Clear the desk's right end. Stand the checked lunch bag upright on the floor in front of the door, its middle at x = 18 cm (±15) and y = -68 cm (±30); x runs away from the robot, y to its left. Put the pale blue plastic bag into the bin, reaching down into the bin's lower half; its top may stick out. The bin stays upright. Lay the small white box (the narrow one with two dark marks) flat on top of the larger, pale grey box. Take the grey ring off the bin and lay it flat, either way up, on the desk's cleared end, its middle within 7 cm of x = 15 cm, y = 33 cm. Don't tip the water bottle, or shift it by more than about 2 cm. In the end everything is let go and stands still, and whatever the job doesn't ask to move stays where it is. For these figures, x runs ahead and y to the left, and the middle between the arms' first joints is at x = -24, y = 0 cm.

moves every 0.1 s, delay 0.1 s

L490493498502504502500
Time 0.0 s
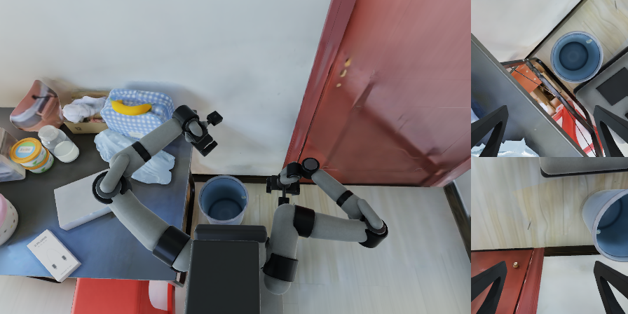C560 R548790372503600496401503510089e602722311 L466730399506596528569516429089e415678329

L479486496504508504496
L463482492505510507488
L455485490504511508489e478496456
L453478488506513509489e486484434
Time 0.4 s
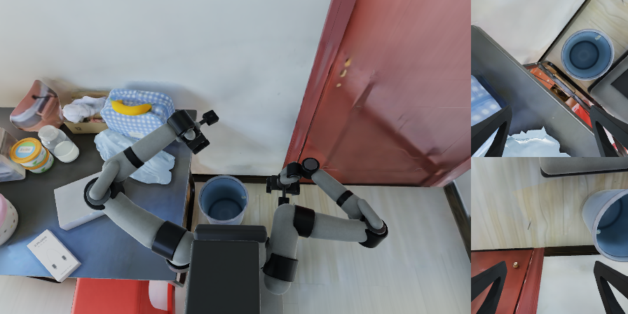C560 R548790372503600496401503510089e602722311 L459724398505594534557525422079e408681324

L452466489510515510493e491484424
L451460491511513509490
L454464496510513508494
L451469499507513508494
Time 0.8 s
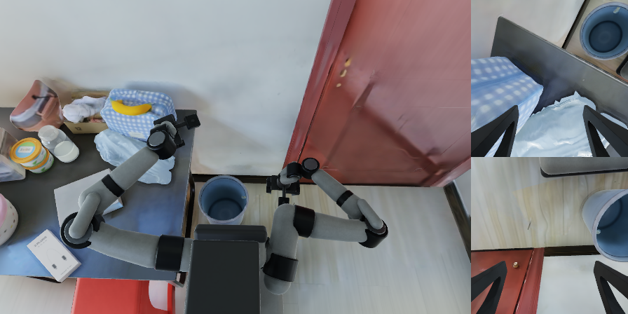C560 R548790372503600496401503510089e602722311 L442712396502589545534542416065e403677299

L449469503507512507500
L446467508508510507500
L447468511507510507500
L449472513505510506500
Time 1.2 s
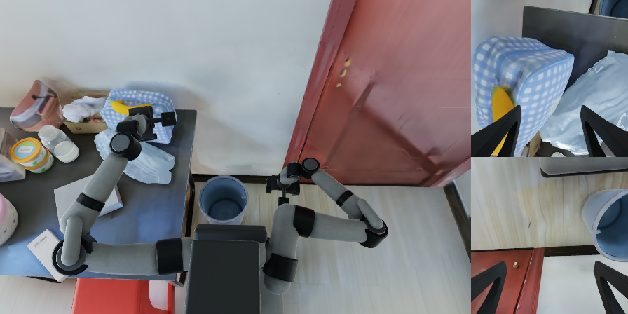C560 R548790372503600496401503510089e602722311 L424698398503584555511554416061e402679287

L450473514505509505500
L458477512505508504500
L466482511504507504500
L482493506501503502500
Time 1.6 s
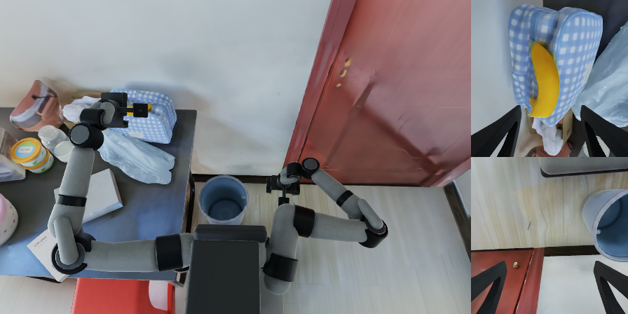C560 R548790372503600496401503510089e602722311 L406686404505579561495561421061e401679288

L494500503
L502502501
L501503501
L500503500
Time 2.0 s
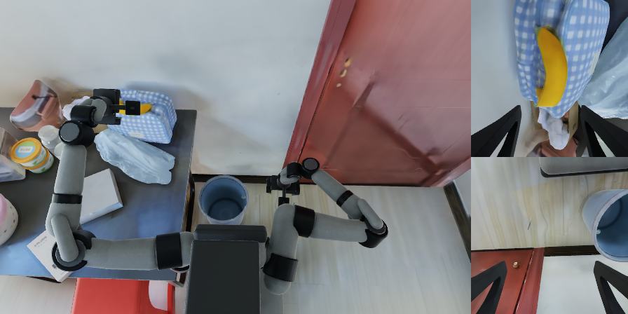C560 R548790372503600496401503510089e602722311 L402685405505578562494562422061e401679289

hold
hold
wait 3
R487492501498506502500
R473483502496511505500
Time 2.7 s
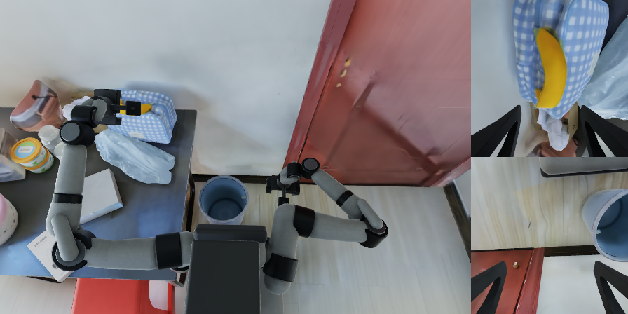C560 R547790372502600495401503512089e602722312 L403685405505579562493562422061e401679289

R462476503496514507500
R458474503495515507500e494494513
R457473502495515507500e492491515
R459468508497516507500
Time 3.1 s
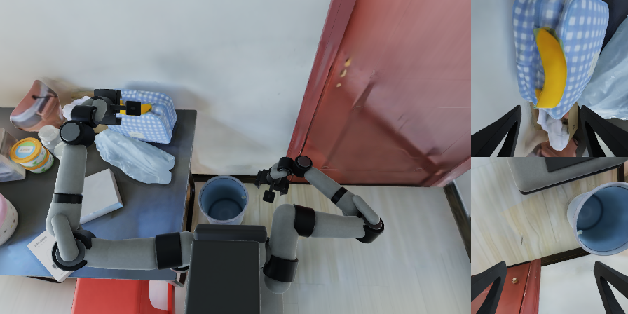C560 R533782372491599487406496533089e601723316 L403685405505579561493562422061e401679289

R459469508497517507500
R456474500495515508500
R457474500494515508500e489491519
R456472501494515507500e487484520
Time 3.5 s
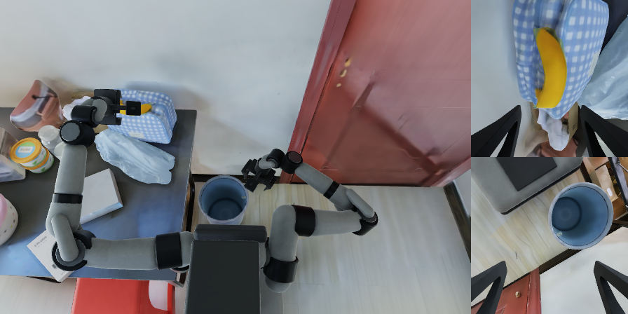C560 R516771374477596484418490556089e597723323 L403685405505579561493562422061e401679289

R457467507497516507500
R456468506497516508500
R453472499495516508500
R451471497495515508500e478485525
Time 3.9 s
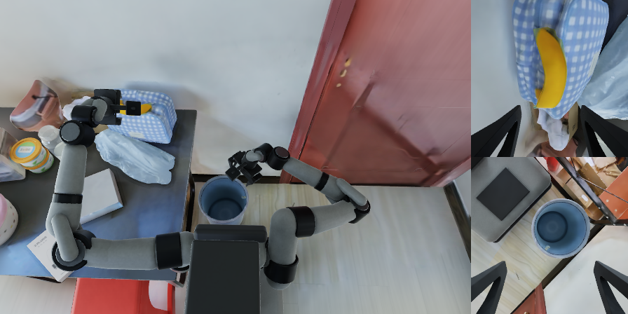C560 R499760377464592485436487576089e592720331 L403685405505579561493562422061e401679289

R450468497496514508500e475481526
R454466502497516507500
R452468500496516508500
R450468497495515508500
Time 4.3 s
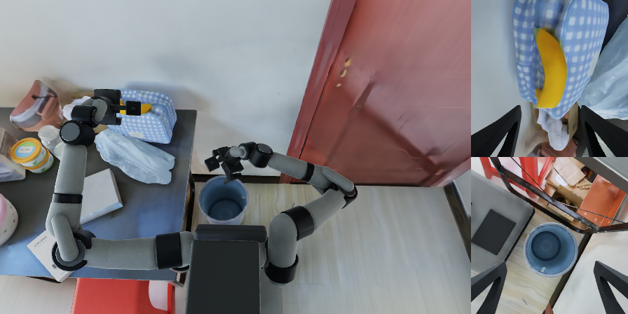C560 R480748376451586488456488589089e581717343 L403685405505579561493562422061e401679289

R448467496495516508500e454501532
R447466495496516508500e447504531
R448466494496515507500
R447466492495514508500
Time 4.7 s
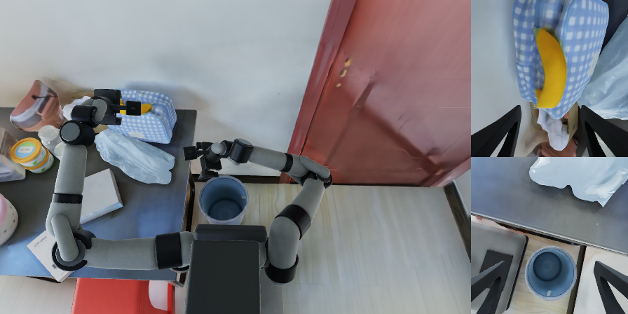C560 R460735376440580496482491598089e563719355 L403685405505579561493562422061e401679289

R446468489494514508500
R446469489493514508500
R454468496495515507500e460473503
R455466495495515507500e483442495
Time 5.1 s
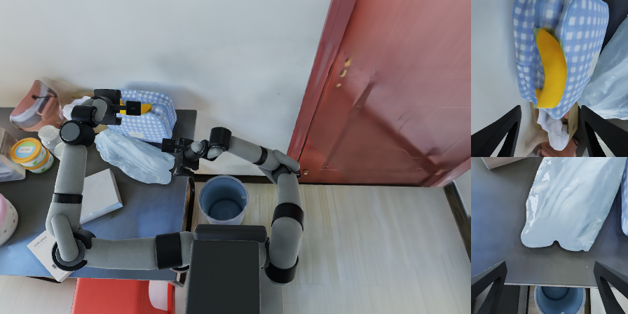C560 R442725375433574503501497600089e542721362 L403685405505579561493562422061e401679289

R471477495498509504500e496451494
R495491503502504500500
R504502507
R502502505
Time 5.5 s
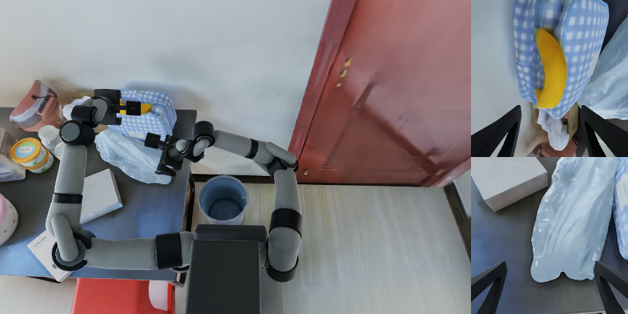C560 R432717372429570507511501599089e538708361 L403685405505579561493562422061e401679289

R501501502
R501501502
R501501502
hold
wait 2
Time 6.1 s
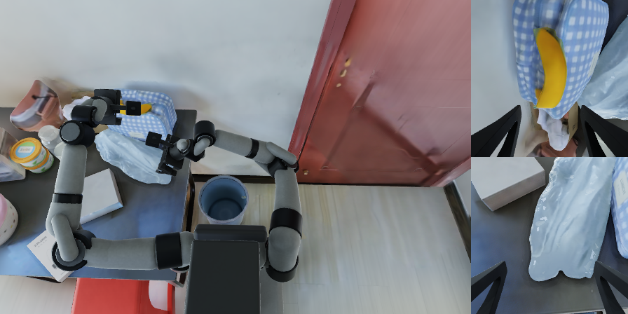C560 R433717373429570507511501599089e538708361 L403685405505579561493562422061e401679289

hold
hold
hold
R498506500
R496511501
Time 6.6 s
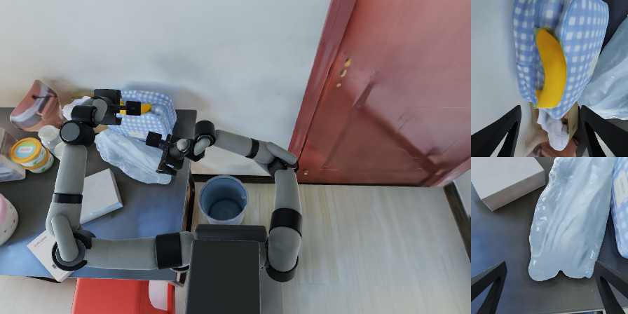C560 R433718373429570508512501599089e538708361 L403685405505579561493562422061e401679289

R494514501e505490497
R492512499e507484495
R496509502
R496508503
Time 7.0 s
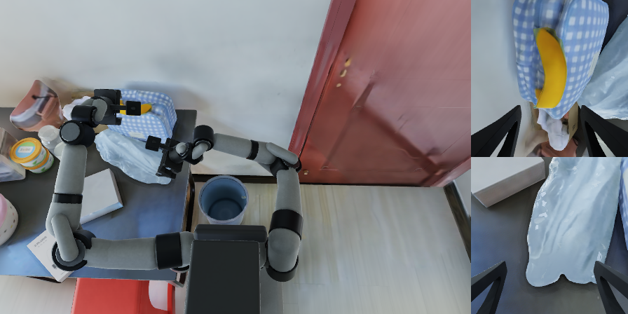C560 R431724374430571507512501599089e540706360 L403685405505579561493562422061e401679289

R495512500e503488496
R493513500e503484495
R495511502
R494510502
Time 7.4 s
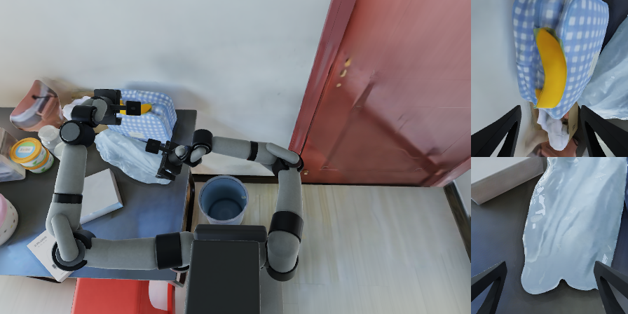C560 R429729374430571507512502599089e541704359 L403685405505579561493562422061e401679289

R494513499501500499500e498493497
R494509499e499489496
R494506498
R494508500
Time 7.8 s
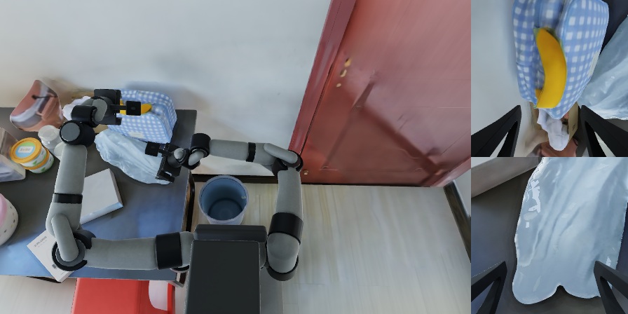C560 R427734375430571509513500599089e540702359 L403685405505579561493562422061e401679289

R494513500
R493513499e497496498
R491512497e496493497
R493508498
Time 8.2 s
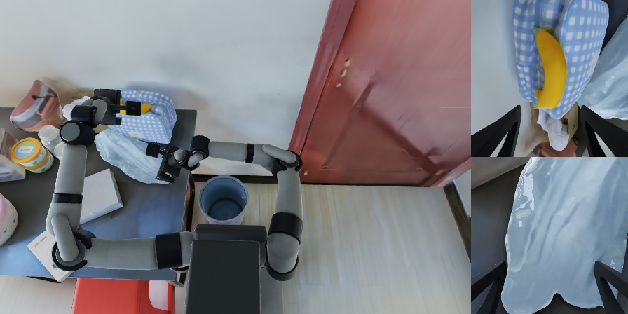C560 R426740377431571509513501599089e539702359 L403685405505579561493562422061e401679289

R493508499
R492512498
R492513497
R493510498e495497499
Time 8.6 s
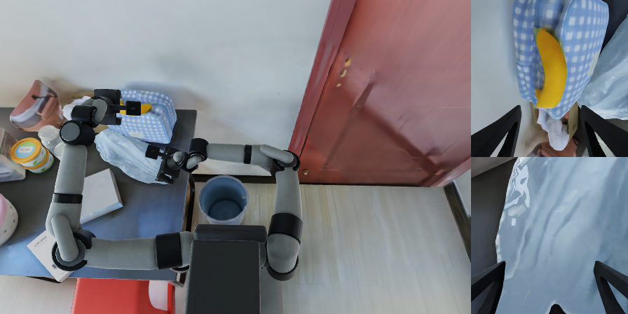C560 R425744378431571510514500599089e538702358 L403685405505579561493562422061e401679289

R494504496500498501460e497494498
R497500496500498500460
R498500497500499500460
R498500497500499500460
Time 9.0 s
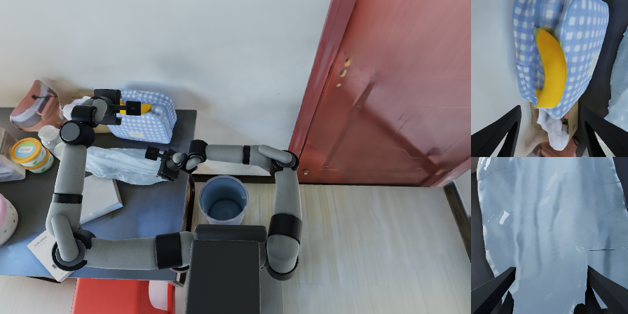C560 R424746378430571509513500599057e537702358 L403685405505579561493562422061e401679289

R498500497500499500460
R498500497500499500460
R505489498
R512477498
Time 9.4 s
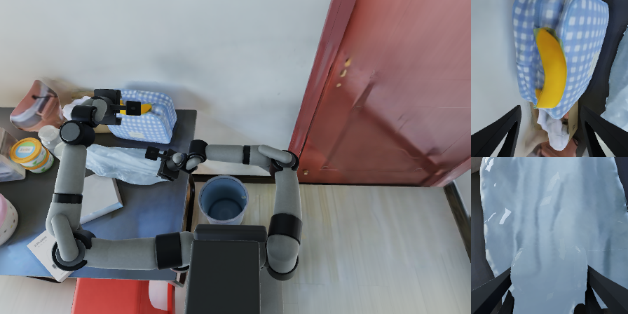C560 R424746378430571509512500599057e538701358 L403685405505579561493562422061e401679289

R522462501
R528456504
R533455505500500501490
R535456505e532475483
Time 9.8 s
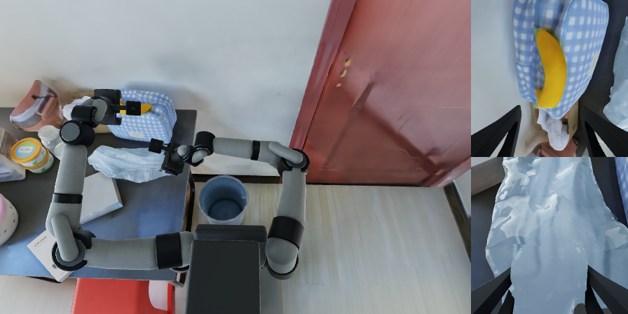C560 R431731377429570508511501599057e545695355 L403685405505579561493562422061e401679289

R539461506501499502490e536480482
R540460506502497503490
R543464507501496504490
R545467510500497505490
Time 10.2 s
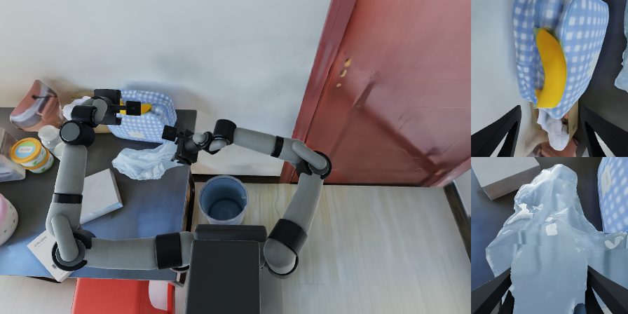C560 R445714378425566504506501600057e558688348 L403685405505579561493562422061e401679289

R546470509500497506490
R546470509500497506490
R545468508500496506490
R544467508501496507490
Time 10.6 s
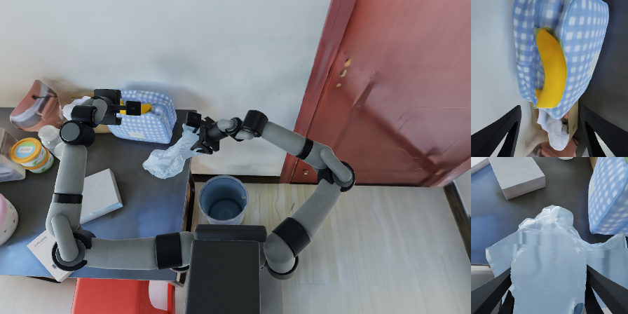C560 R463700380420560499500502600057e573688340 L403685405505579561493562422061e401679289

R539472507501497506490
R534477506501497504490
R518487504
R507495504
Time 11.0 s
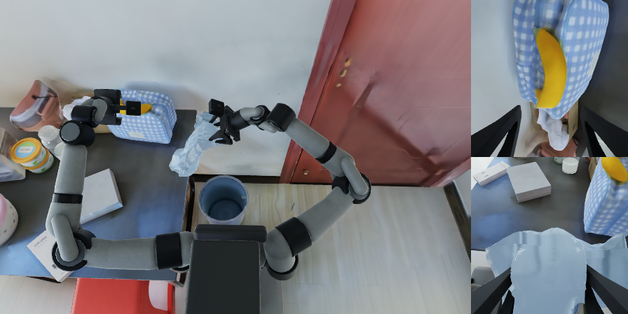C560 R477689382416554494494500600057e581688333 L403685405505579561493562422061e401679289

hold
hold
hold
R500501500e500501500
R500506502501500499490e500502502
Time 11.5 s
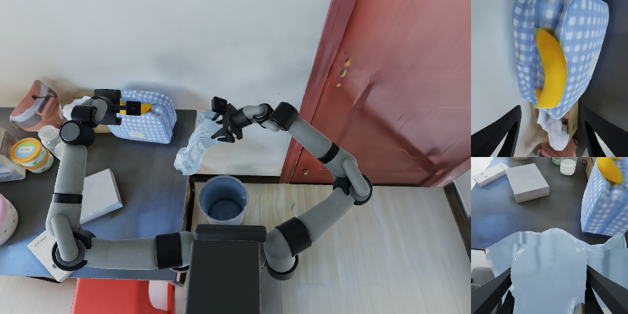C560 R478689382416553495494500600057e581688332 L403685405505579561493562422061e401679289

R499514505501499497490e498503504
R498522506502497494490e496504506
R496529507502496493490e495505509
R496533507503495492490e494507510
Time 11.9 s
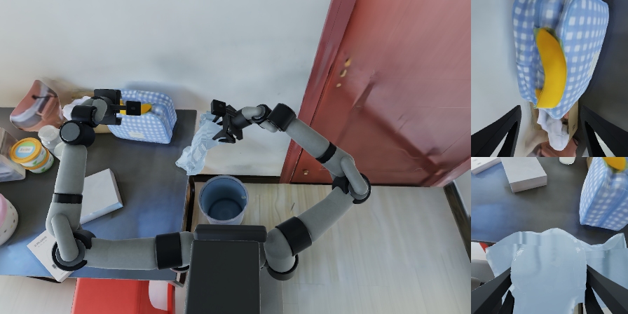C560 R478695385419559495492498600057e581689333 L403685405505579561493562422061e401679289

R497538508503494490490e493508511
R497542508504493489490e492509512
R497544507504492488490e491509513
R499547506504492486490e490510513
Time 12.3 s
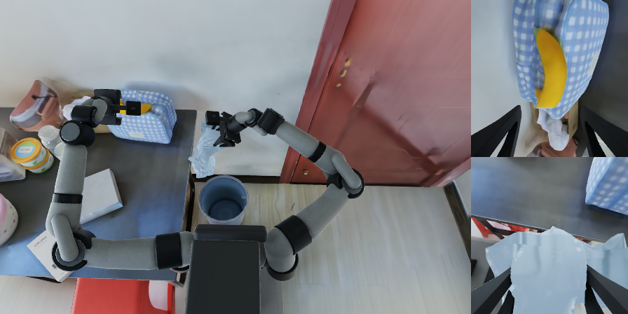C560 R478712389430571493484494598057e578692338 L403685405505579561493562422061e401679289

R500548505505491485490e489511513
R501548503505490485490e489511513
R502547502505489484490e489511512
R503545502505489484490e488511512
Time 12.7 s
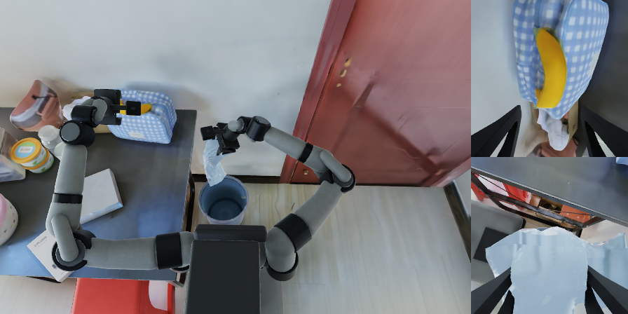C560 R480733392450586491470492595057e574696343 L403685405505579561493562422061e401679289

R503542501506489484490e488511511
R505540500506489485490e489511510
R505536499505489485490e489511509
R505532499505490486490e489510509
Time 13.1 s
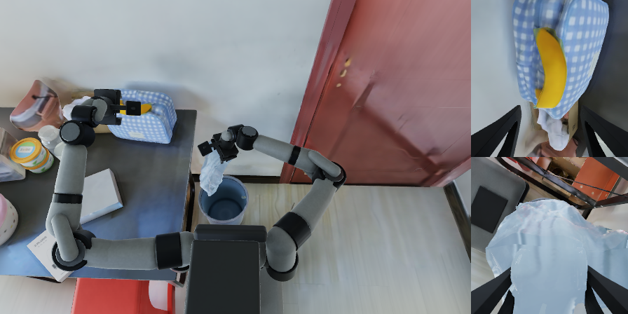C560 R483750393473596493454494588057e570701347 L403685405505579561493562422061e401679289

R503527499505491487490e490509508
R504523499504492488490e491508506
R503519499504493490490e492506505
R503515500503494492490e494505504
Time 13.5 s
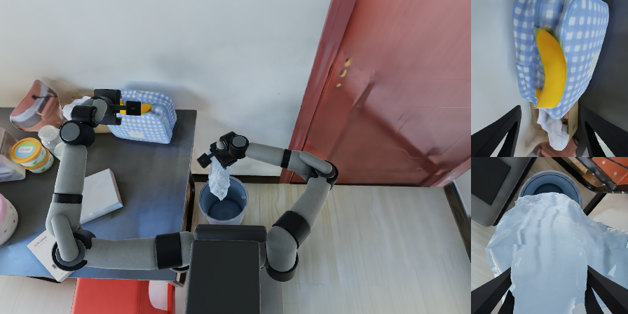C560 R485761393493600497443498582057e567704350 L403685405505579561493562422061e401679289

R502510500502496494490e495504503
R501506500501498497490e497503502
R500502499e499501501
hold
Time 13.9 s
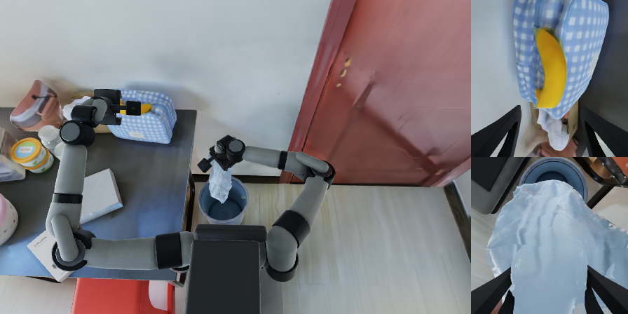C560 R486765393500600500439500579057e565705351 L403685405505579561493562422061e401679289

hold
hold
hold
hold
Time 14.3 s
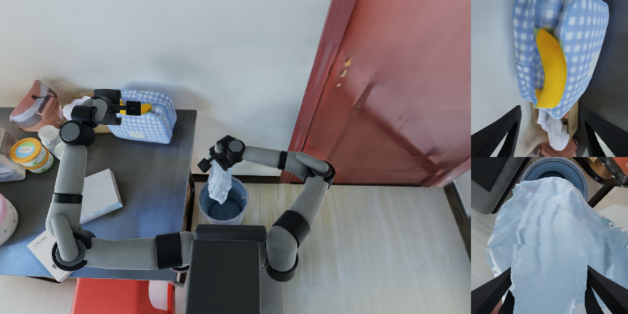C560 R486765393500600500439500579057e565705351 L403685405505579561493562422061e401679289

hold
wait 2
R499504501e498502501
R497516504499501501490e495506503
R494533508497502502490e492514506
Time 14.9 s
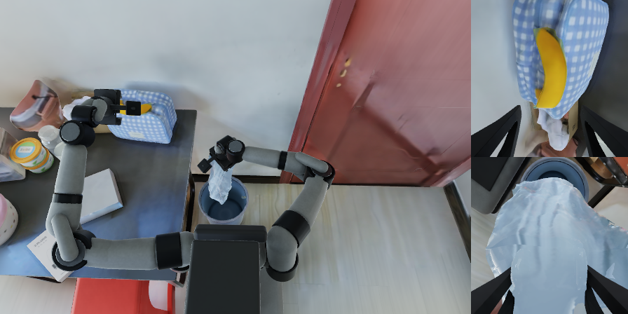C560 R486766393500600499439501579057e565706351 L403685405505579561493562422061e401679289

R493550510497503502490e488521509
R491563507496502502490e485527510
R490573504496502503490e481531509
R491581502497503503490e479534508
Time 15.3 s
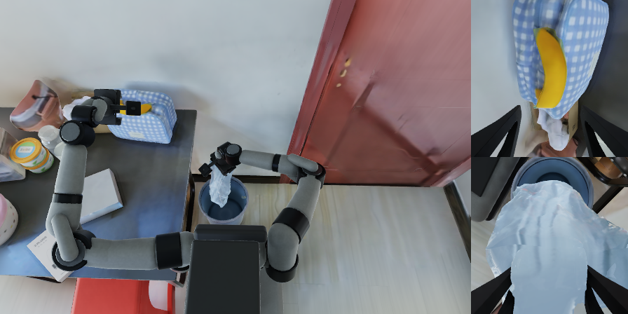C560 R484788397499600495441503581057e560715355 L403685405505579561493562422061e401679289

R493586497498502502490e476536506
R493586492e474537504
R493582489501500501490e472536501
R494576489503500501490e472535499
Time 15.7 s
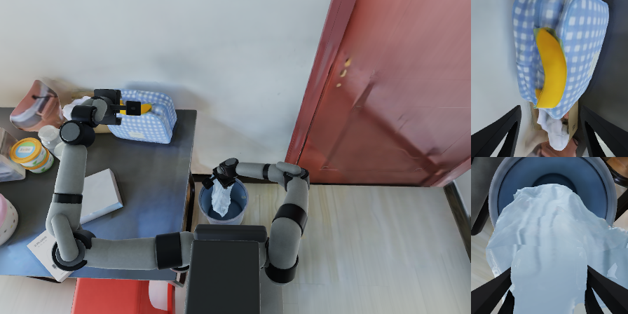C560 R484824396498600494443504582057e550729357 L403685405505579561493562422061e401679289

R493568488505499502490e472532496
R493559490506498502490e474528495
R493548493506497502490e475525494
R492537496506498503490e479520493
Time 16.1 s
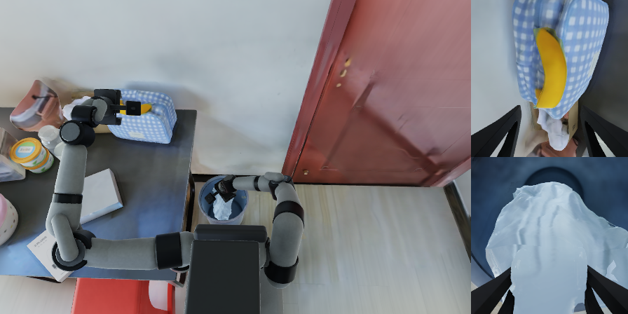C560 R484851392498600501441498581057e540741356 L403685405505579561493562422061e401679289

R493528497506498503490e483516494
R493519500505498502490e487511495
R493510501503499502490e491507497
R495503501e496502499
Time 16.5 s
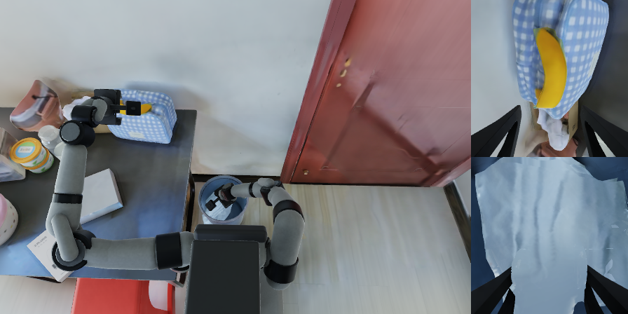C560 R483862391497600507439492579057e534747354 L403685405505579561493562422061e401679289

R497500501
R499500502
R499499503
R499499502
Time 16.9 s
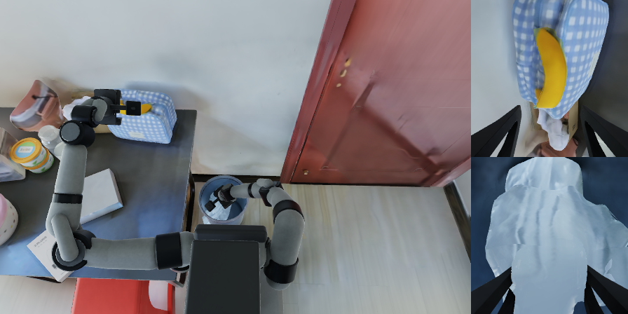C560 R482863391496600508438491578057e533747354 L403685405505579561493562422061e401679289

R499500502
hold
hold
hold
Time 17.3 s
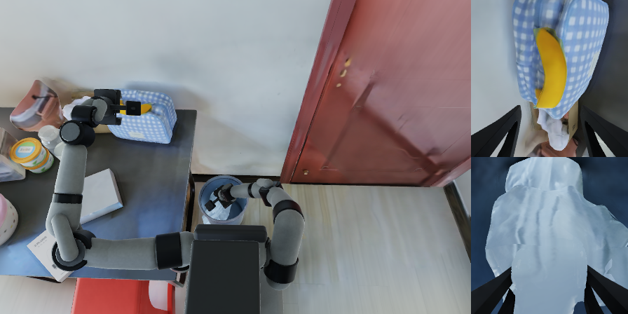C560 R482863391496600509439491578057e533747354 L403685405505579561493562422061e401679289

hold
R499500500500500500529
R500500500500500500529
R500500500500500500525
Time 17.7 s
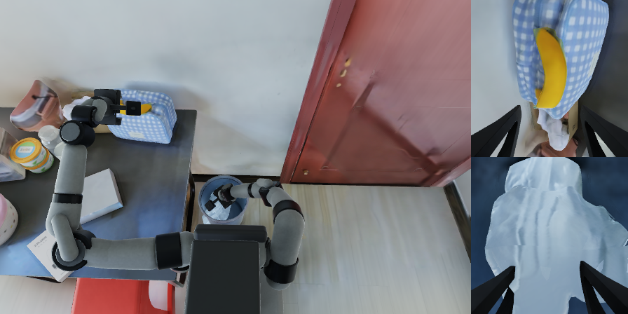C560 R482863392495600509439490578069e532747354 L403685405505579561493562422061e401679289

R500500500500500500506
hold
hold
hold
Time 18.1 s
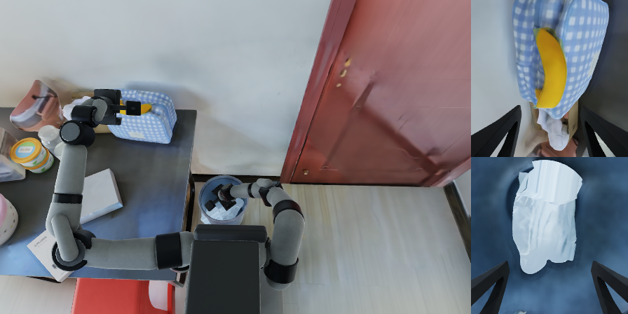C560 R481863392495600509439490578084e533747354 L403685405505579561493562422061e401679289

R500485500
R500470500
R503452504
R511444507
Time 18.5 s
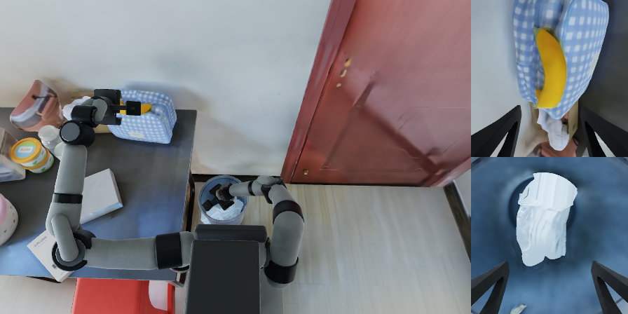C560 R478855389493599508438490578084e535741355 L403685405505579561493562422061e401679289

R516441507502502500496
R517441506503502502500
R520442508504503505490
R521442509504503507493
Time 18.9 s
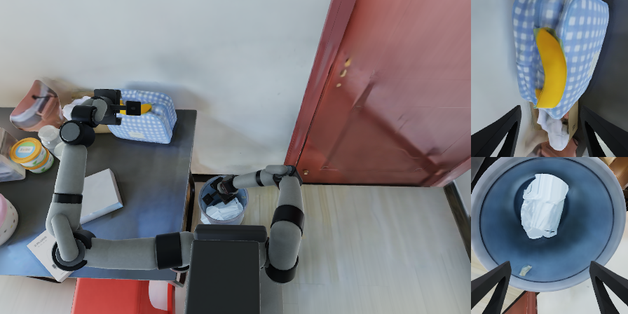C560 R481832389489599509439486578078e545723357 L403685405505579561493562422061e401679289

R523443508504503508489
R522442507504503508493
R518448505503503508491
R516454505503502507495
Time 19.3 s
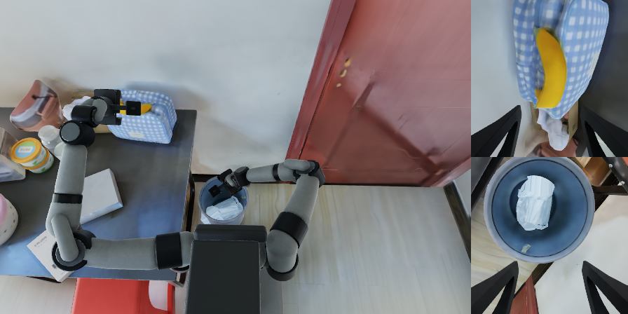C560 R488809390478597514443476579064e559707352 L403685405505579561493562422061e401679289

R511474504502501503500
R505491502
hold
hold
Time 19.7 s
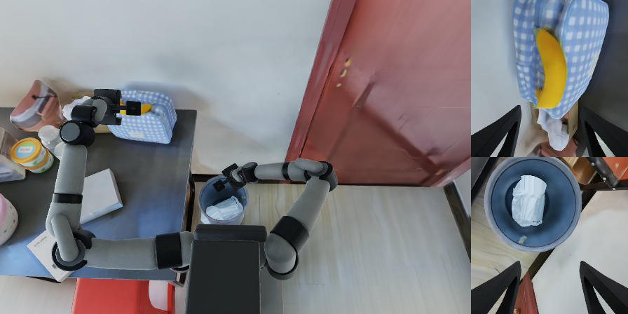C560 R492800391474595516445472579060e564700347 L403685405505579561493562422061e401679290

hold
L499512508
L499525516500501501500
L499528515
L503526516
L503523518
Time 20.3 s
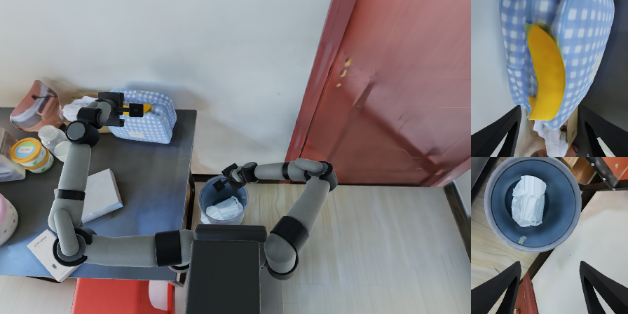C560 R492800391474595516445472579060e564700347 L402694410505579561494561421061e400680292

L503520517
L501520513
L500510508500501500460
L499502503500500500460
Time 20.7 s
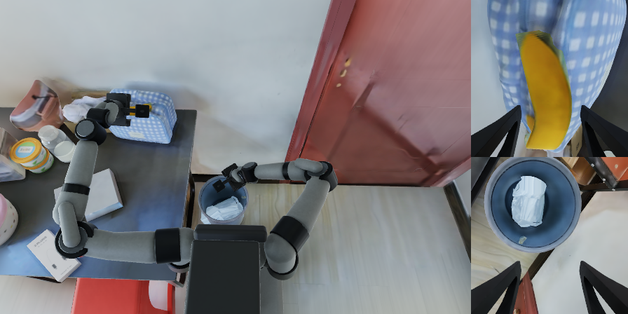C560 R492800391474595516445472579060e564700347 L404701416506579561492561421054e400681296

L498499501500500500460
L500499501500500500466
L499500501500500500467
L499500500500500500467
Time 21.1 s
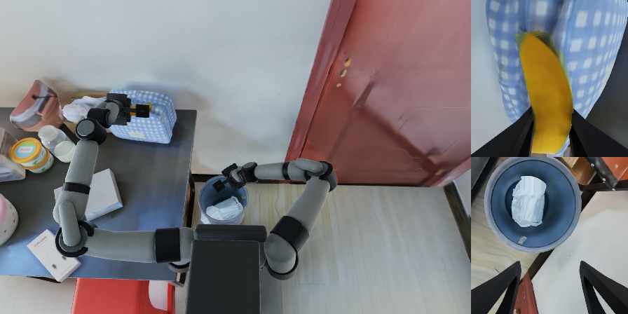C560 R492800391474595516445472579060e564700347 L403701416506579561492561421033e400681297

L500500500500500500468
L506489499500499500490
L513478498
L526481497500493500490
L535483497503488501490
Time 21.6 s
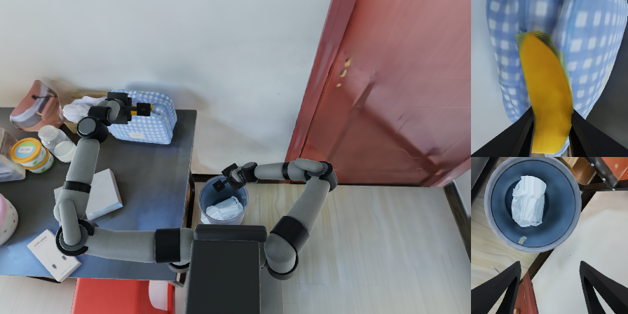C560 R492800391474595516445472579060e564700347 L405700415504581558496559419032e400680297

L537485497503491502490
L535487497503490501490
L532488496503487501490
L530489496503490502490
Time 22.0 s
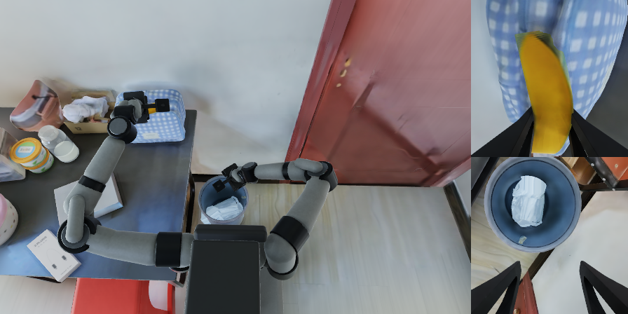C560 R492800391474595516445472579060e564700347 L418698413493581558510558420032e402679300

L532490498503492502490
L526493498503491501490
L523494498503493501490
L520492498503495502490
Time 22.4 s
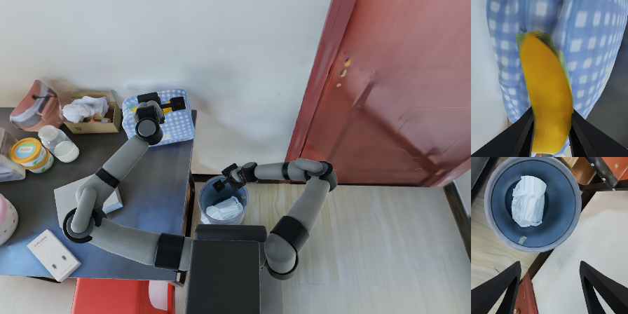C560 R492800391474595516445472579060e564700347 L429699412485581557521558422032e404677305

L512490499503497502490
L508493500503499501490
L505497499503499501490
L504499499503499501490
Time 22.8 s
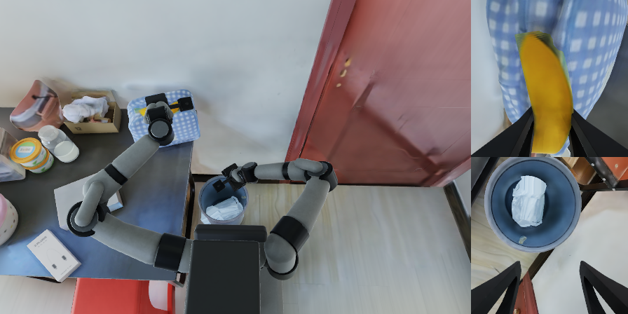C560 R492800391474595516445472579060e564700347 L433699411482581556523559422032e406676308

L505499500503499501490
L505501500
L505501500
L504502500
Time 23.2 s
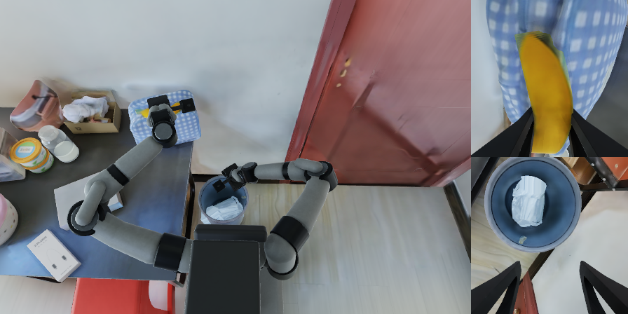C560 R492800391474595516445472579060e564700347 L434700411481580557524560424032e406676309

L504503500
L503502499
L503501499
L502500499
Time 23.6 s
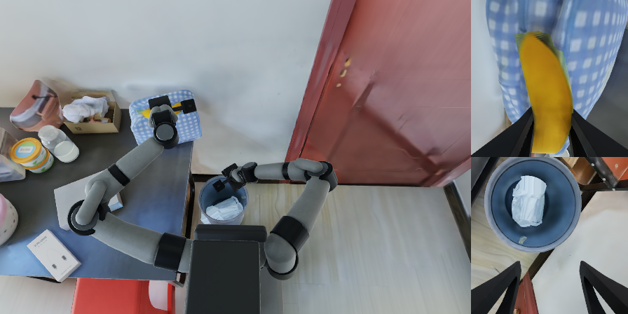C560 R492800391474595516445472579060e564700347 L435701411481579558524561425032e406676309

hold
L502500499
L502500499
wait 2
L501500500500500500528
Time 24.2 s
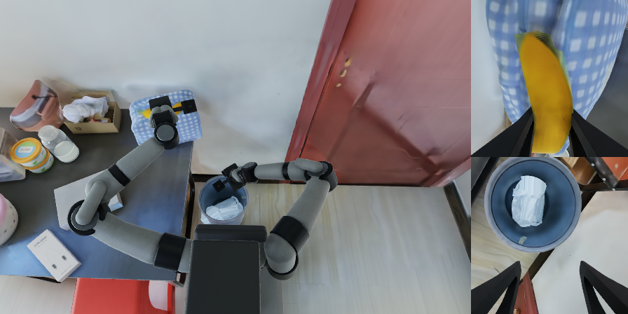C560 R492800391474595516445472579060e564700347 L435701411481579558524562425032e406676309

L501500500500500500528
L500500500500500500524
L500500500500500500505
hold
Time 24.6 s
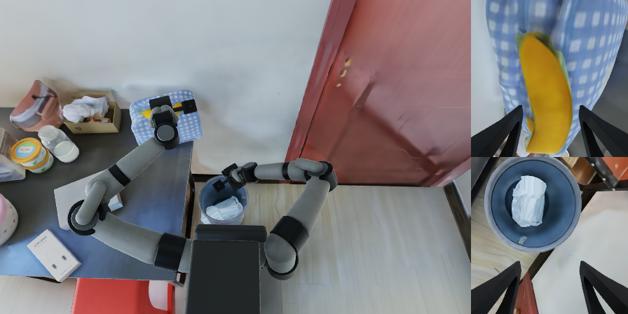C560 R492800391474595516445472579060e564700347 L435701411481579559523562425058e406676309

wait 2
L502492494
L504484488
L502475475500498500507
L499471467501496500507
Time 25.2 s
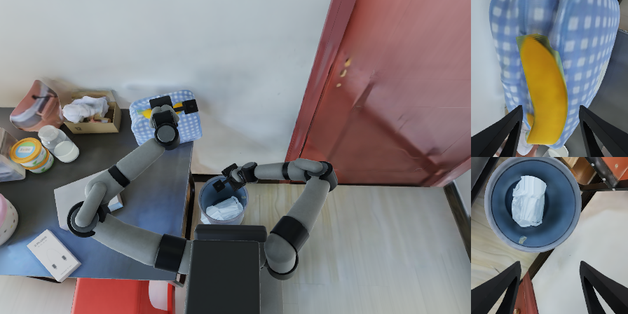C560 R492800391474595516445472579060e564700347 L437698408481579558523561424060e406675306

L491475465501494500517
L487482470501494501514
L488490475501495500508
L492493483501496500500
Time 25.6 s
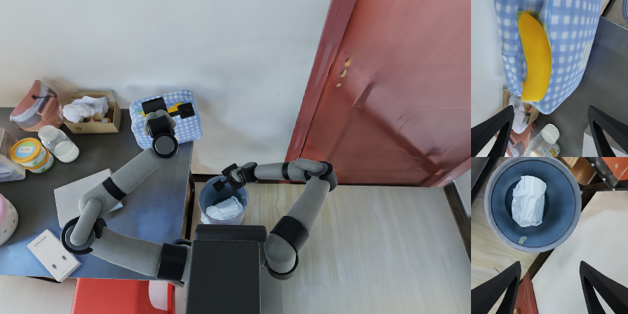C560 R492800391474595516445472579060e564700347 L435690395478579557528561426077e407673297

L492494486500496500512
L492496487500497500512
L493495488501497500507e505499484
L494495489e506498485
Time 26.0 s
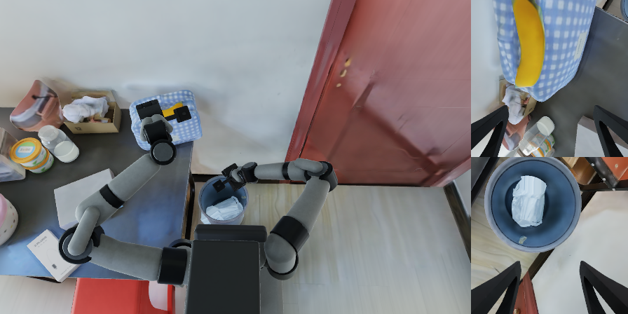C560 R492800391474595516445472579060e564700347 L433689390475579556531561427088e407673292

L496491492
L498491493501499501500
L497497493
L495497494
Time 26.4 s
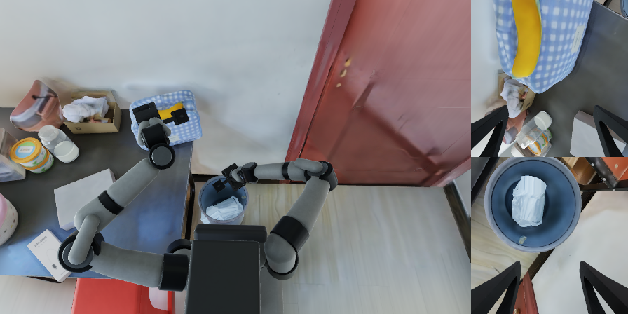C560 R492800391474595516445472579060e564700347 L432687386474579555532561428088e408673288

L496496495501499500500
L496497496
L497499498e504498496
L497500499
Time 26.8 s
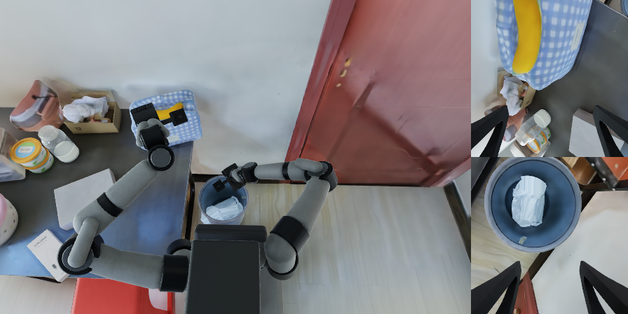C560 R492800391474595516445472579060e564700347 L431687385474579555534561428088e408673286

L499496501
L501495501
L500497501
hold
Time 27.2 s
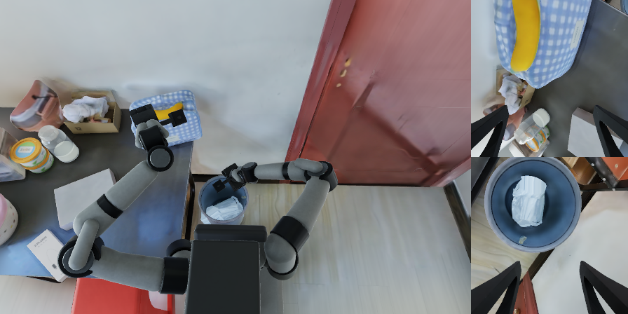C560 R492800391474595516445472579060e564700347 L430687384474579555534561429088e409673285

hold
hold
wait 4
L498501500500499500500e500500500
L493504499500498497500e498502498
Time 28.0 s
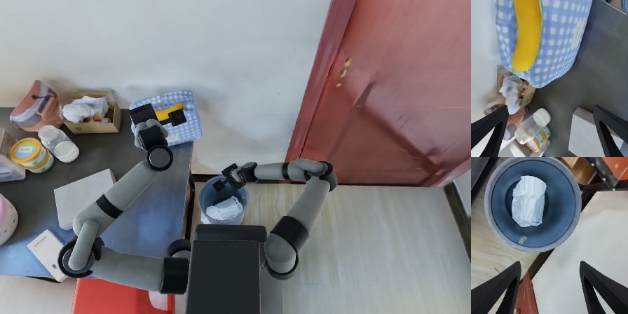C560 R492800391474595516445472579060e564700347 L430686385473579555534561429088e409673285

L485509499500496493500e496505495
L474513497500493490500e493509492
L465517496500490487500e491512489
L460522493501488484500e491514485
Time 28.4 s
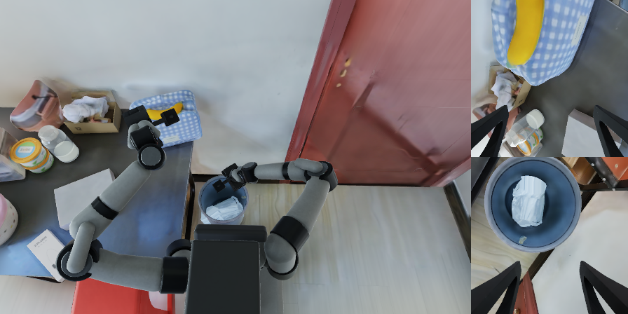C560 R492800391474595516445472579060e564700347 L424689384478581554543558431088e407675283

L454526489502485482500e492515481
L448529483502482481500e494516478
L445531478502480481500e496516475
L444533472502478480500e499515473
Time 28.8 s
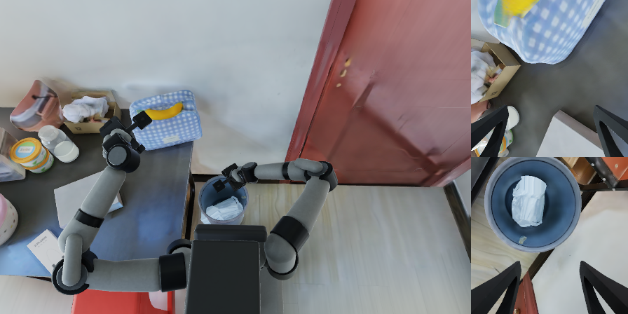C560 R492800391474595516445472579060e564700347 L407699381488584553568546442088e404681276

L444534466502475481500e502513471
L444536458502472482500e506511470
L445535451502471483500e511508469
L447534443501469484500e516505469
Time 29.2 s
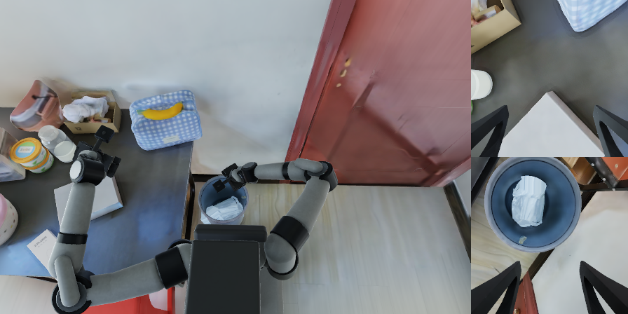C560 R492800391474595516445472579060e564700347 L385712369493584553592526471088e405686265

L451528438501468486500e520502470
L457524434500468488500e523499473
L462520430499468490500e526495475
L469515428499468491500e529492478
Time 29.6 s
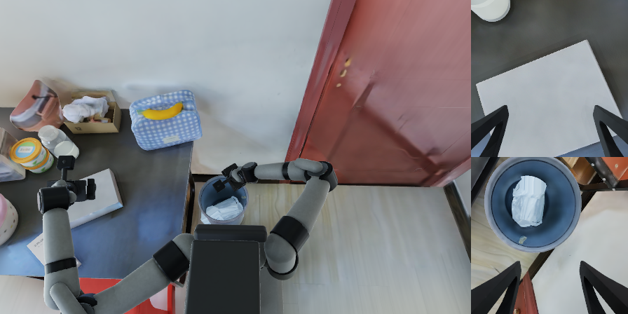C560 R492800391474595516445472579060e564700347 L366722347487585551599508513088e413686253

L475510428498469493500e530490482
L480505429497471495500e530489485
L486501434497474496500e530488489
L492497439497476497500e529487492
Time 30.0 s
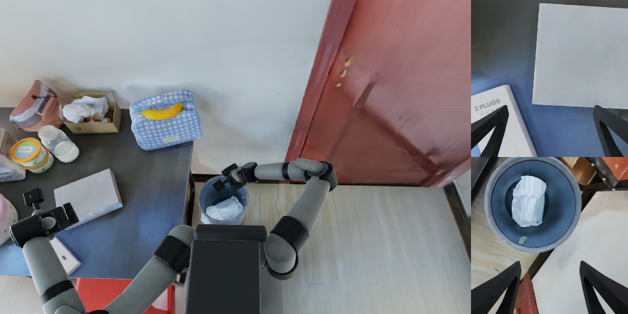C560 R492800391474595516445472579060e564700347 L355725321475587543586500552088e424683246

L496495445497479498500e526488495
L499493453497482498500e523489497
L501494461498485498500e519491499
L502495472498489499500e514493500
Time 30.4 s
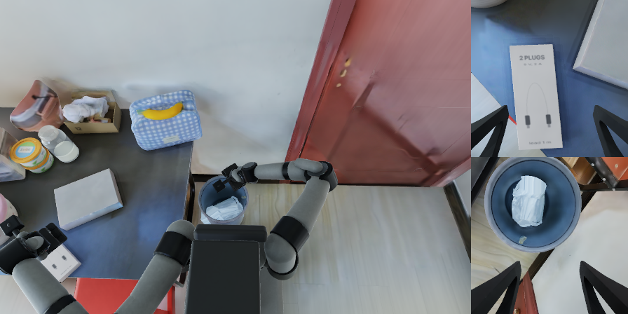C560 R492800391474595516445472579060e564700347 L352723302466588533568499573088e433679243

L502497482498494499500e509495500
L502498492e504497501
L503500496
L503500497
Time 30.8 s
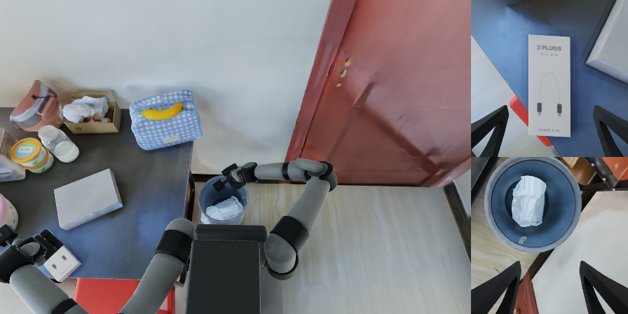C560 R492800391474595516445472579060e564700347 L351721296464588530563500578088e436678243

L503500497
L503500497
L503501497
L502500498
L501500499
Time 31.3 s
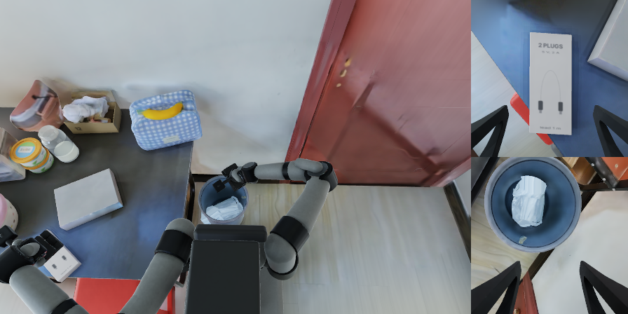C560 R492800391474595516445472579060e564700347 L352721296464589529562500578088e436677243

hold
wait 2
L493513505497500497500
L487525509495501494500
L488526512495502494500
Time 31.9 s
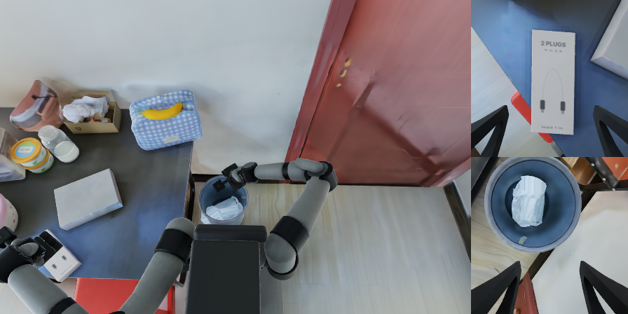C560 R492800391474595516445472579060e564700347 L351724295467591526562500579088e434677245

L489526512497502497500
L488531509498501498500
L492524504
L495518506
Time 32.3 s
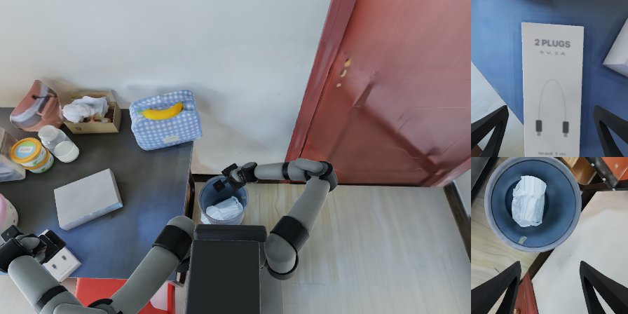C560 R492800391474595516445472579060e564700347 L348736299474594522563499578088e427676250

L495521503
L498524501
L496517503
L497508504500501501460
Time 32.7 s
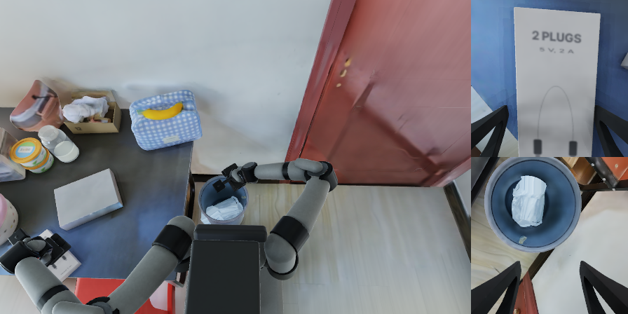C560 R492800391474595516445472579060e564700347 L347744298474594522562499578088e426677251

L498503503499501501460
L498500503499501501460
L498500503500501501460
L498500502500500501460
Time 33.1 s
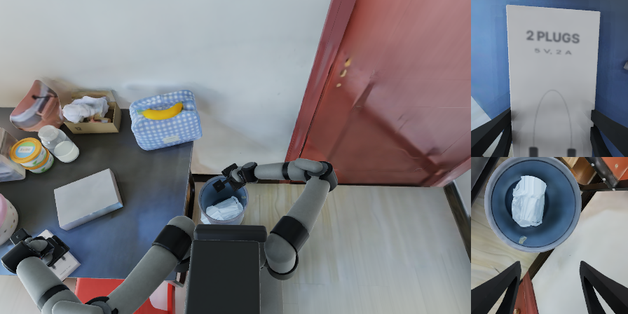C560 R492800391474595516445472579060e564700347 L347746299474594522563499578071e425677251

L498500502500500501460
L499484505
L500468508
L502458508
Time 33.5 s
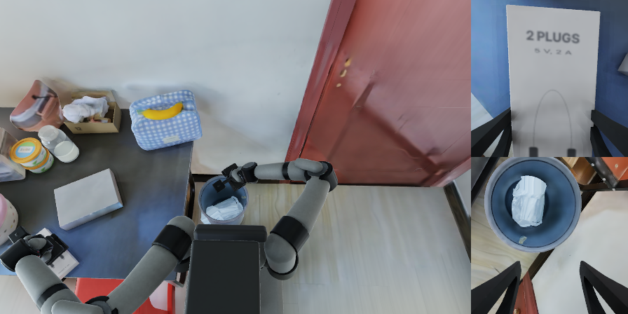C560 R492800391474595516445472579060e564700347 L346741301473594522563500577071e425677251

L505461504
L502476499
L500494496
L502503495
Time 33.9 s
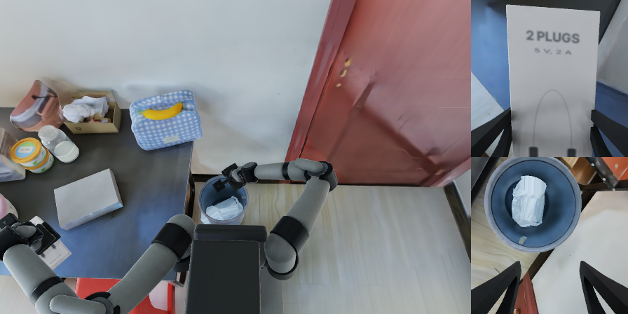C560 R492800391474595516445472579060e564700347 L347728304472593523564500577071e426674253

L501500497
L501500497
L501500497
L501500497
L500500498
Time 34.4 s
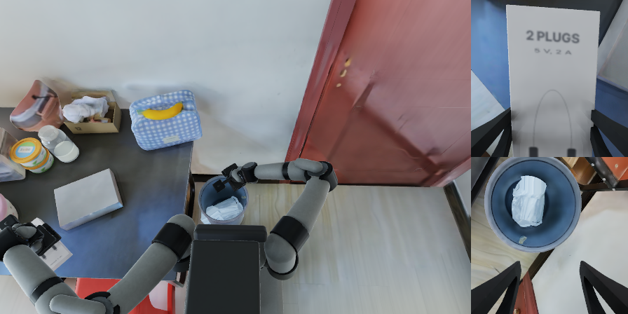C560 R492800391474595516445472579060e564700347 L347729303473594522564500577071e426674253

hold
hold
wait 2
L502500506500507500490
L504500511500513500490
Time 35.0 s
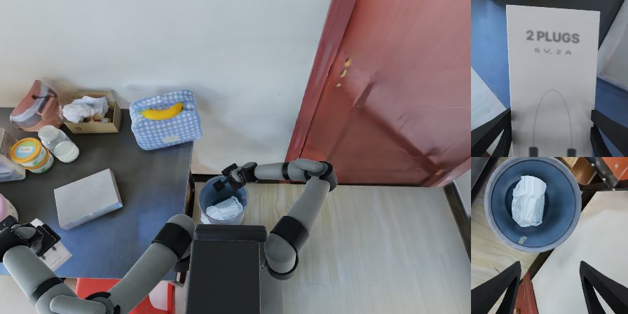C560 R492800391474595516445472579060e564700347 L347729303473594522564500577071e425675252

L505499518501518500490
L507499522501521500490
L507498523501521500490e502497501
L507498522501520500490e507489505
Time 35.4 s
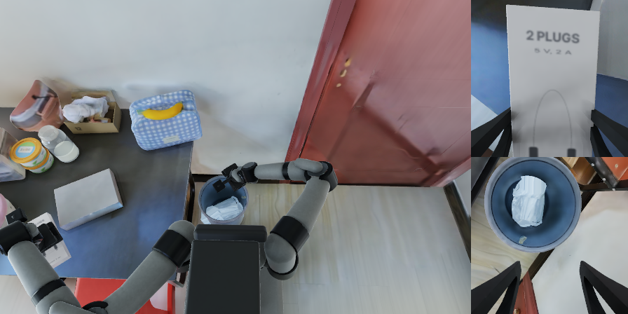C560 R492800391474595516445472579060e564700347 L350729308480594527580500559071e423679250

L505499518500520501490
L504499514500520501490
L505499515500520501490
L506500517499520501490
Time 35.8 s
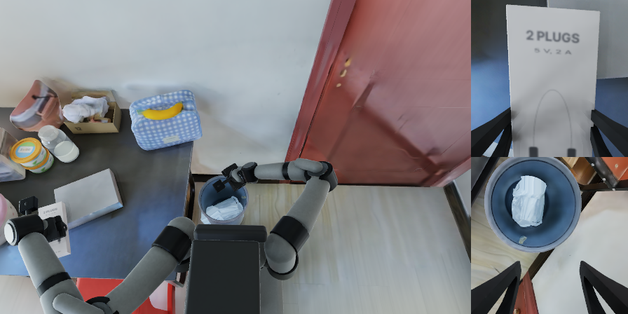C560 R492800391474595516445472579060e564700347 L352728315489594533594499534071e424676251

L506500517500520501490
L506499516500520501490
L506499516500520501490
L507500516499521500490
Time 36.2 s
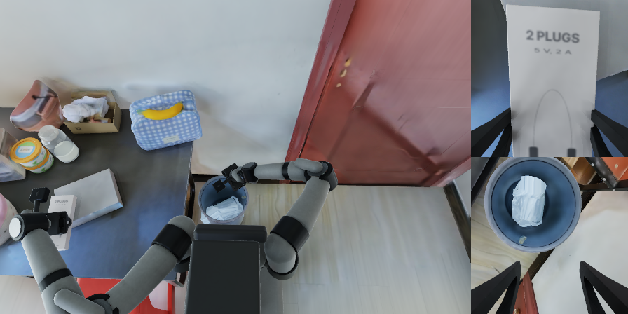C560 R492800391474595516445472579060e564700347 L355728322497594535600500507071e424675252

L507501517499521500490
L507501519500521500490
L506501517500521500490
L506500517500521500490
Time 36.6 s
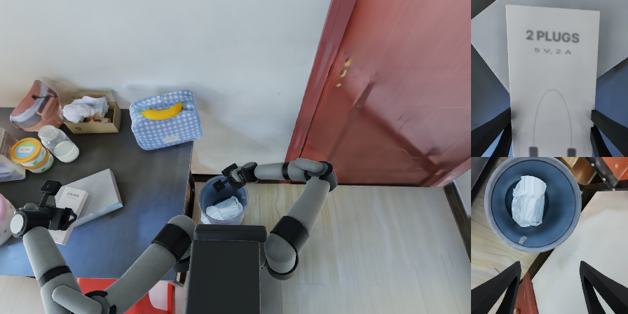C560 R492800391474595516445472579060e564700347 L358728328508594534598500479071e423675254

L506500518499521500490
L507500518499521501490
L507500517500521501490
L507500517500520500490
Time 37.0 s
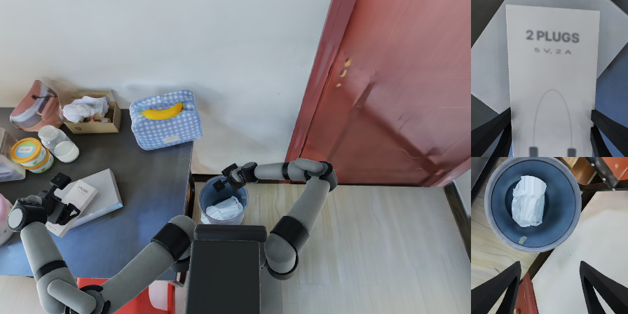C560 R492800391474595516445472579060e564700347 L361728334516594530588500452071e419675257

L506500516499520500490e489498514
L507500518500521500490e489497516
L506501517499521500490
L508501517499521500490
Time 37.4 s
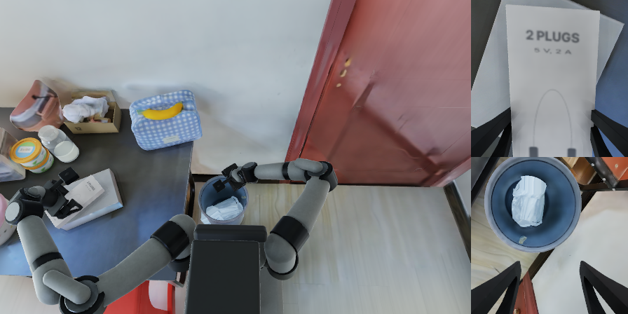C560 R492800391474595516445472579060e564700347 L363728340524594525571500430071e415675262

L508504518500520500490
L506510517500518500490
L504514512499511501490
L504517507498505500490e498496510
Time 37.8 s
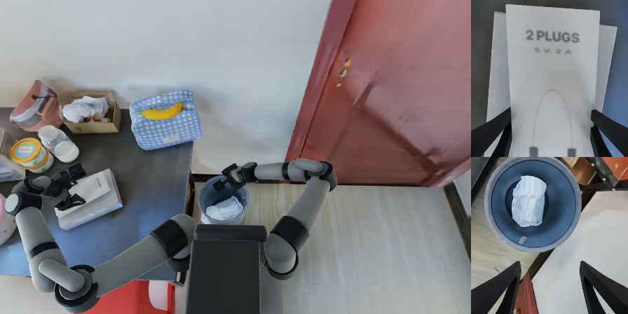C560 R492800391474595516445472579060e564700347 L366729347530594519553501415071e410676268

L503512504e501494507
L503507502
L502501501501501501519
L502499501501501501519
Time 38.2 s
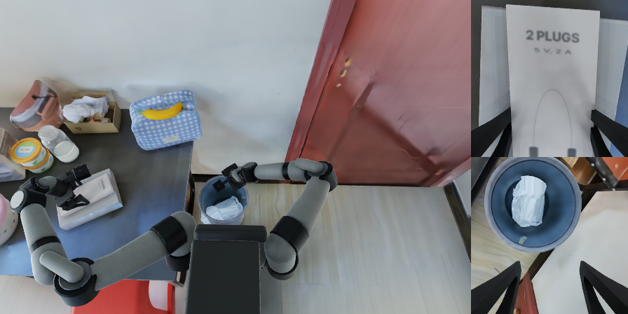C560 R492800391474595516445472579060e564700347 L366734348530594517551499414071e409675271

L502499501501501500518
hold
hold
hold
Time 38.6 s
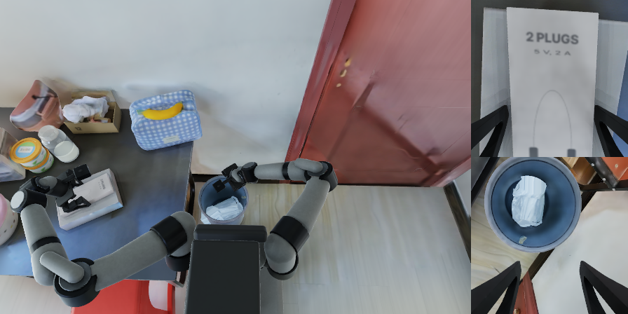C560 R492800391474595516445472579060e564700347 L366734348530594517551499414088e410675271

hold
L501489500499501501500
L500478499
L499467496496500507500
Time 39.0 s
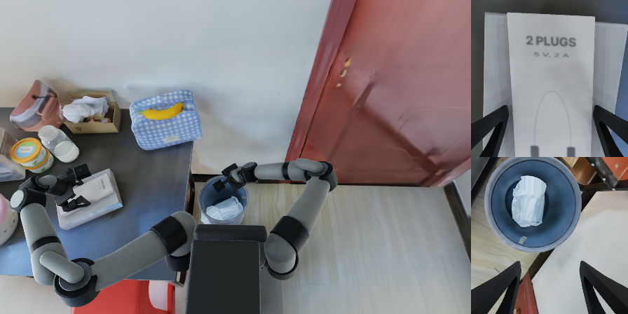C560 R492800391474595516445472579060e564700347 L366731349529594517550500413088e410675270

L498462491492498512500
L499466491492499512500e515484499
L498476491493499509500e515483503
L498494492494498504500
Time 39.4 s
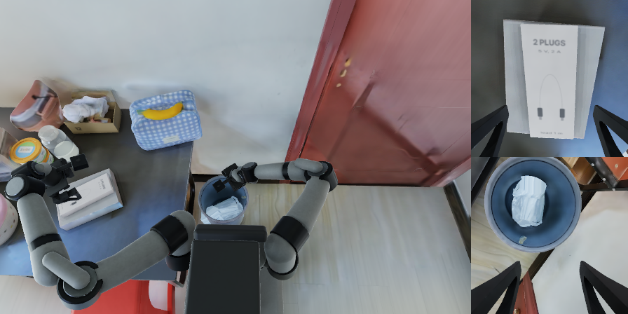C560 R492800391474595516445472579060e564700347 L366716347514598511550503413088e414671269

L500502496496499501500
L500503498
L500502498
L500502498
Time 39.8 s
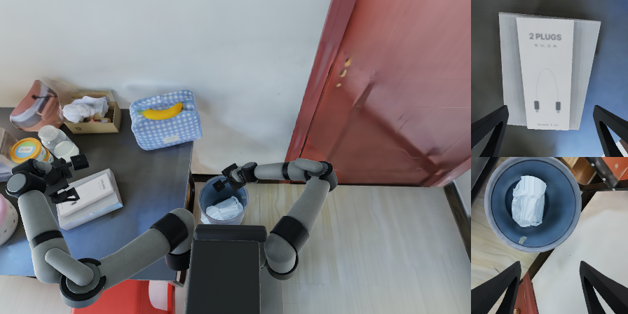C560 R492800391474595516445472579060e564700347 L366715346512599508550501413088e415669269

hold
hold
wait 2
R500482501501501502500
R500463502501501504500
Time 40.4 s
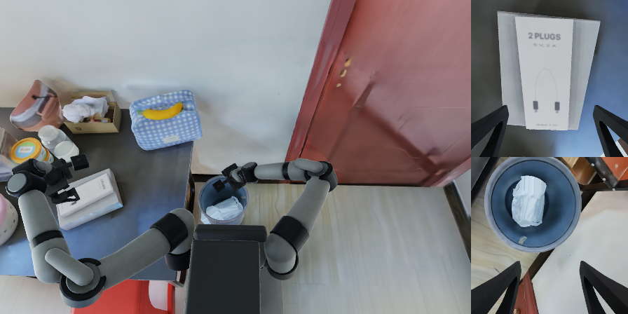C560 R491800390474595516445472579060e565698346 L366715346512599507551500414088e415669269

R501447505502501506500
R503443506503502506500
R503443502502502506500
R501443502502501507500
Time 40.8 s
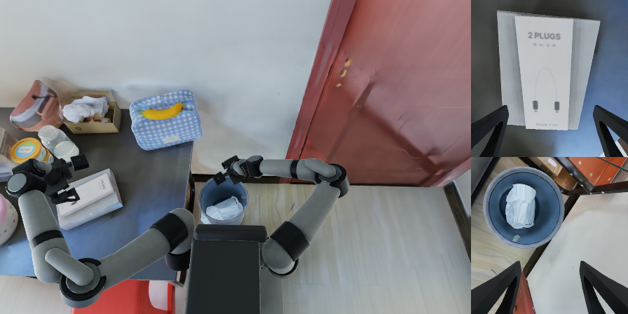C560 R491780391467592519449465579060e570689338 L366715346512599507551500414088e415669269

R502443503502501507500
R503443502502501506500
R502442502502501506500
R501443501502501506500
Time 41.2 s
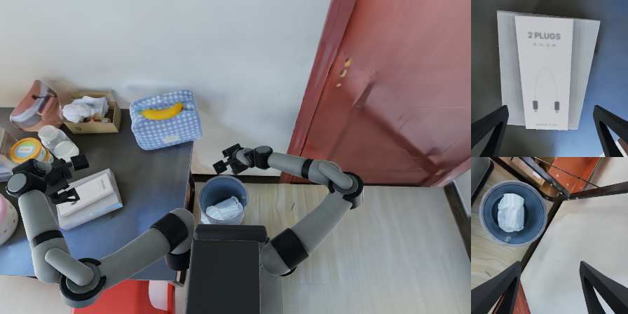C560 R491756392458588522454459579060e575681327 L366715346512599507551500414088e415669269

R500444502502501506500
R499444502502501506500
R493444503502501507500
R489445504502501507500
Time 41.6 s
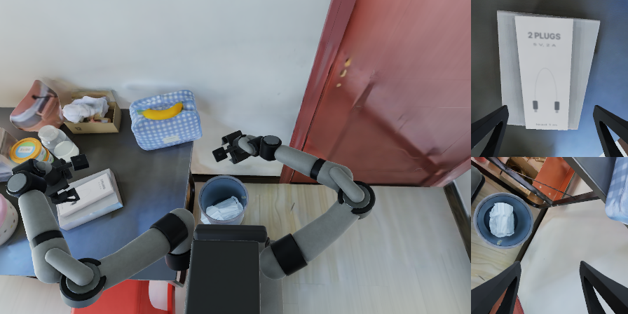C560 R489733392451583525459453578060e576676319 L366715346512599507551500414088e415669269

R482448507502501507500
R476451508502501506500
R467458508501501505500
R460463507501500506500
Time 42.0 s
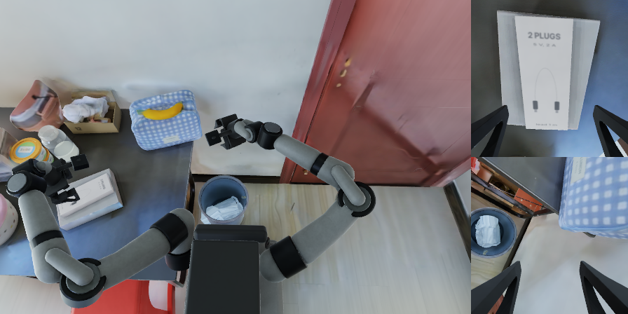C560 R482712396443577529466446577060e573672318 L366715346512599507551500414088e415669269

R455467507501500505500
R453470509501501505500
R451470509502501506500
R450470509502500506500
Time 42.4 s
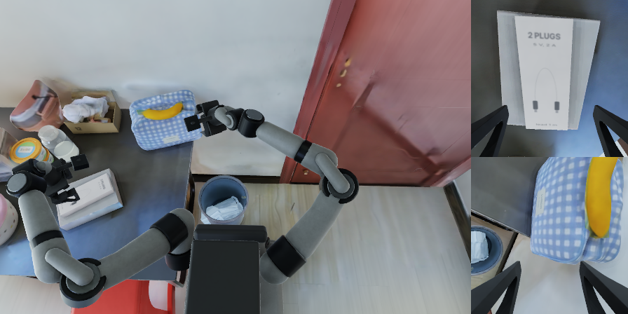C560 R464698400438572531471442576060e563670327 L366715346512599507551500414088e415669269

R458475508501500505500
R465480505501500504500
R481490503
R493496502
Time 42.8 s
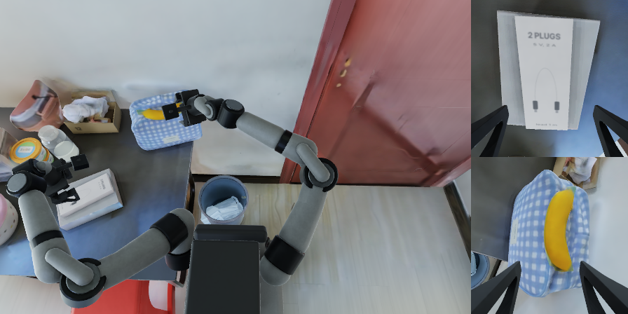C560 R449689403433567532475439575060e553669334 L366715346512599507551500414088e415669269

R500499502
R501498503
R501498503
R501499502
hold
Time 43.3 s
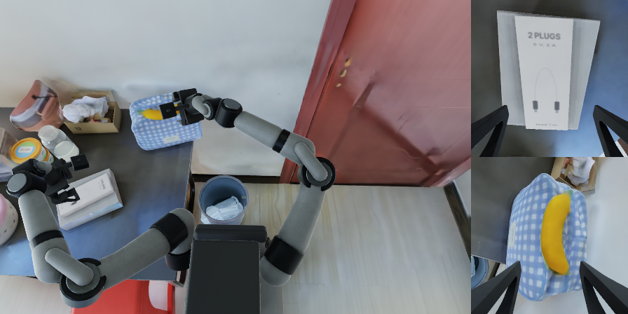C560 R449688404433567532475439575060e552669334 L366715346512599507551500414088e415669269

hold
hold
R496503502
R492507504500499499500
R488510505
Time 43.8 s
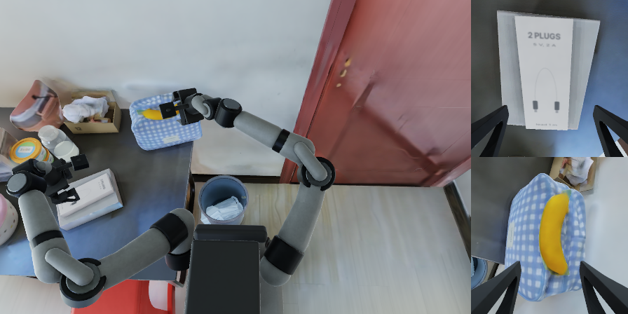C560 R448688404433567533476438575060e551669335 L366715346512599507551500414088e415669269

R488512505500498500500
R490511504
R490512504499498500500
R489511504
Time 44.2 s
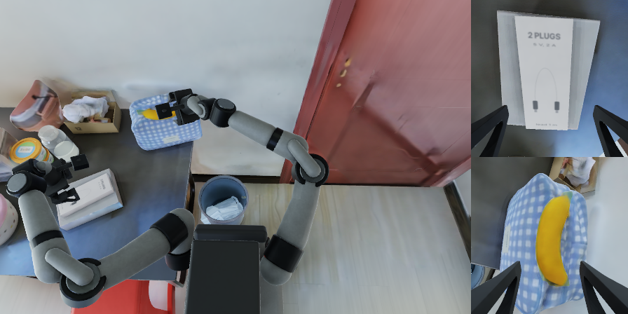C560 R444691406433567532475438575060e548671337 L366715346512599507551500414088e415669269

R488512504500497500500
R488512504
R488512504
R489511503
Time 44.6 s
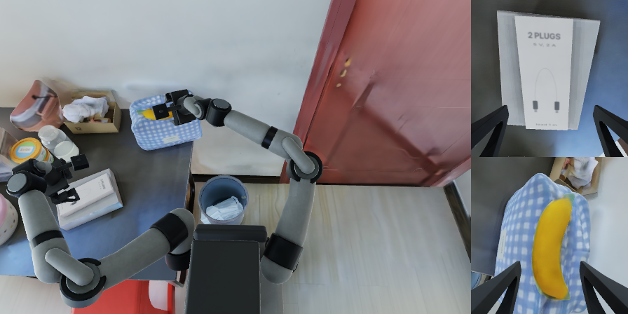C560 R440695409432567531474438574060e545673340 L366715346512599507551500414088e415669269

R489511503
R489512504
R488513503
R490511502
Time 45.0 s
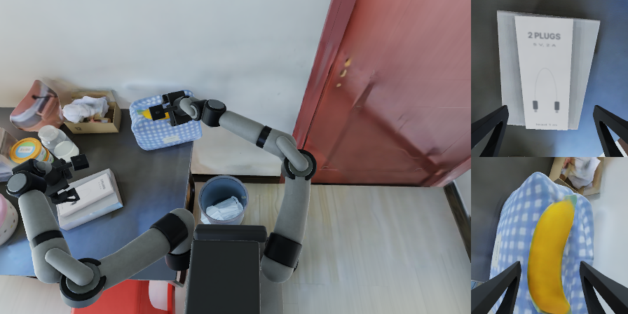C560 R436698410432567531474438574060e542674342 L366715346512599507551500414088e415669269

R494506500500498499460
R498503500500499500460
R499502499500499500460
R499502499500499500467
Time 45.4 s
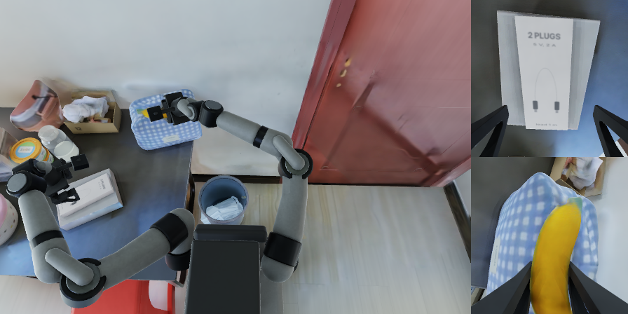C560 R435700411432567531473438574033e540675344 L366715346512599507551500414088e415669269

R499502499500499500468
R499502499500499500468
R499502499
R504493498
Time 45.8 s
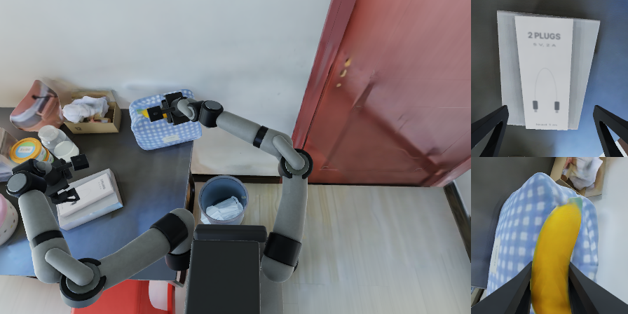C560 R435700411432567531473438574032e540675343 L366715346512599507551500414088e415669269

R508484496
R522476491499504499490
R533466487500508500490
R539460486503510501490
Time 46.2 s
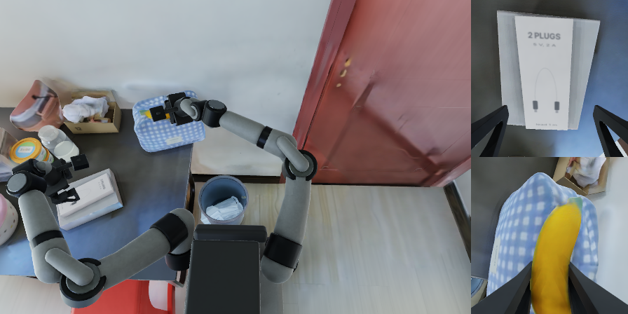C560 R439698408434569530474441576032e544673340 L366715346512599507551500414088e415669269

R541459488503510502490
R537466491503510501490
R531469492503509501490
R518478495503505501490
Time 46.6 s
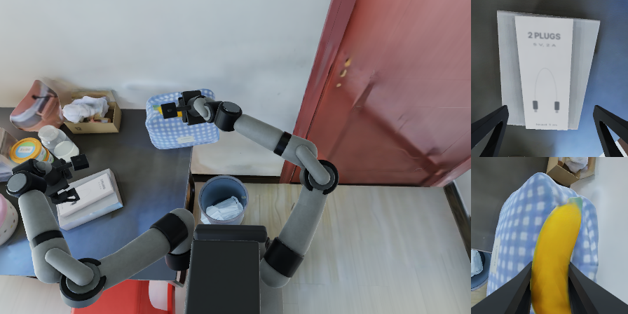C560 R454687402439569539483441579032e553667331 L366715346512599507551500414088e415669269

R506485498503502502490
R501492499
R500492500
R502491501
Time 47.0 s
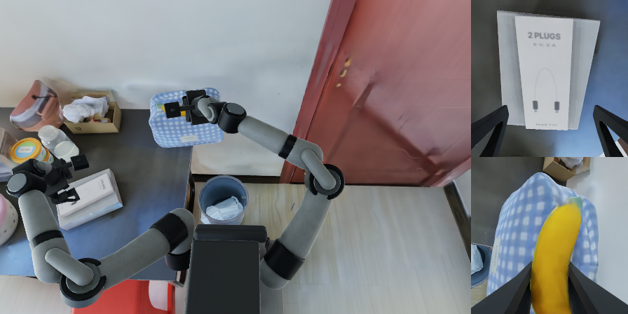C560 R456685401439568541485440579032e555665328 L366715346512599507551500414088e415669269

R502491501
R501492501
R500495500
R500498500
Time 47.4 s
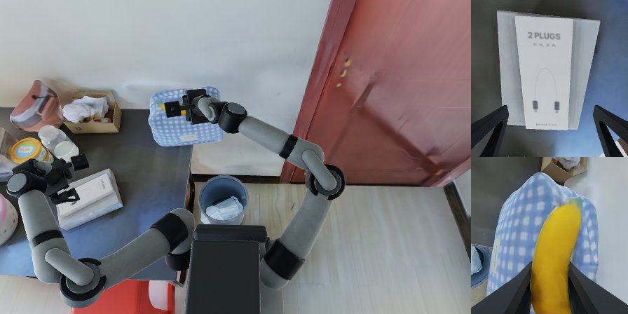C560 R456683401439567541486439578032e555665327 L366715346512599507551500414088e415669269

hold
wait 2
R503500501e502500499
R512503505e507502498
R526507510500501499490e516504495
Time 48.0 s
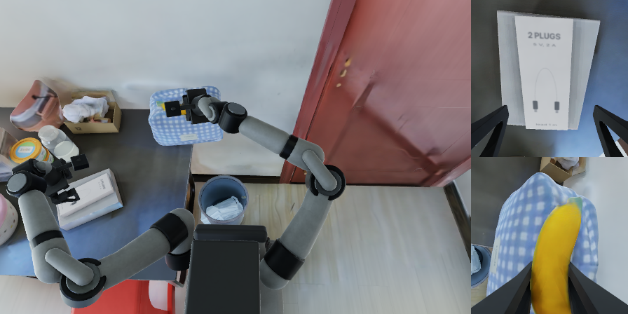C560 R457683401439567542486439578032e556665327 L366715346512599507551500414088e415669269

R540514515500502498490e524507492
R551521516499502498490e531509488
R559527514498502498490e535512484
R566532511498503498490e538514479
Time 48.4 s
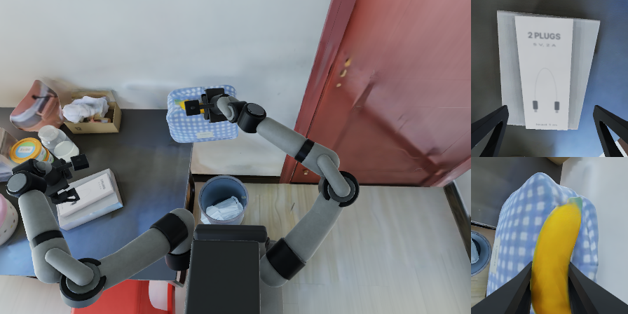C560 R474687406441567545488438577032e565668322 L366715346512599507551500414088e415669269

R570536505497503498490e538515473
R572542498496502498490e537516468
R571545490495502498490e534517463
R568548481494502499490e530517459
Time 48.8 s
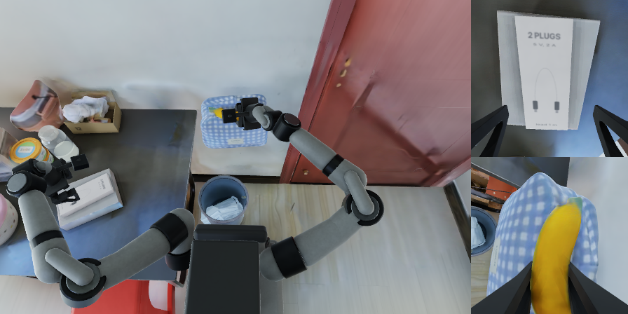C560 R502702406445570545490440579032e579674310 L366715346512599507551500414088e415669269

R561549473493501500490e524517456
R554548466492500500490e518515455
R546545462492500501490e512514455
R537540459493500502490e507512456
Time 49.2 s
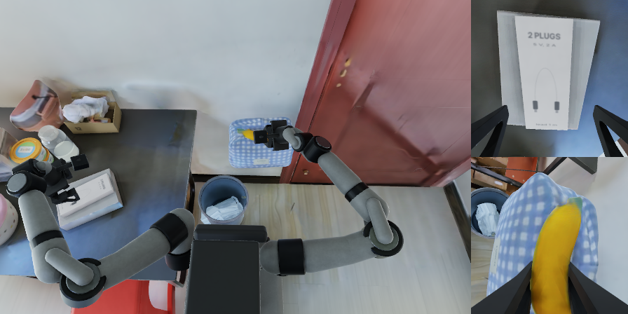C560 R525720395446573541491447584032e588680292 L366715346512599507551500414088e415669269

R528536459493499503490e502510459
R520531460493499503490e499508464
R513524464494499503490e497506469
R506518469496498503490e496504475
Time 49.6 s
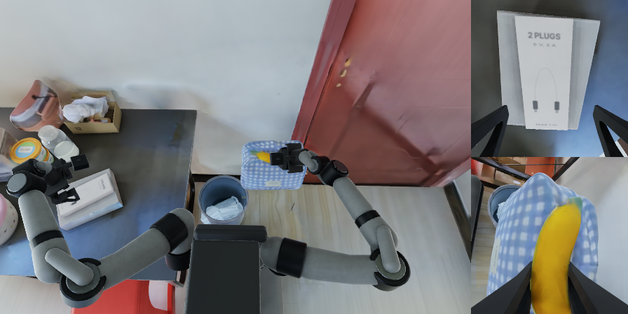C560 R537733380443574536494453588032e588684277 L366715346512599507551500414088e415669269

R503515476496498502490e496502483
R500511484497499501490e497501490
R497505492e499500497
R495502495
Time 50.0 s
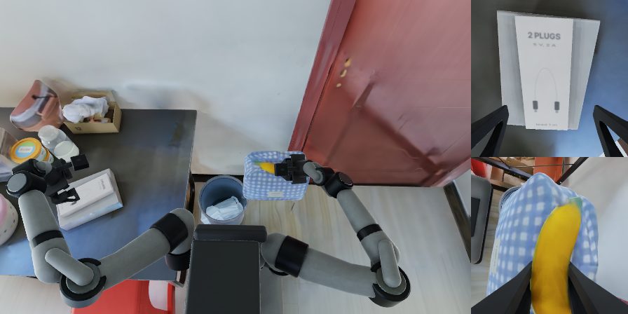C560 R539738373442574534495455589032e587685270 L366715346512599507551500414088e415669269

R496502496
R496502497
R495502497
R495502497
R496501497
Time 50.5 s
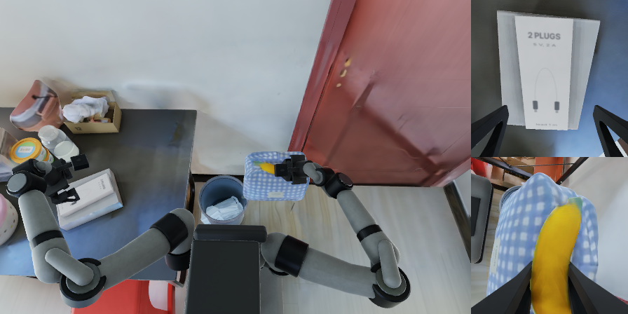C560 R539738372443574534495456589032e587685269 L366715346512599507551500414088e415669269

R497501498
R498502498
R499502498
hold
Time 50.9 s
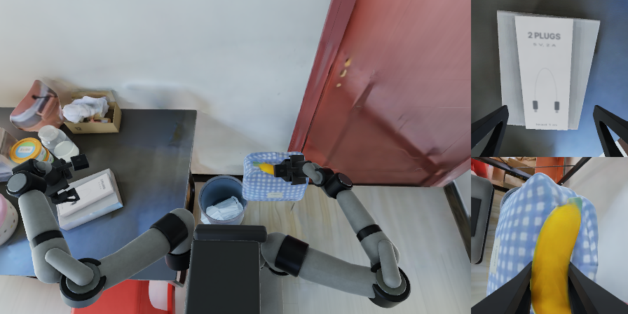C560 R538738372442574533495456589032e587685269 L366715346512599507551500414088e415669269

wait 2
R501501502e501500503
R506505507500501500490e502499507
R513510514500503500490e504498513
R522516524501506499490e506499519
R528523530502507499490e507500524
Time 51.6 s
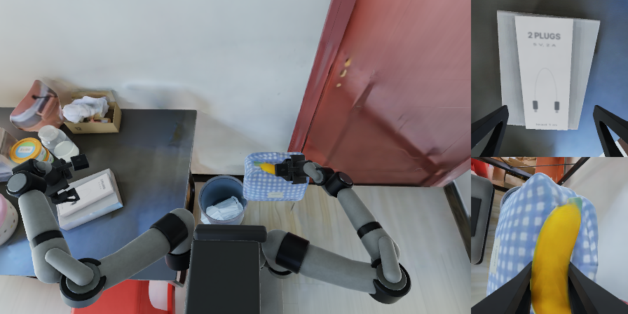C560 R541741375442574534496456590032e588685273 L366715346512599507551500414088e415669269

R530528533503507498490e509502529
R533535534503508498490e510506532
R536544534502508499490e511511535
R539550533502508499490e512516538
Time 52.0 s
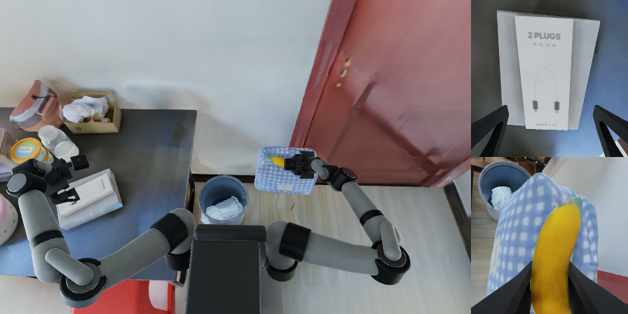C560 R554753387448575542504453588032e592686284 L366715346512599507551500414088e415669269

R538555531503508498490e512522537
R537562526503508499490e512528536
R536569519503508499490e512534534
R536575511502508499490e511540529
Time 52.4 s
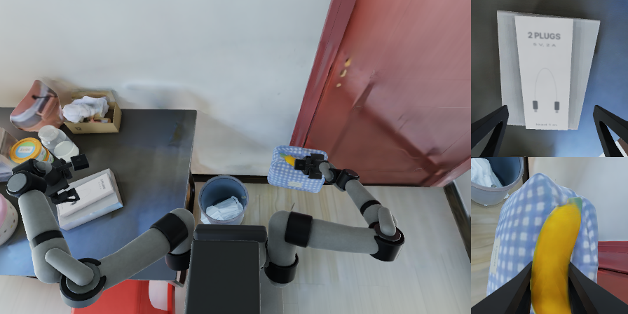C560 R570776399455574551512449585032e597696298 L366715346512599507551500414088e415669269

R534578503502508500490e509544524
R532580494502509500490e507547519
R529579486502509499490e505548513
R526575480502508499490e503548507
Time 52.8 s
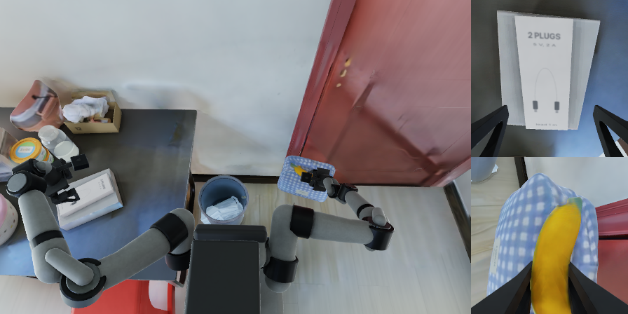C560 R585807398463573558521446581032e601713307 L366715346512599507551500414088e415669269

R524571473501507500490e502547502
R521567467501507500490e500544497
R519560463500507499490e499540493
R515552462500507499490e498535490
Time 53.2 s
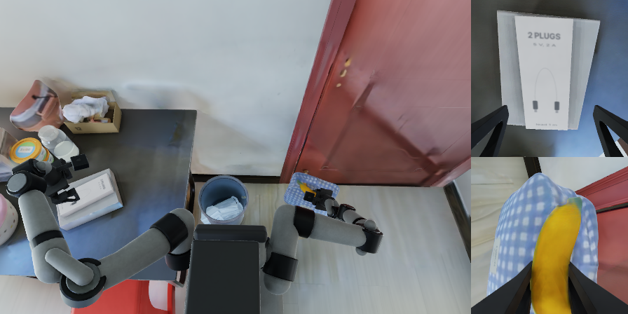C560 R594835386470573562529445578032e601731307 L366715346512599507551500414088e415669269

R513542465501506499490e497529490
R511533470500505499490e497523491
R509523478500503498490e497516493
R506511490502502499490e498509496
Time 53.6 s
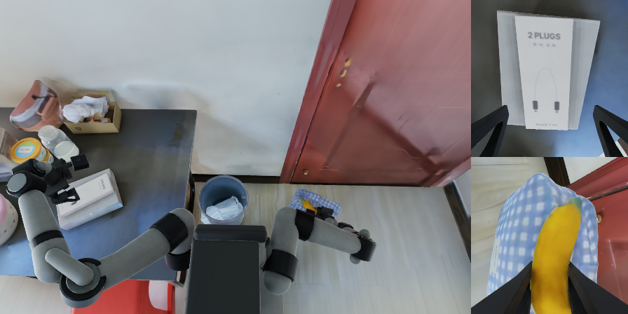C560 R598852372475574562533446577032e600742304 L366715346512599507551500414088e415669269

R505502500e499504499
R504497505
R504496506
R504496505
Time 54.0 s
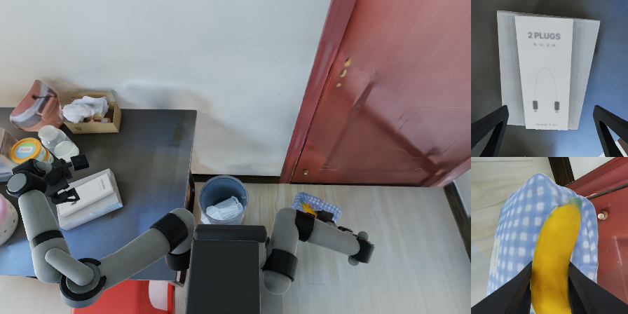C560 R598854369476574563534446577032e600744303 L366715346512599507551500414088e415669269

R504496505
R504497505
R503498504
R503498502
hold
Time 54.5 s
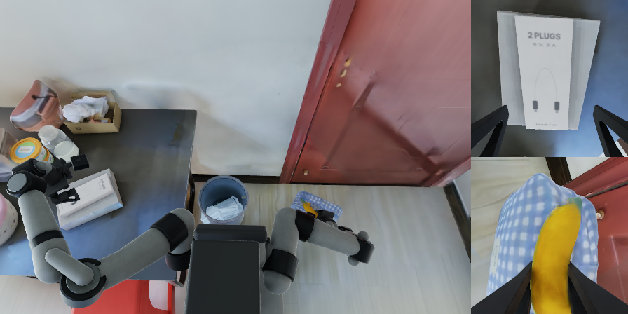C560 R599854370476573564534445576032e600744303 L366715346512599507551500414088e415669269

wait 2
R501506500501503499490
R502512500501506500490
R502517498501508500490
R501519496500508500490
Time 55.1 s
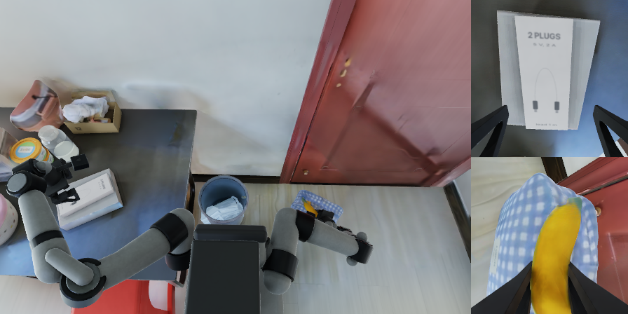C560 R600855371480572567537442573032e599746303 L366715346512599507551500414088e415669269

R502514497500506500490
R503512498501506500490
R504514499502508500490e495517490
R504517498501509500490e494520488
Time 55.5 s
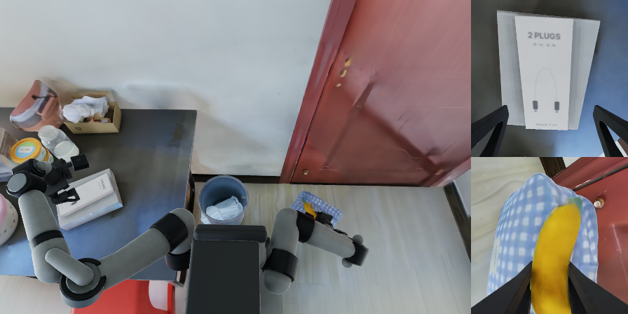C560 R601860372486570570543441568032e597752302 L366715346512599507551500414088e415669269

R499521492499508501490
R495521492499507502490
R499517496500507501490
R504513499501506500490
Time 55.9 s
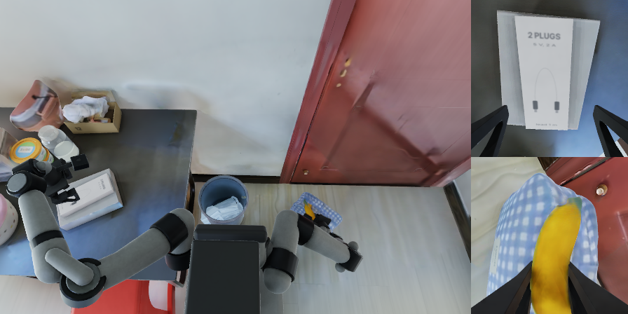C560 R600867371492569572551441562032e594759299 L366715346512599507551500414088e415669269

R504511499501505499490e492516489
R502511497500504500490e492516486
R495515493498503501490
R492516491498502502490
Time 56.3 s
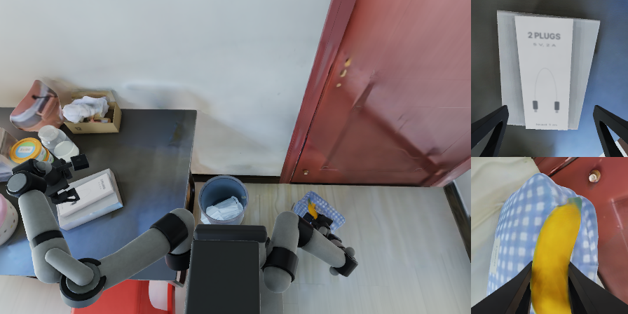C560 R604869372499567574554438557032e591764296 L366715346512599507551500414088e415669269

R497513495499503501490
R501509498
R500507499500502500490e492511490
R498506499e492512487
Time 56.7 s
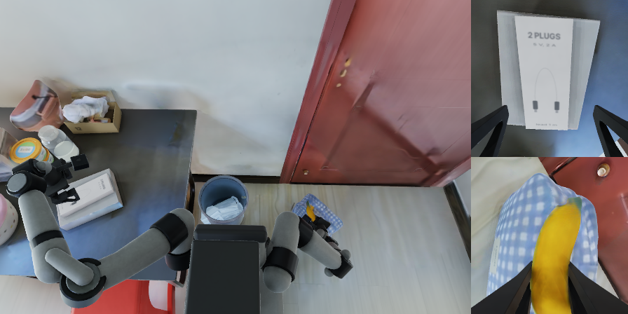C560 R604873371502567574556438555032e588769295 L366715346512599507551500414088e415669269

R493509496
R492512493498500502490
R496509496
R499506498
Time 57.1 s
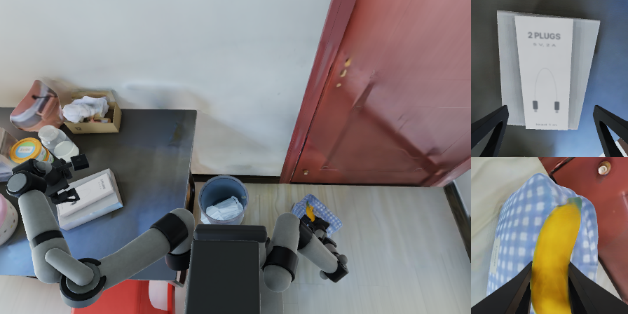C560 R603876370502567574558438554032e585772293 L366715346512599507551500414088e415669269

R498505501e492509493
R497505502e491510492
R493507498
R490510495
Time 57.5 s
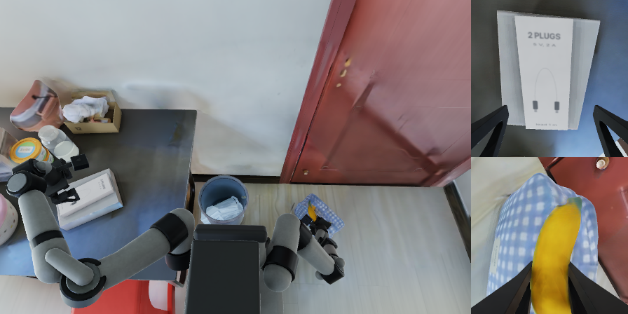C560 R605877371504566575557437553032e583775292 L366715346512599507551500414088e415669269

R496509496
R499505499
R499502500e496504495
R496502499e497504493
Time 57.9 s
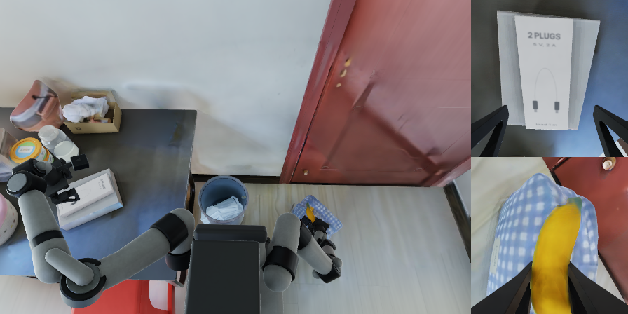C560 R604879371503567575557438553032e581777292 L366715346512599507551500414088e415669269

R494503497
R493504498
R495503499
R496502498
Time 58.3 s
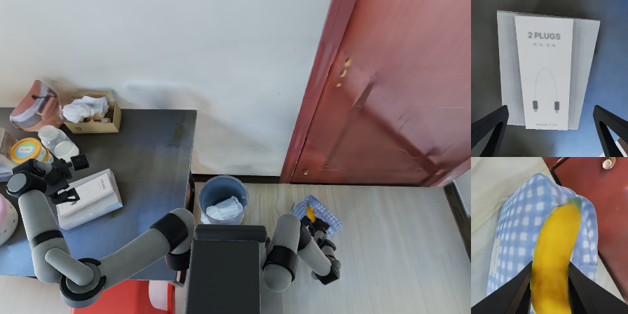C560 R604879371503567575558438553032e580778291 L366715346512599507551500414088e415669269

R497502498
R497502498
R499502498
R499502498
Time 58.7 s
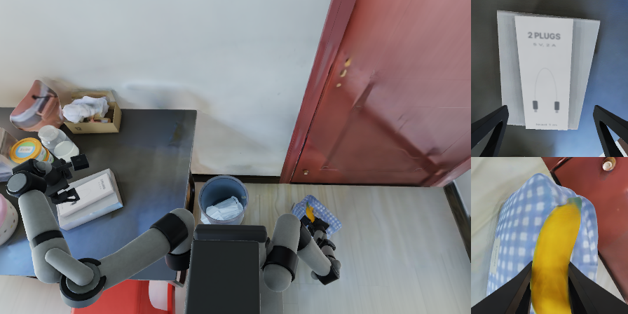C560 R603879371502567575558438553032e580778291 L366715346512599507551500414088e415669269

R499502498
R499501498
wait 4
R500501499499501500529
R500501499499501500529
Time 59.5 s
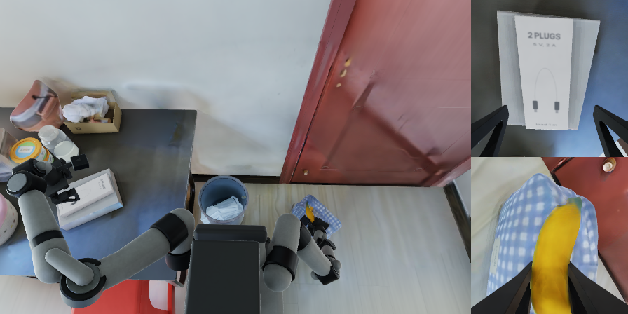C560 R603879371502567574558438554034e580778291 L366715346512599507551500414088e415669269

R501501499500500500525
R504499500500501499506
R503499501
R502498502
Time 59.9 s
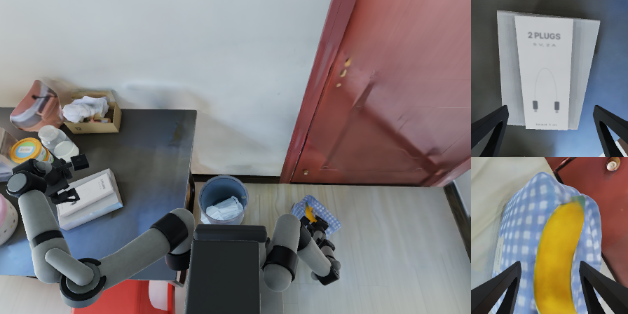C560 R602880370502568574558439554060e580778291 L366715346512599507551500414088e415669269

hold
R499491495
R497482491
R494476482
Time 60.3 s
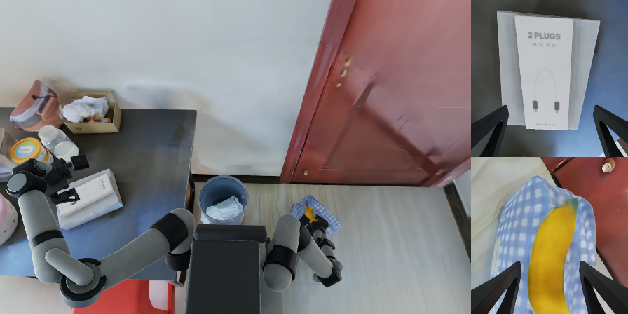C560 R602876371502567575558439553060e582775288 L366715346512599507551500414088e415669269

R494474475
R487479486498493496500e516479479
R483484502497487491500e509487490
R474485510496484490500
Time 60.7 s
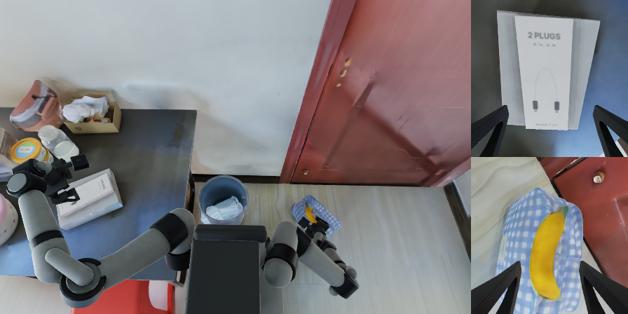C560 R598866366501567574553437557060e590766280 L366715346512599507551500414088e415669269

R471483511496483490500
R474483512496483490500
R473484511496483490500
R474484511497483489500
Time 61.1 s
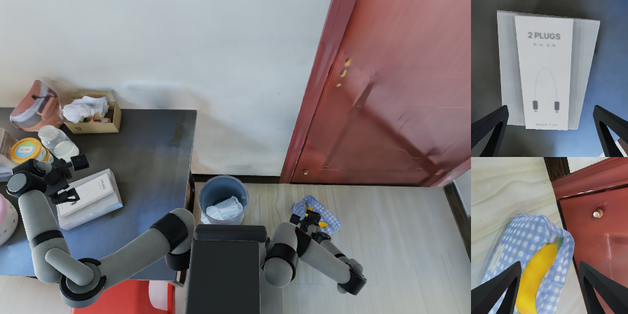C560 R587860371494572570529435570060e595760282 L366715346512599507551500414088e415669269

R475482513498483489500
R477484510497483490500
R478485508497484490500
R480486506497484489500
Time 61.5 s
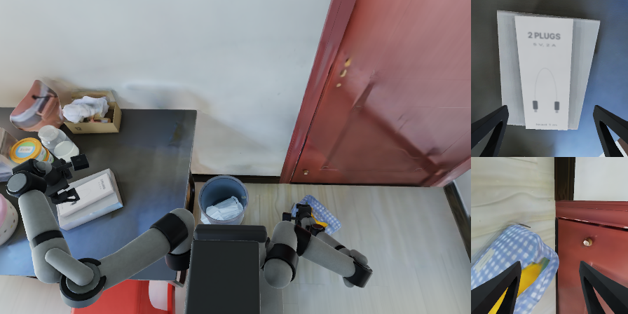C560 R577853376488576564502436576060e598754287 L366715346512599507551500414088e415669269

R479486504497483489500
R480487504497483489500
R481486505497484489500
R480486504497484490500
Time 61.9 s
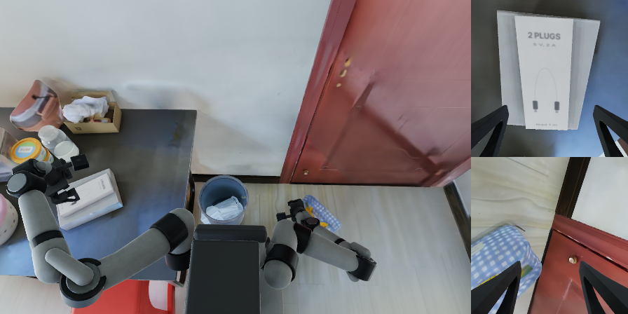C560 R568848378486581557474441577060e600749291 L366715346512599507551500414088e415669269

R479486504497484490500
R478487503497483490500
R477487503497483490500
R478487504497483490495
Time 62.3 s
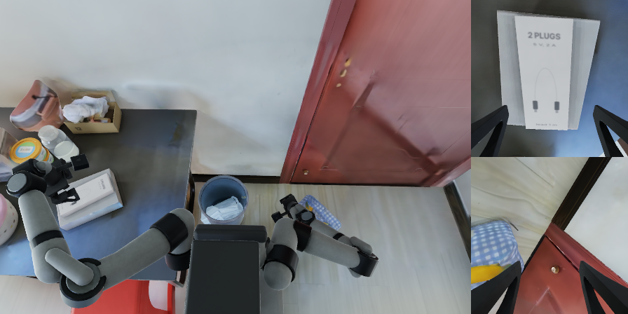C560 R561843380486586550448451570060e601747294 L366715346512599507551500414088e415669269

R477486505497483491495
R476485505498484491500
R476485505498484491500e497503510
R476485505498483491500e496504512
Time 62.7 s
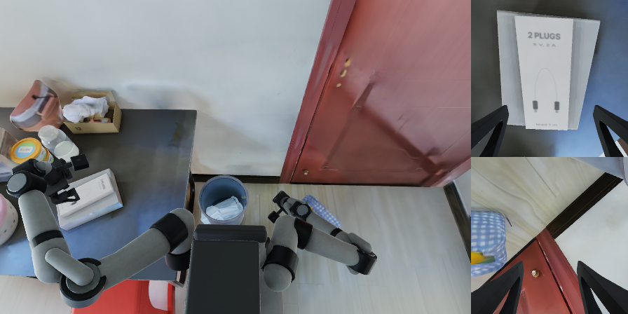C560 R552838381488590542426464557055e601748296 L366715346512599507551500414088e415669269

R479483509499483490500
R478482511499484490500
R475484506498484491500
R475484506498484491500
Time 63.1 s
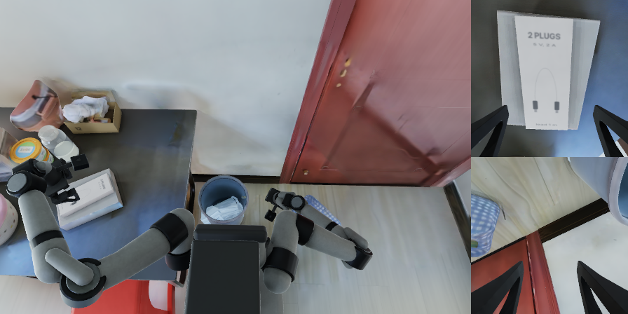C560 R544833382492594535410478539055e599750301 L366715346512599507551500414088e415669269

R477483508498483490500
R478484509499483491500e490504525
R480484510499484490500e489502527
R484485510499487491500
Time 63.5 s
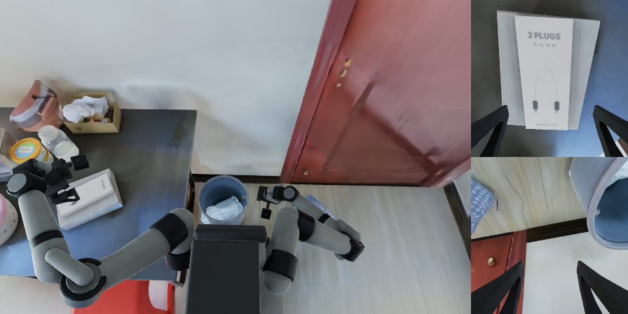C560 R535827383497596528402492516055e595754308 L366715346512599507551500414088e415669269

R484486510500489493500
R491494504500494496500
R496498502
hold
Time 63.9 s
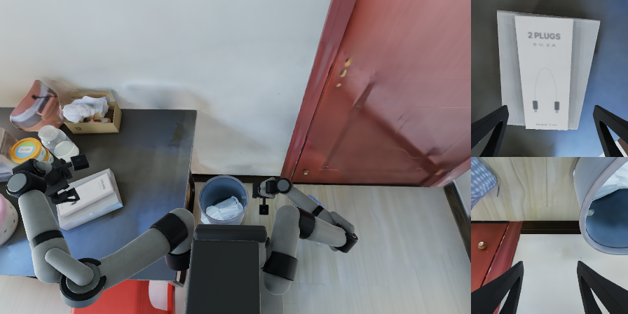C560 R530823386502596528400501504055e592755315 L366715346512599507551500414088e415669269

hold
R497506501
R493510502
R490513501
R490513500
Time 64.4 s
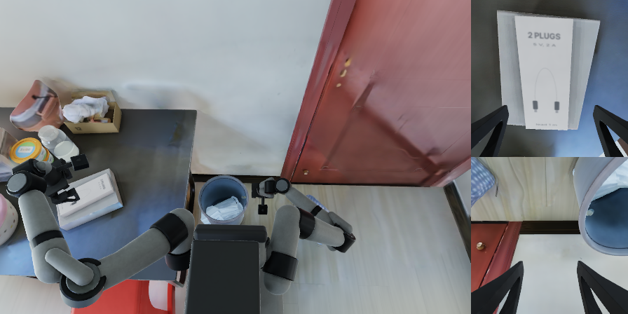C560 R529825387502596528400501504055e590757315 L366715346512599507551500414088e415669269

R490513500
R490513501
R492510500
R492509500
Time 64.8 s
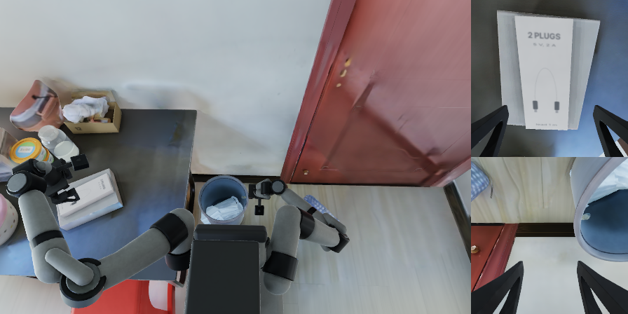C560 R526830388502596528400501505055e587762316 L366715346512599507551500414088e415669269

R491511501e492506505
R489514501
R488512502
R488509505
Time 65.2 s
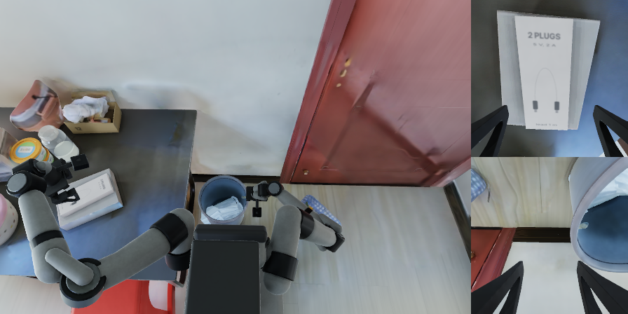C560 R523835388503596527400502504055e584765317 L366715346512599507551500414088e415669269

R488511503
R488512502
R487512501
R488512501499499502500
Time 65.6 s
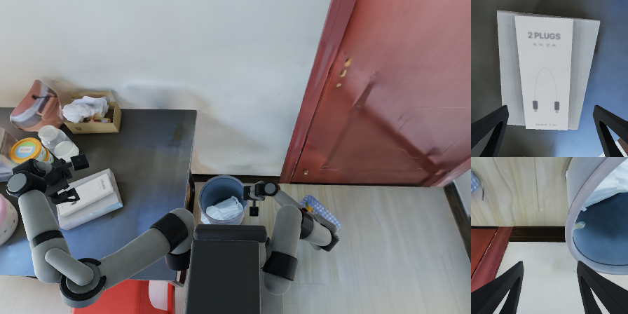C560 R520839390503596528400502504055e580768318 L366715346512599507551500414088e415669269

R489513501
R491513501
R489513499
R489514499
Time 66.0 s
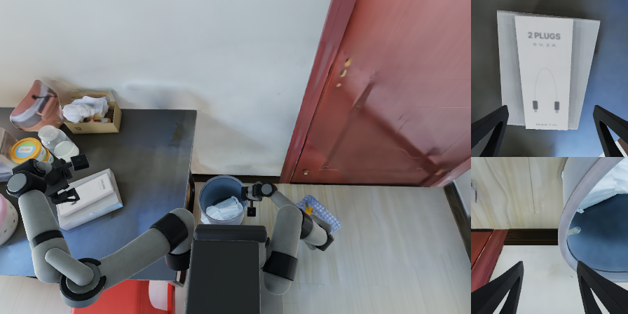C560 R517844391502596528400501504055e576771319 L366715346512599507551500414088e415669269

R489514500
R489513500
R490510500
R493511499
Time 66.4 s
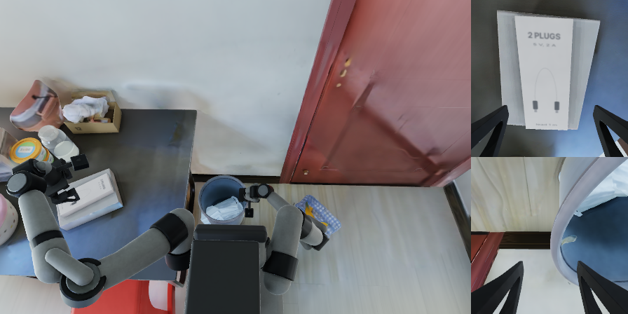C560 R515850392502596527400501504055e573774320 L366715346512599507551500414088e415669269

R496513499
R497516498
R496516498
R495514499
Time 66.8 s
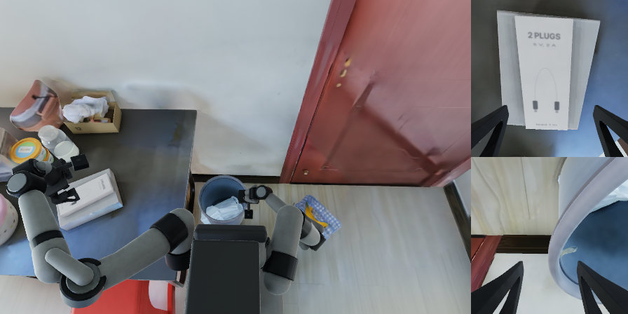C560 R515855392502596527400501503055e571775320 L366715346512599507551500414088e415669269

R495507500500500501460
R495502500500500501460
R496500501500500501461
R497500500500500501482
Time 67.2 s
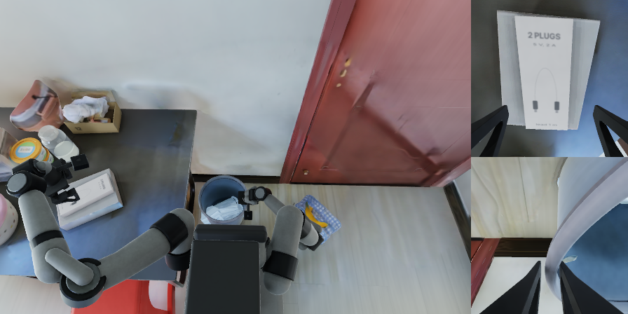C560 R514858392502596527400501503016e569776320 L366715346512599507551500414088e415669269

R499501499500500500488
R499501499500500500488
R499501499500500500488
R499486500
R499472500
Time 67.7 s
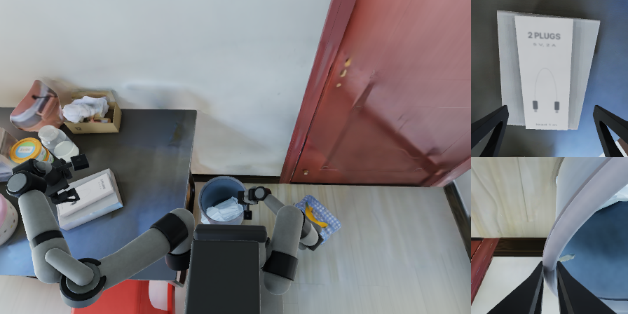C560 R513857391502596527400501504013e570776320 L366715346512599507551500414088e415669269

R504455502
R512447504
R522444508e530469507
R524445508e530465508
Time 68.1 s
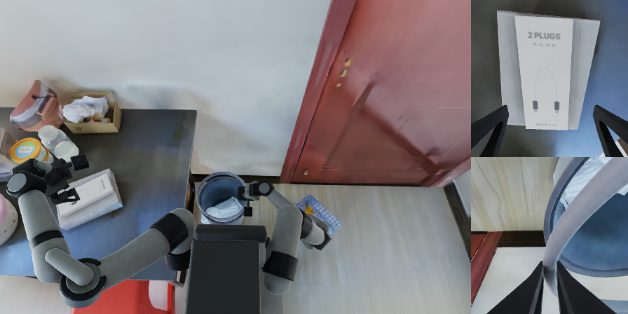C560 R514840391500597526400499503013e576770320 L366715346512599507551500414088e415669269

R525445508
R523445508
R520443508
R518443508
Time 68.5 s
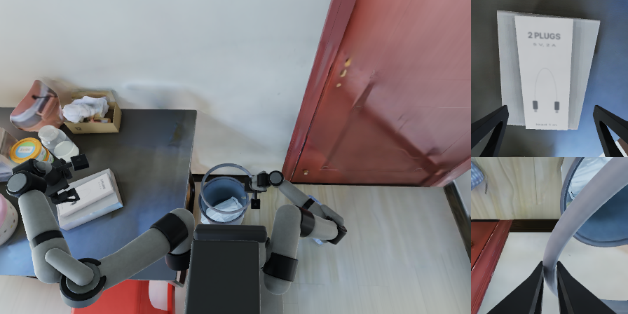C560 R522819392500597526400499503013e586757323 L366715346512599507551500414088e415669269

R514442507
R513441507e516448508
R509440506e512444508
R506438507
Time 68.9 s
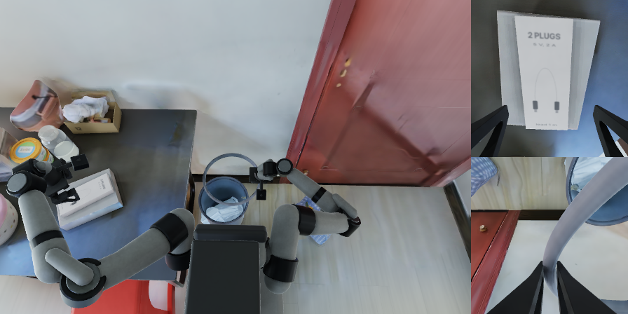C560 R526797394501597525400500503013e593740326 L366715346512599507551500414088e415669269

R503439506
R503440505
R503440505e499448501
R502440505e497445499
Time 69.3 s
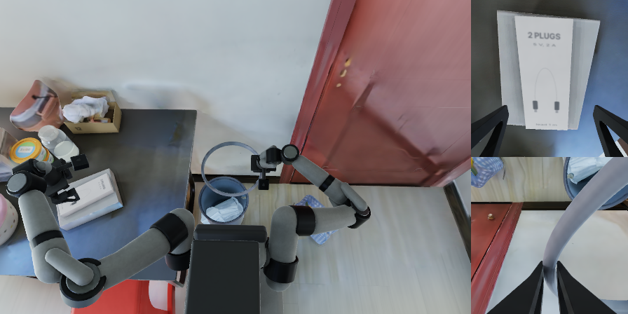C560 R526773395500597525400500503013e594723327 L366715346512599507551500414088e415669269

R503438507
R502438506
R493442503
R484444503e484463504
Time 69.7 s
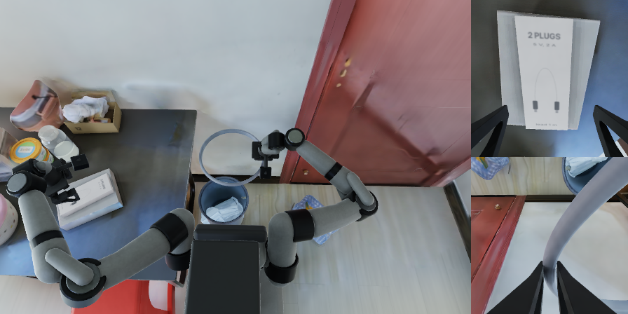C560 R527750397501597526400500504013e592706328 L366715346512599507551500414088e415669269

R467451501e477464510
R459454502
R457464500
R461473498e474478513
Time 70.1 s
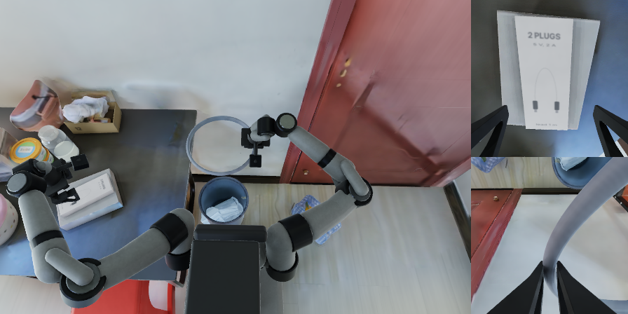C560 R515732398502596527400500504013e584695333 L366715346512599507551500414088e415669269

R479486499e484482504
R491489500
R497495499
R499498499
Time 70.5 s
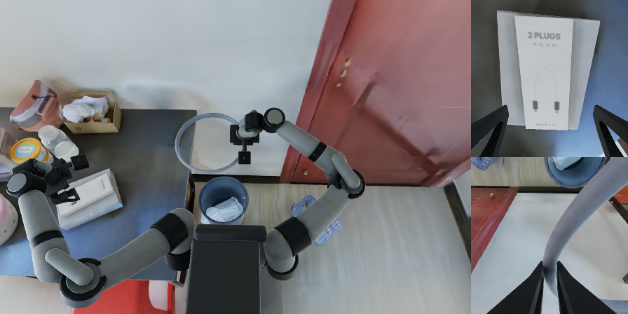C560 R507727398502596527400502503013e578690336 L366715346512599507551500414088e415669269

hold
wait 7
R496500502e498500502
R485500506500499502490e490500508
R469502510499497503490e479499517
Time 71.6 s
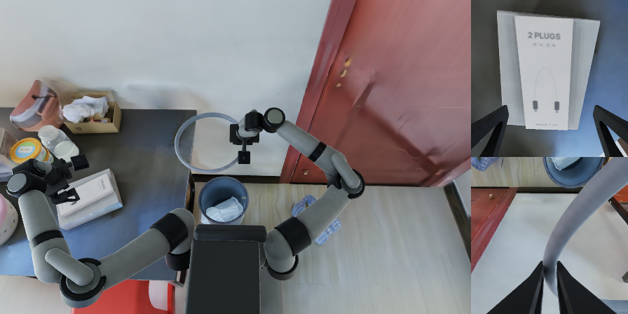C560 R506727399501596527400500503013e577690337 L366715346512599507551500414088e415669269

R453504512499495503490e467498523
R441506512499494502490e456496526
R431507509500493501490e447494525
R426510504500493500490e441494521
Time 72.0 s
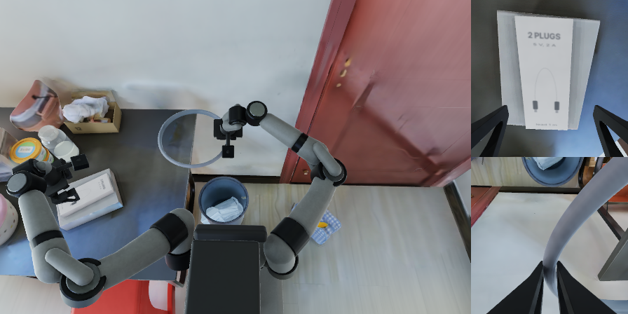C560 R488729405495597525400495499013e564689345 L366715346512599507551500414088e415669269

R425513499501493499490e437494516
R429515495502493498490e438494509
R437515492502494496490e441495503
R447514490503495496490e449496499
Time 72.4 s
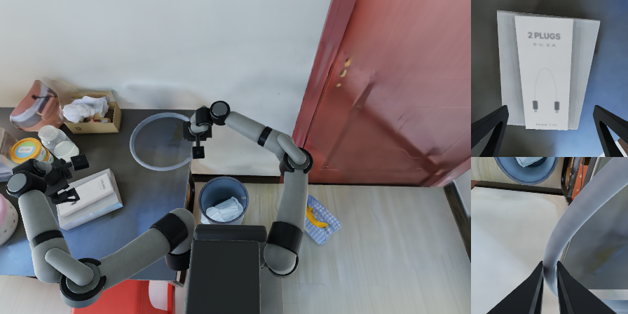C560 R460734406494597525401496491013e542687352 L366715346512599507551500414088e415669269

R460511491503496497490e461497497
R477507494502497497490e476498497
R492503499e490499498
R500502501
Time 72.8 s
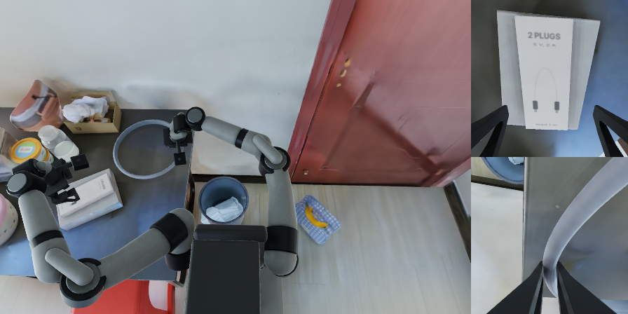C560 R445737403495596526401499486013e527686352 L366715346512599507551500414088e415669269

R503502502
R503502502
R502502501
R502502501
R502501501
hold
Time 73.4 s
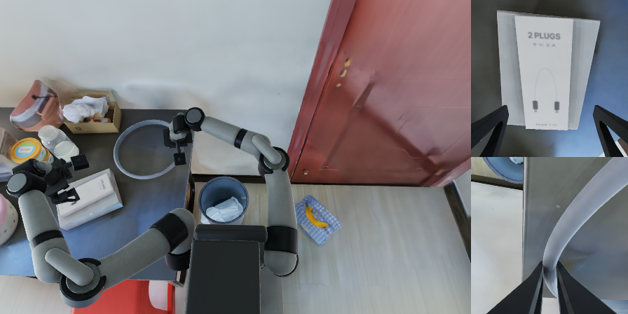C560 R446738403496596527401500486013e527687352 L366715346512599507551500414088e415669269

hold
R500506500
R500512500
R500515500
R499510499
R498510498
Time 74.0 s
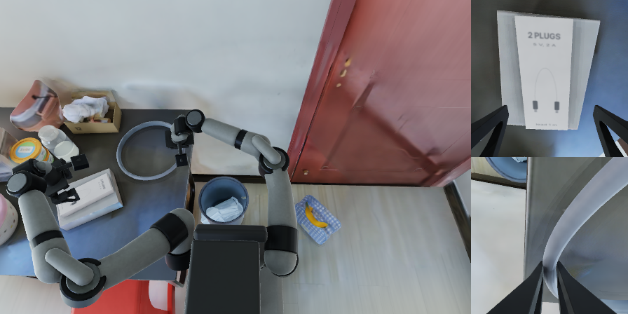C560 R447742404498596527401502486013e527687352 L366715346512599507551500414088e415669269

R498512499e499500499
R499510499499500501533e499499499
R499502499500500501533
R498499500500500501526
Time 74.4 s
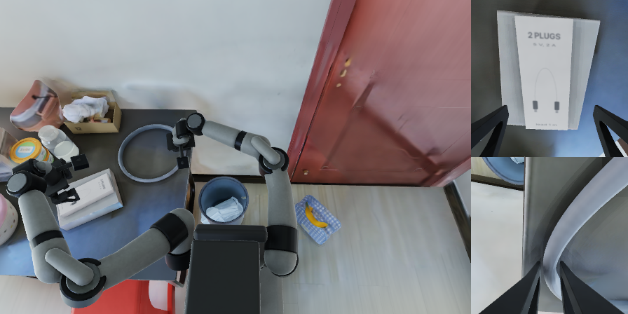C560 R447746404497596527401501485029e527688352 L366715346512599507551500414088e415669269

R498499499500501501506
R499500499
R499500499
R498500498
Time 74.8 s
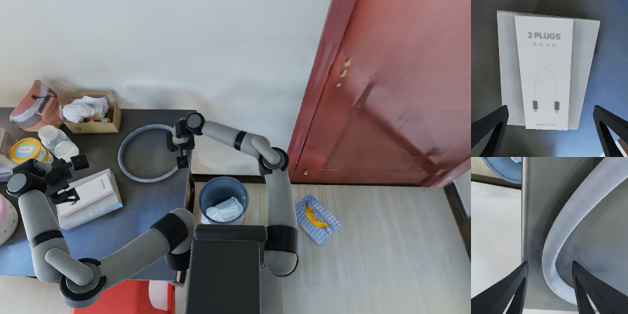C560 R446745405497596528401501486045e527687352 L366715346512599507551500414088e415669269

R499491498
R500481499
R510469501
R522465503
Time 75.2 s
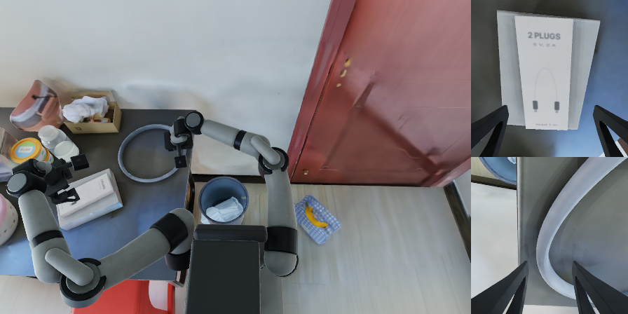C560 R445741403495596527401499485045e527686351 L366715346512599507551500414088e415669269

R531467505
R532470502e518480486
R524478501e511482487
R517484503
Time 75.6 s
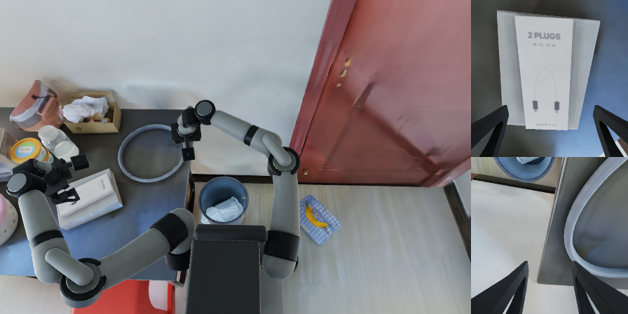C560 R455728403496596527401500486045e533680347 L366715346512599507551500414088e415669269

R509494502
R505499501
R503500500
R502501500
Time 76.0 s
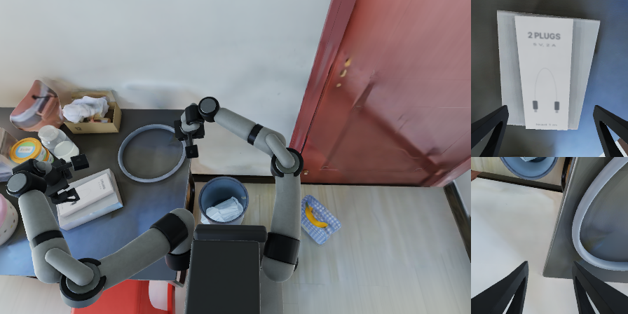C560 R458725404496596528401500486045e535677345 L366715346512599507551500414088e415669269

R503501501
R503501501
R502500501
hold
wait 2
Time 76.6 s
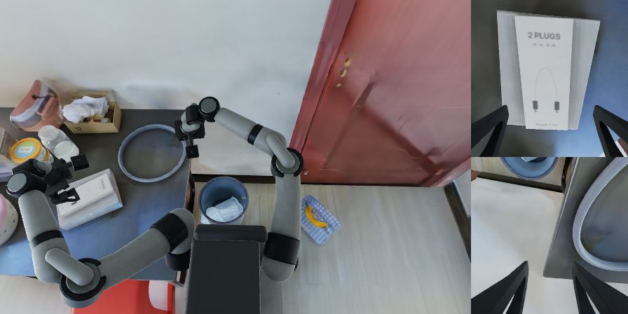C560 R458725404496596528401500486045e535677345 L366715346512599507551500414088e415669269

hold
hold
hold
hold
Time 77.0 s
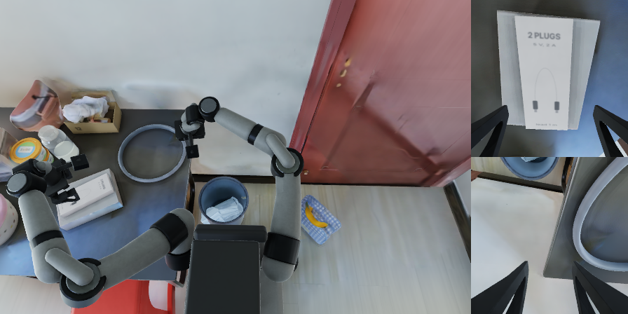C560 R458725403496596528401500486045e535677345 L366715346512599507551500414088e415669269

hold
hold
hold
hold
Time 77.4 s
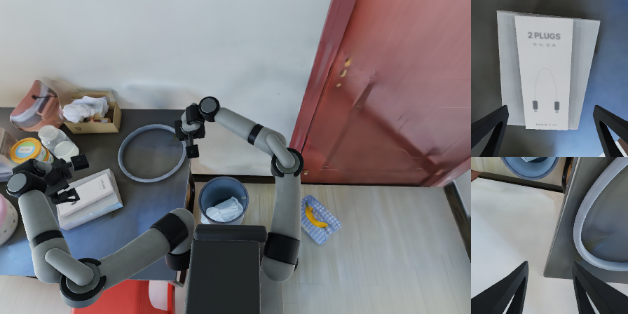C560 R458725404496596528401500486045e535677345 L366715346512599507551500414088e415669269

hold
hold
hold
hold
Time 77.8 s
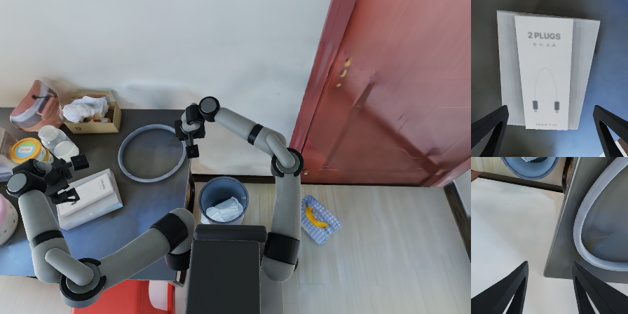C560 R458725404496596528401500486045e535677345 L366715346512599507551500414088e415669269

done
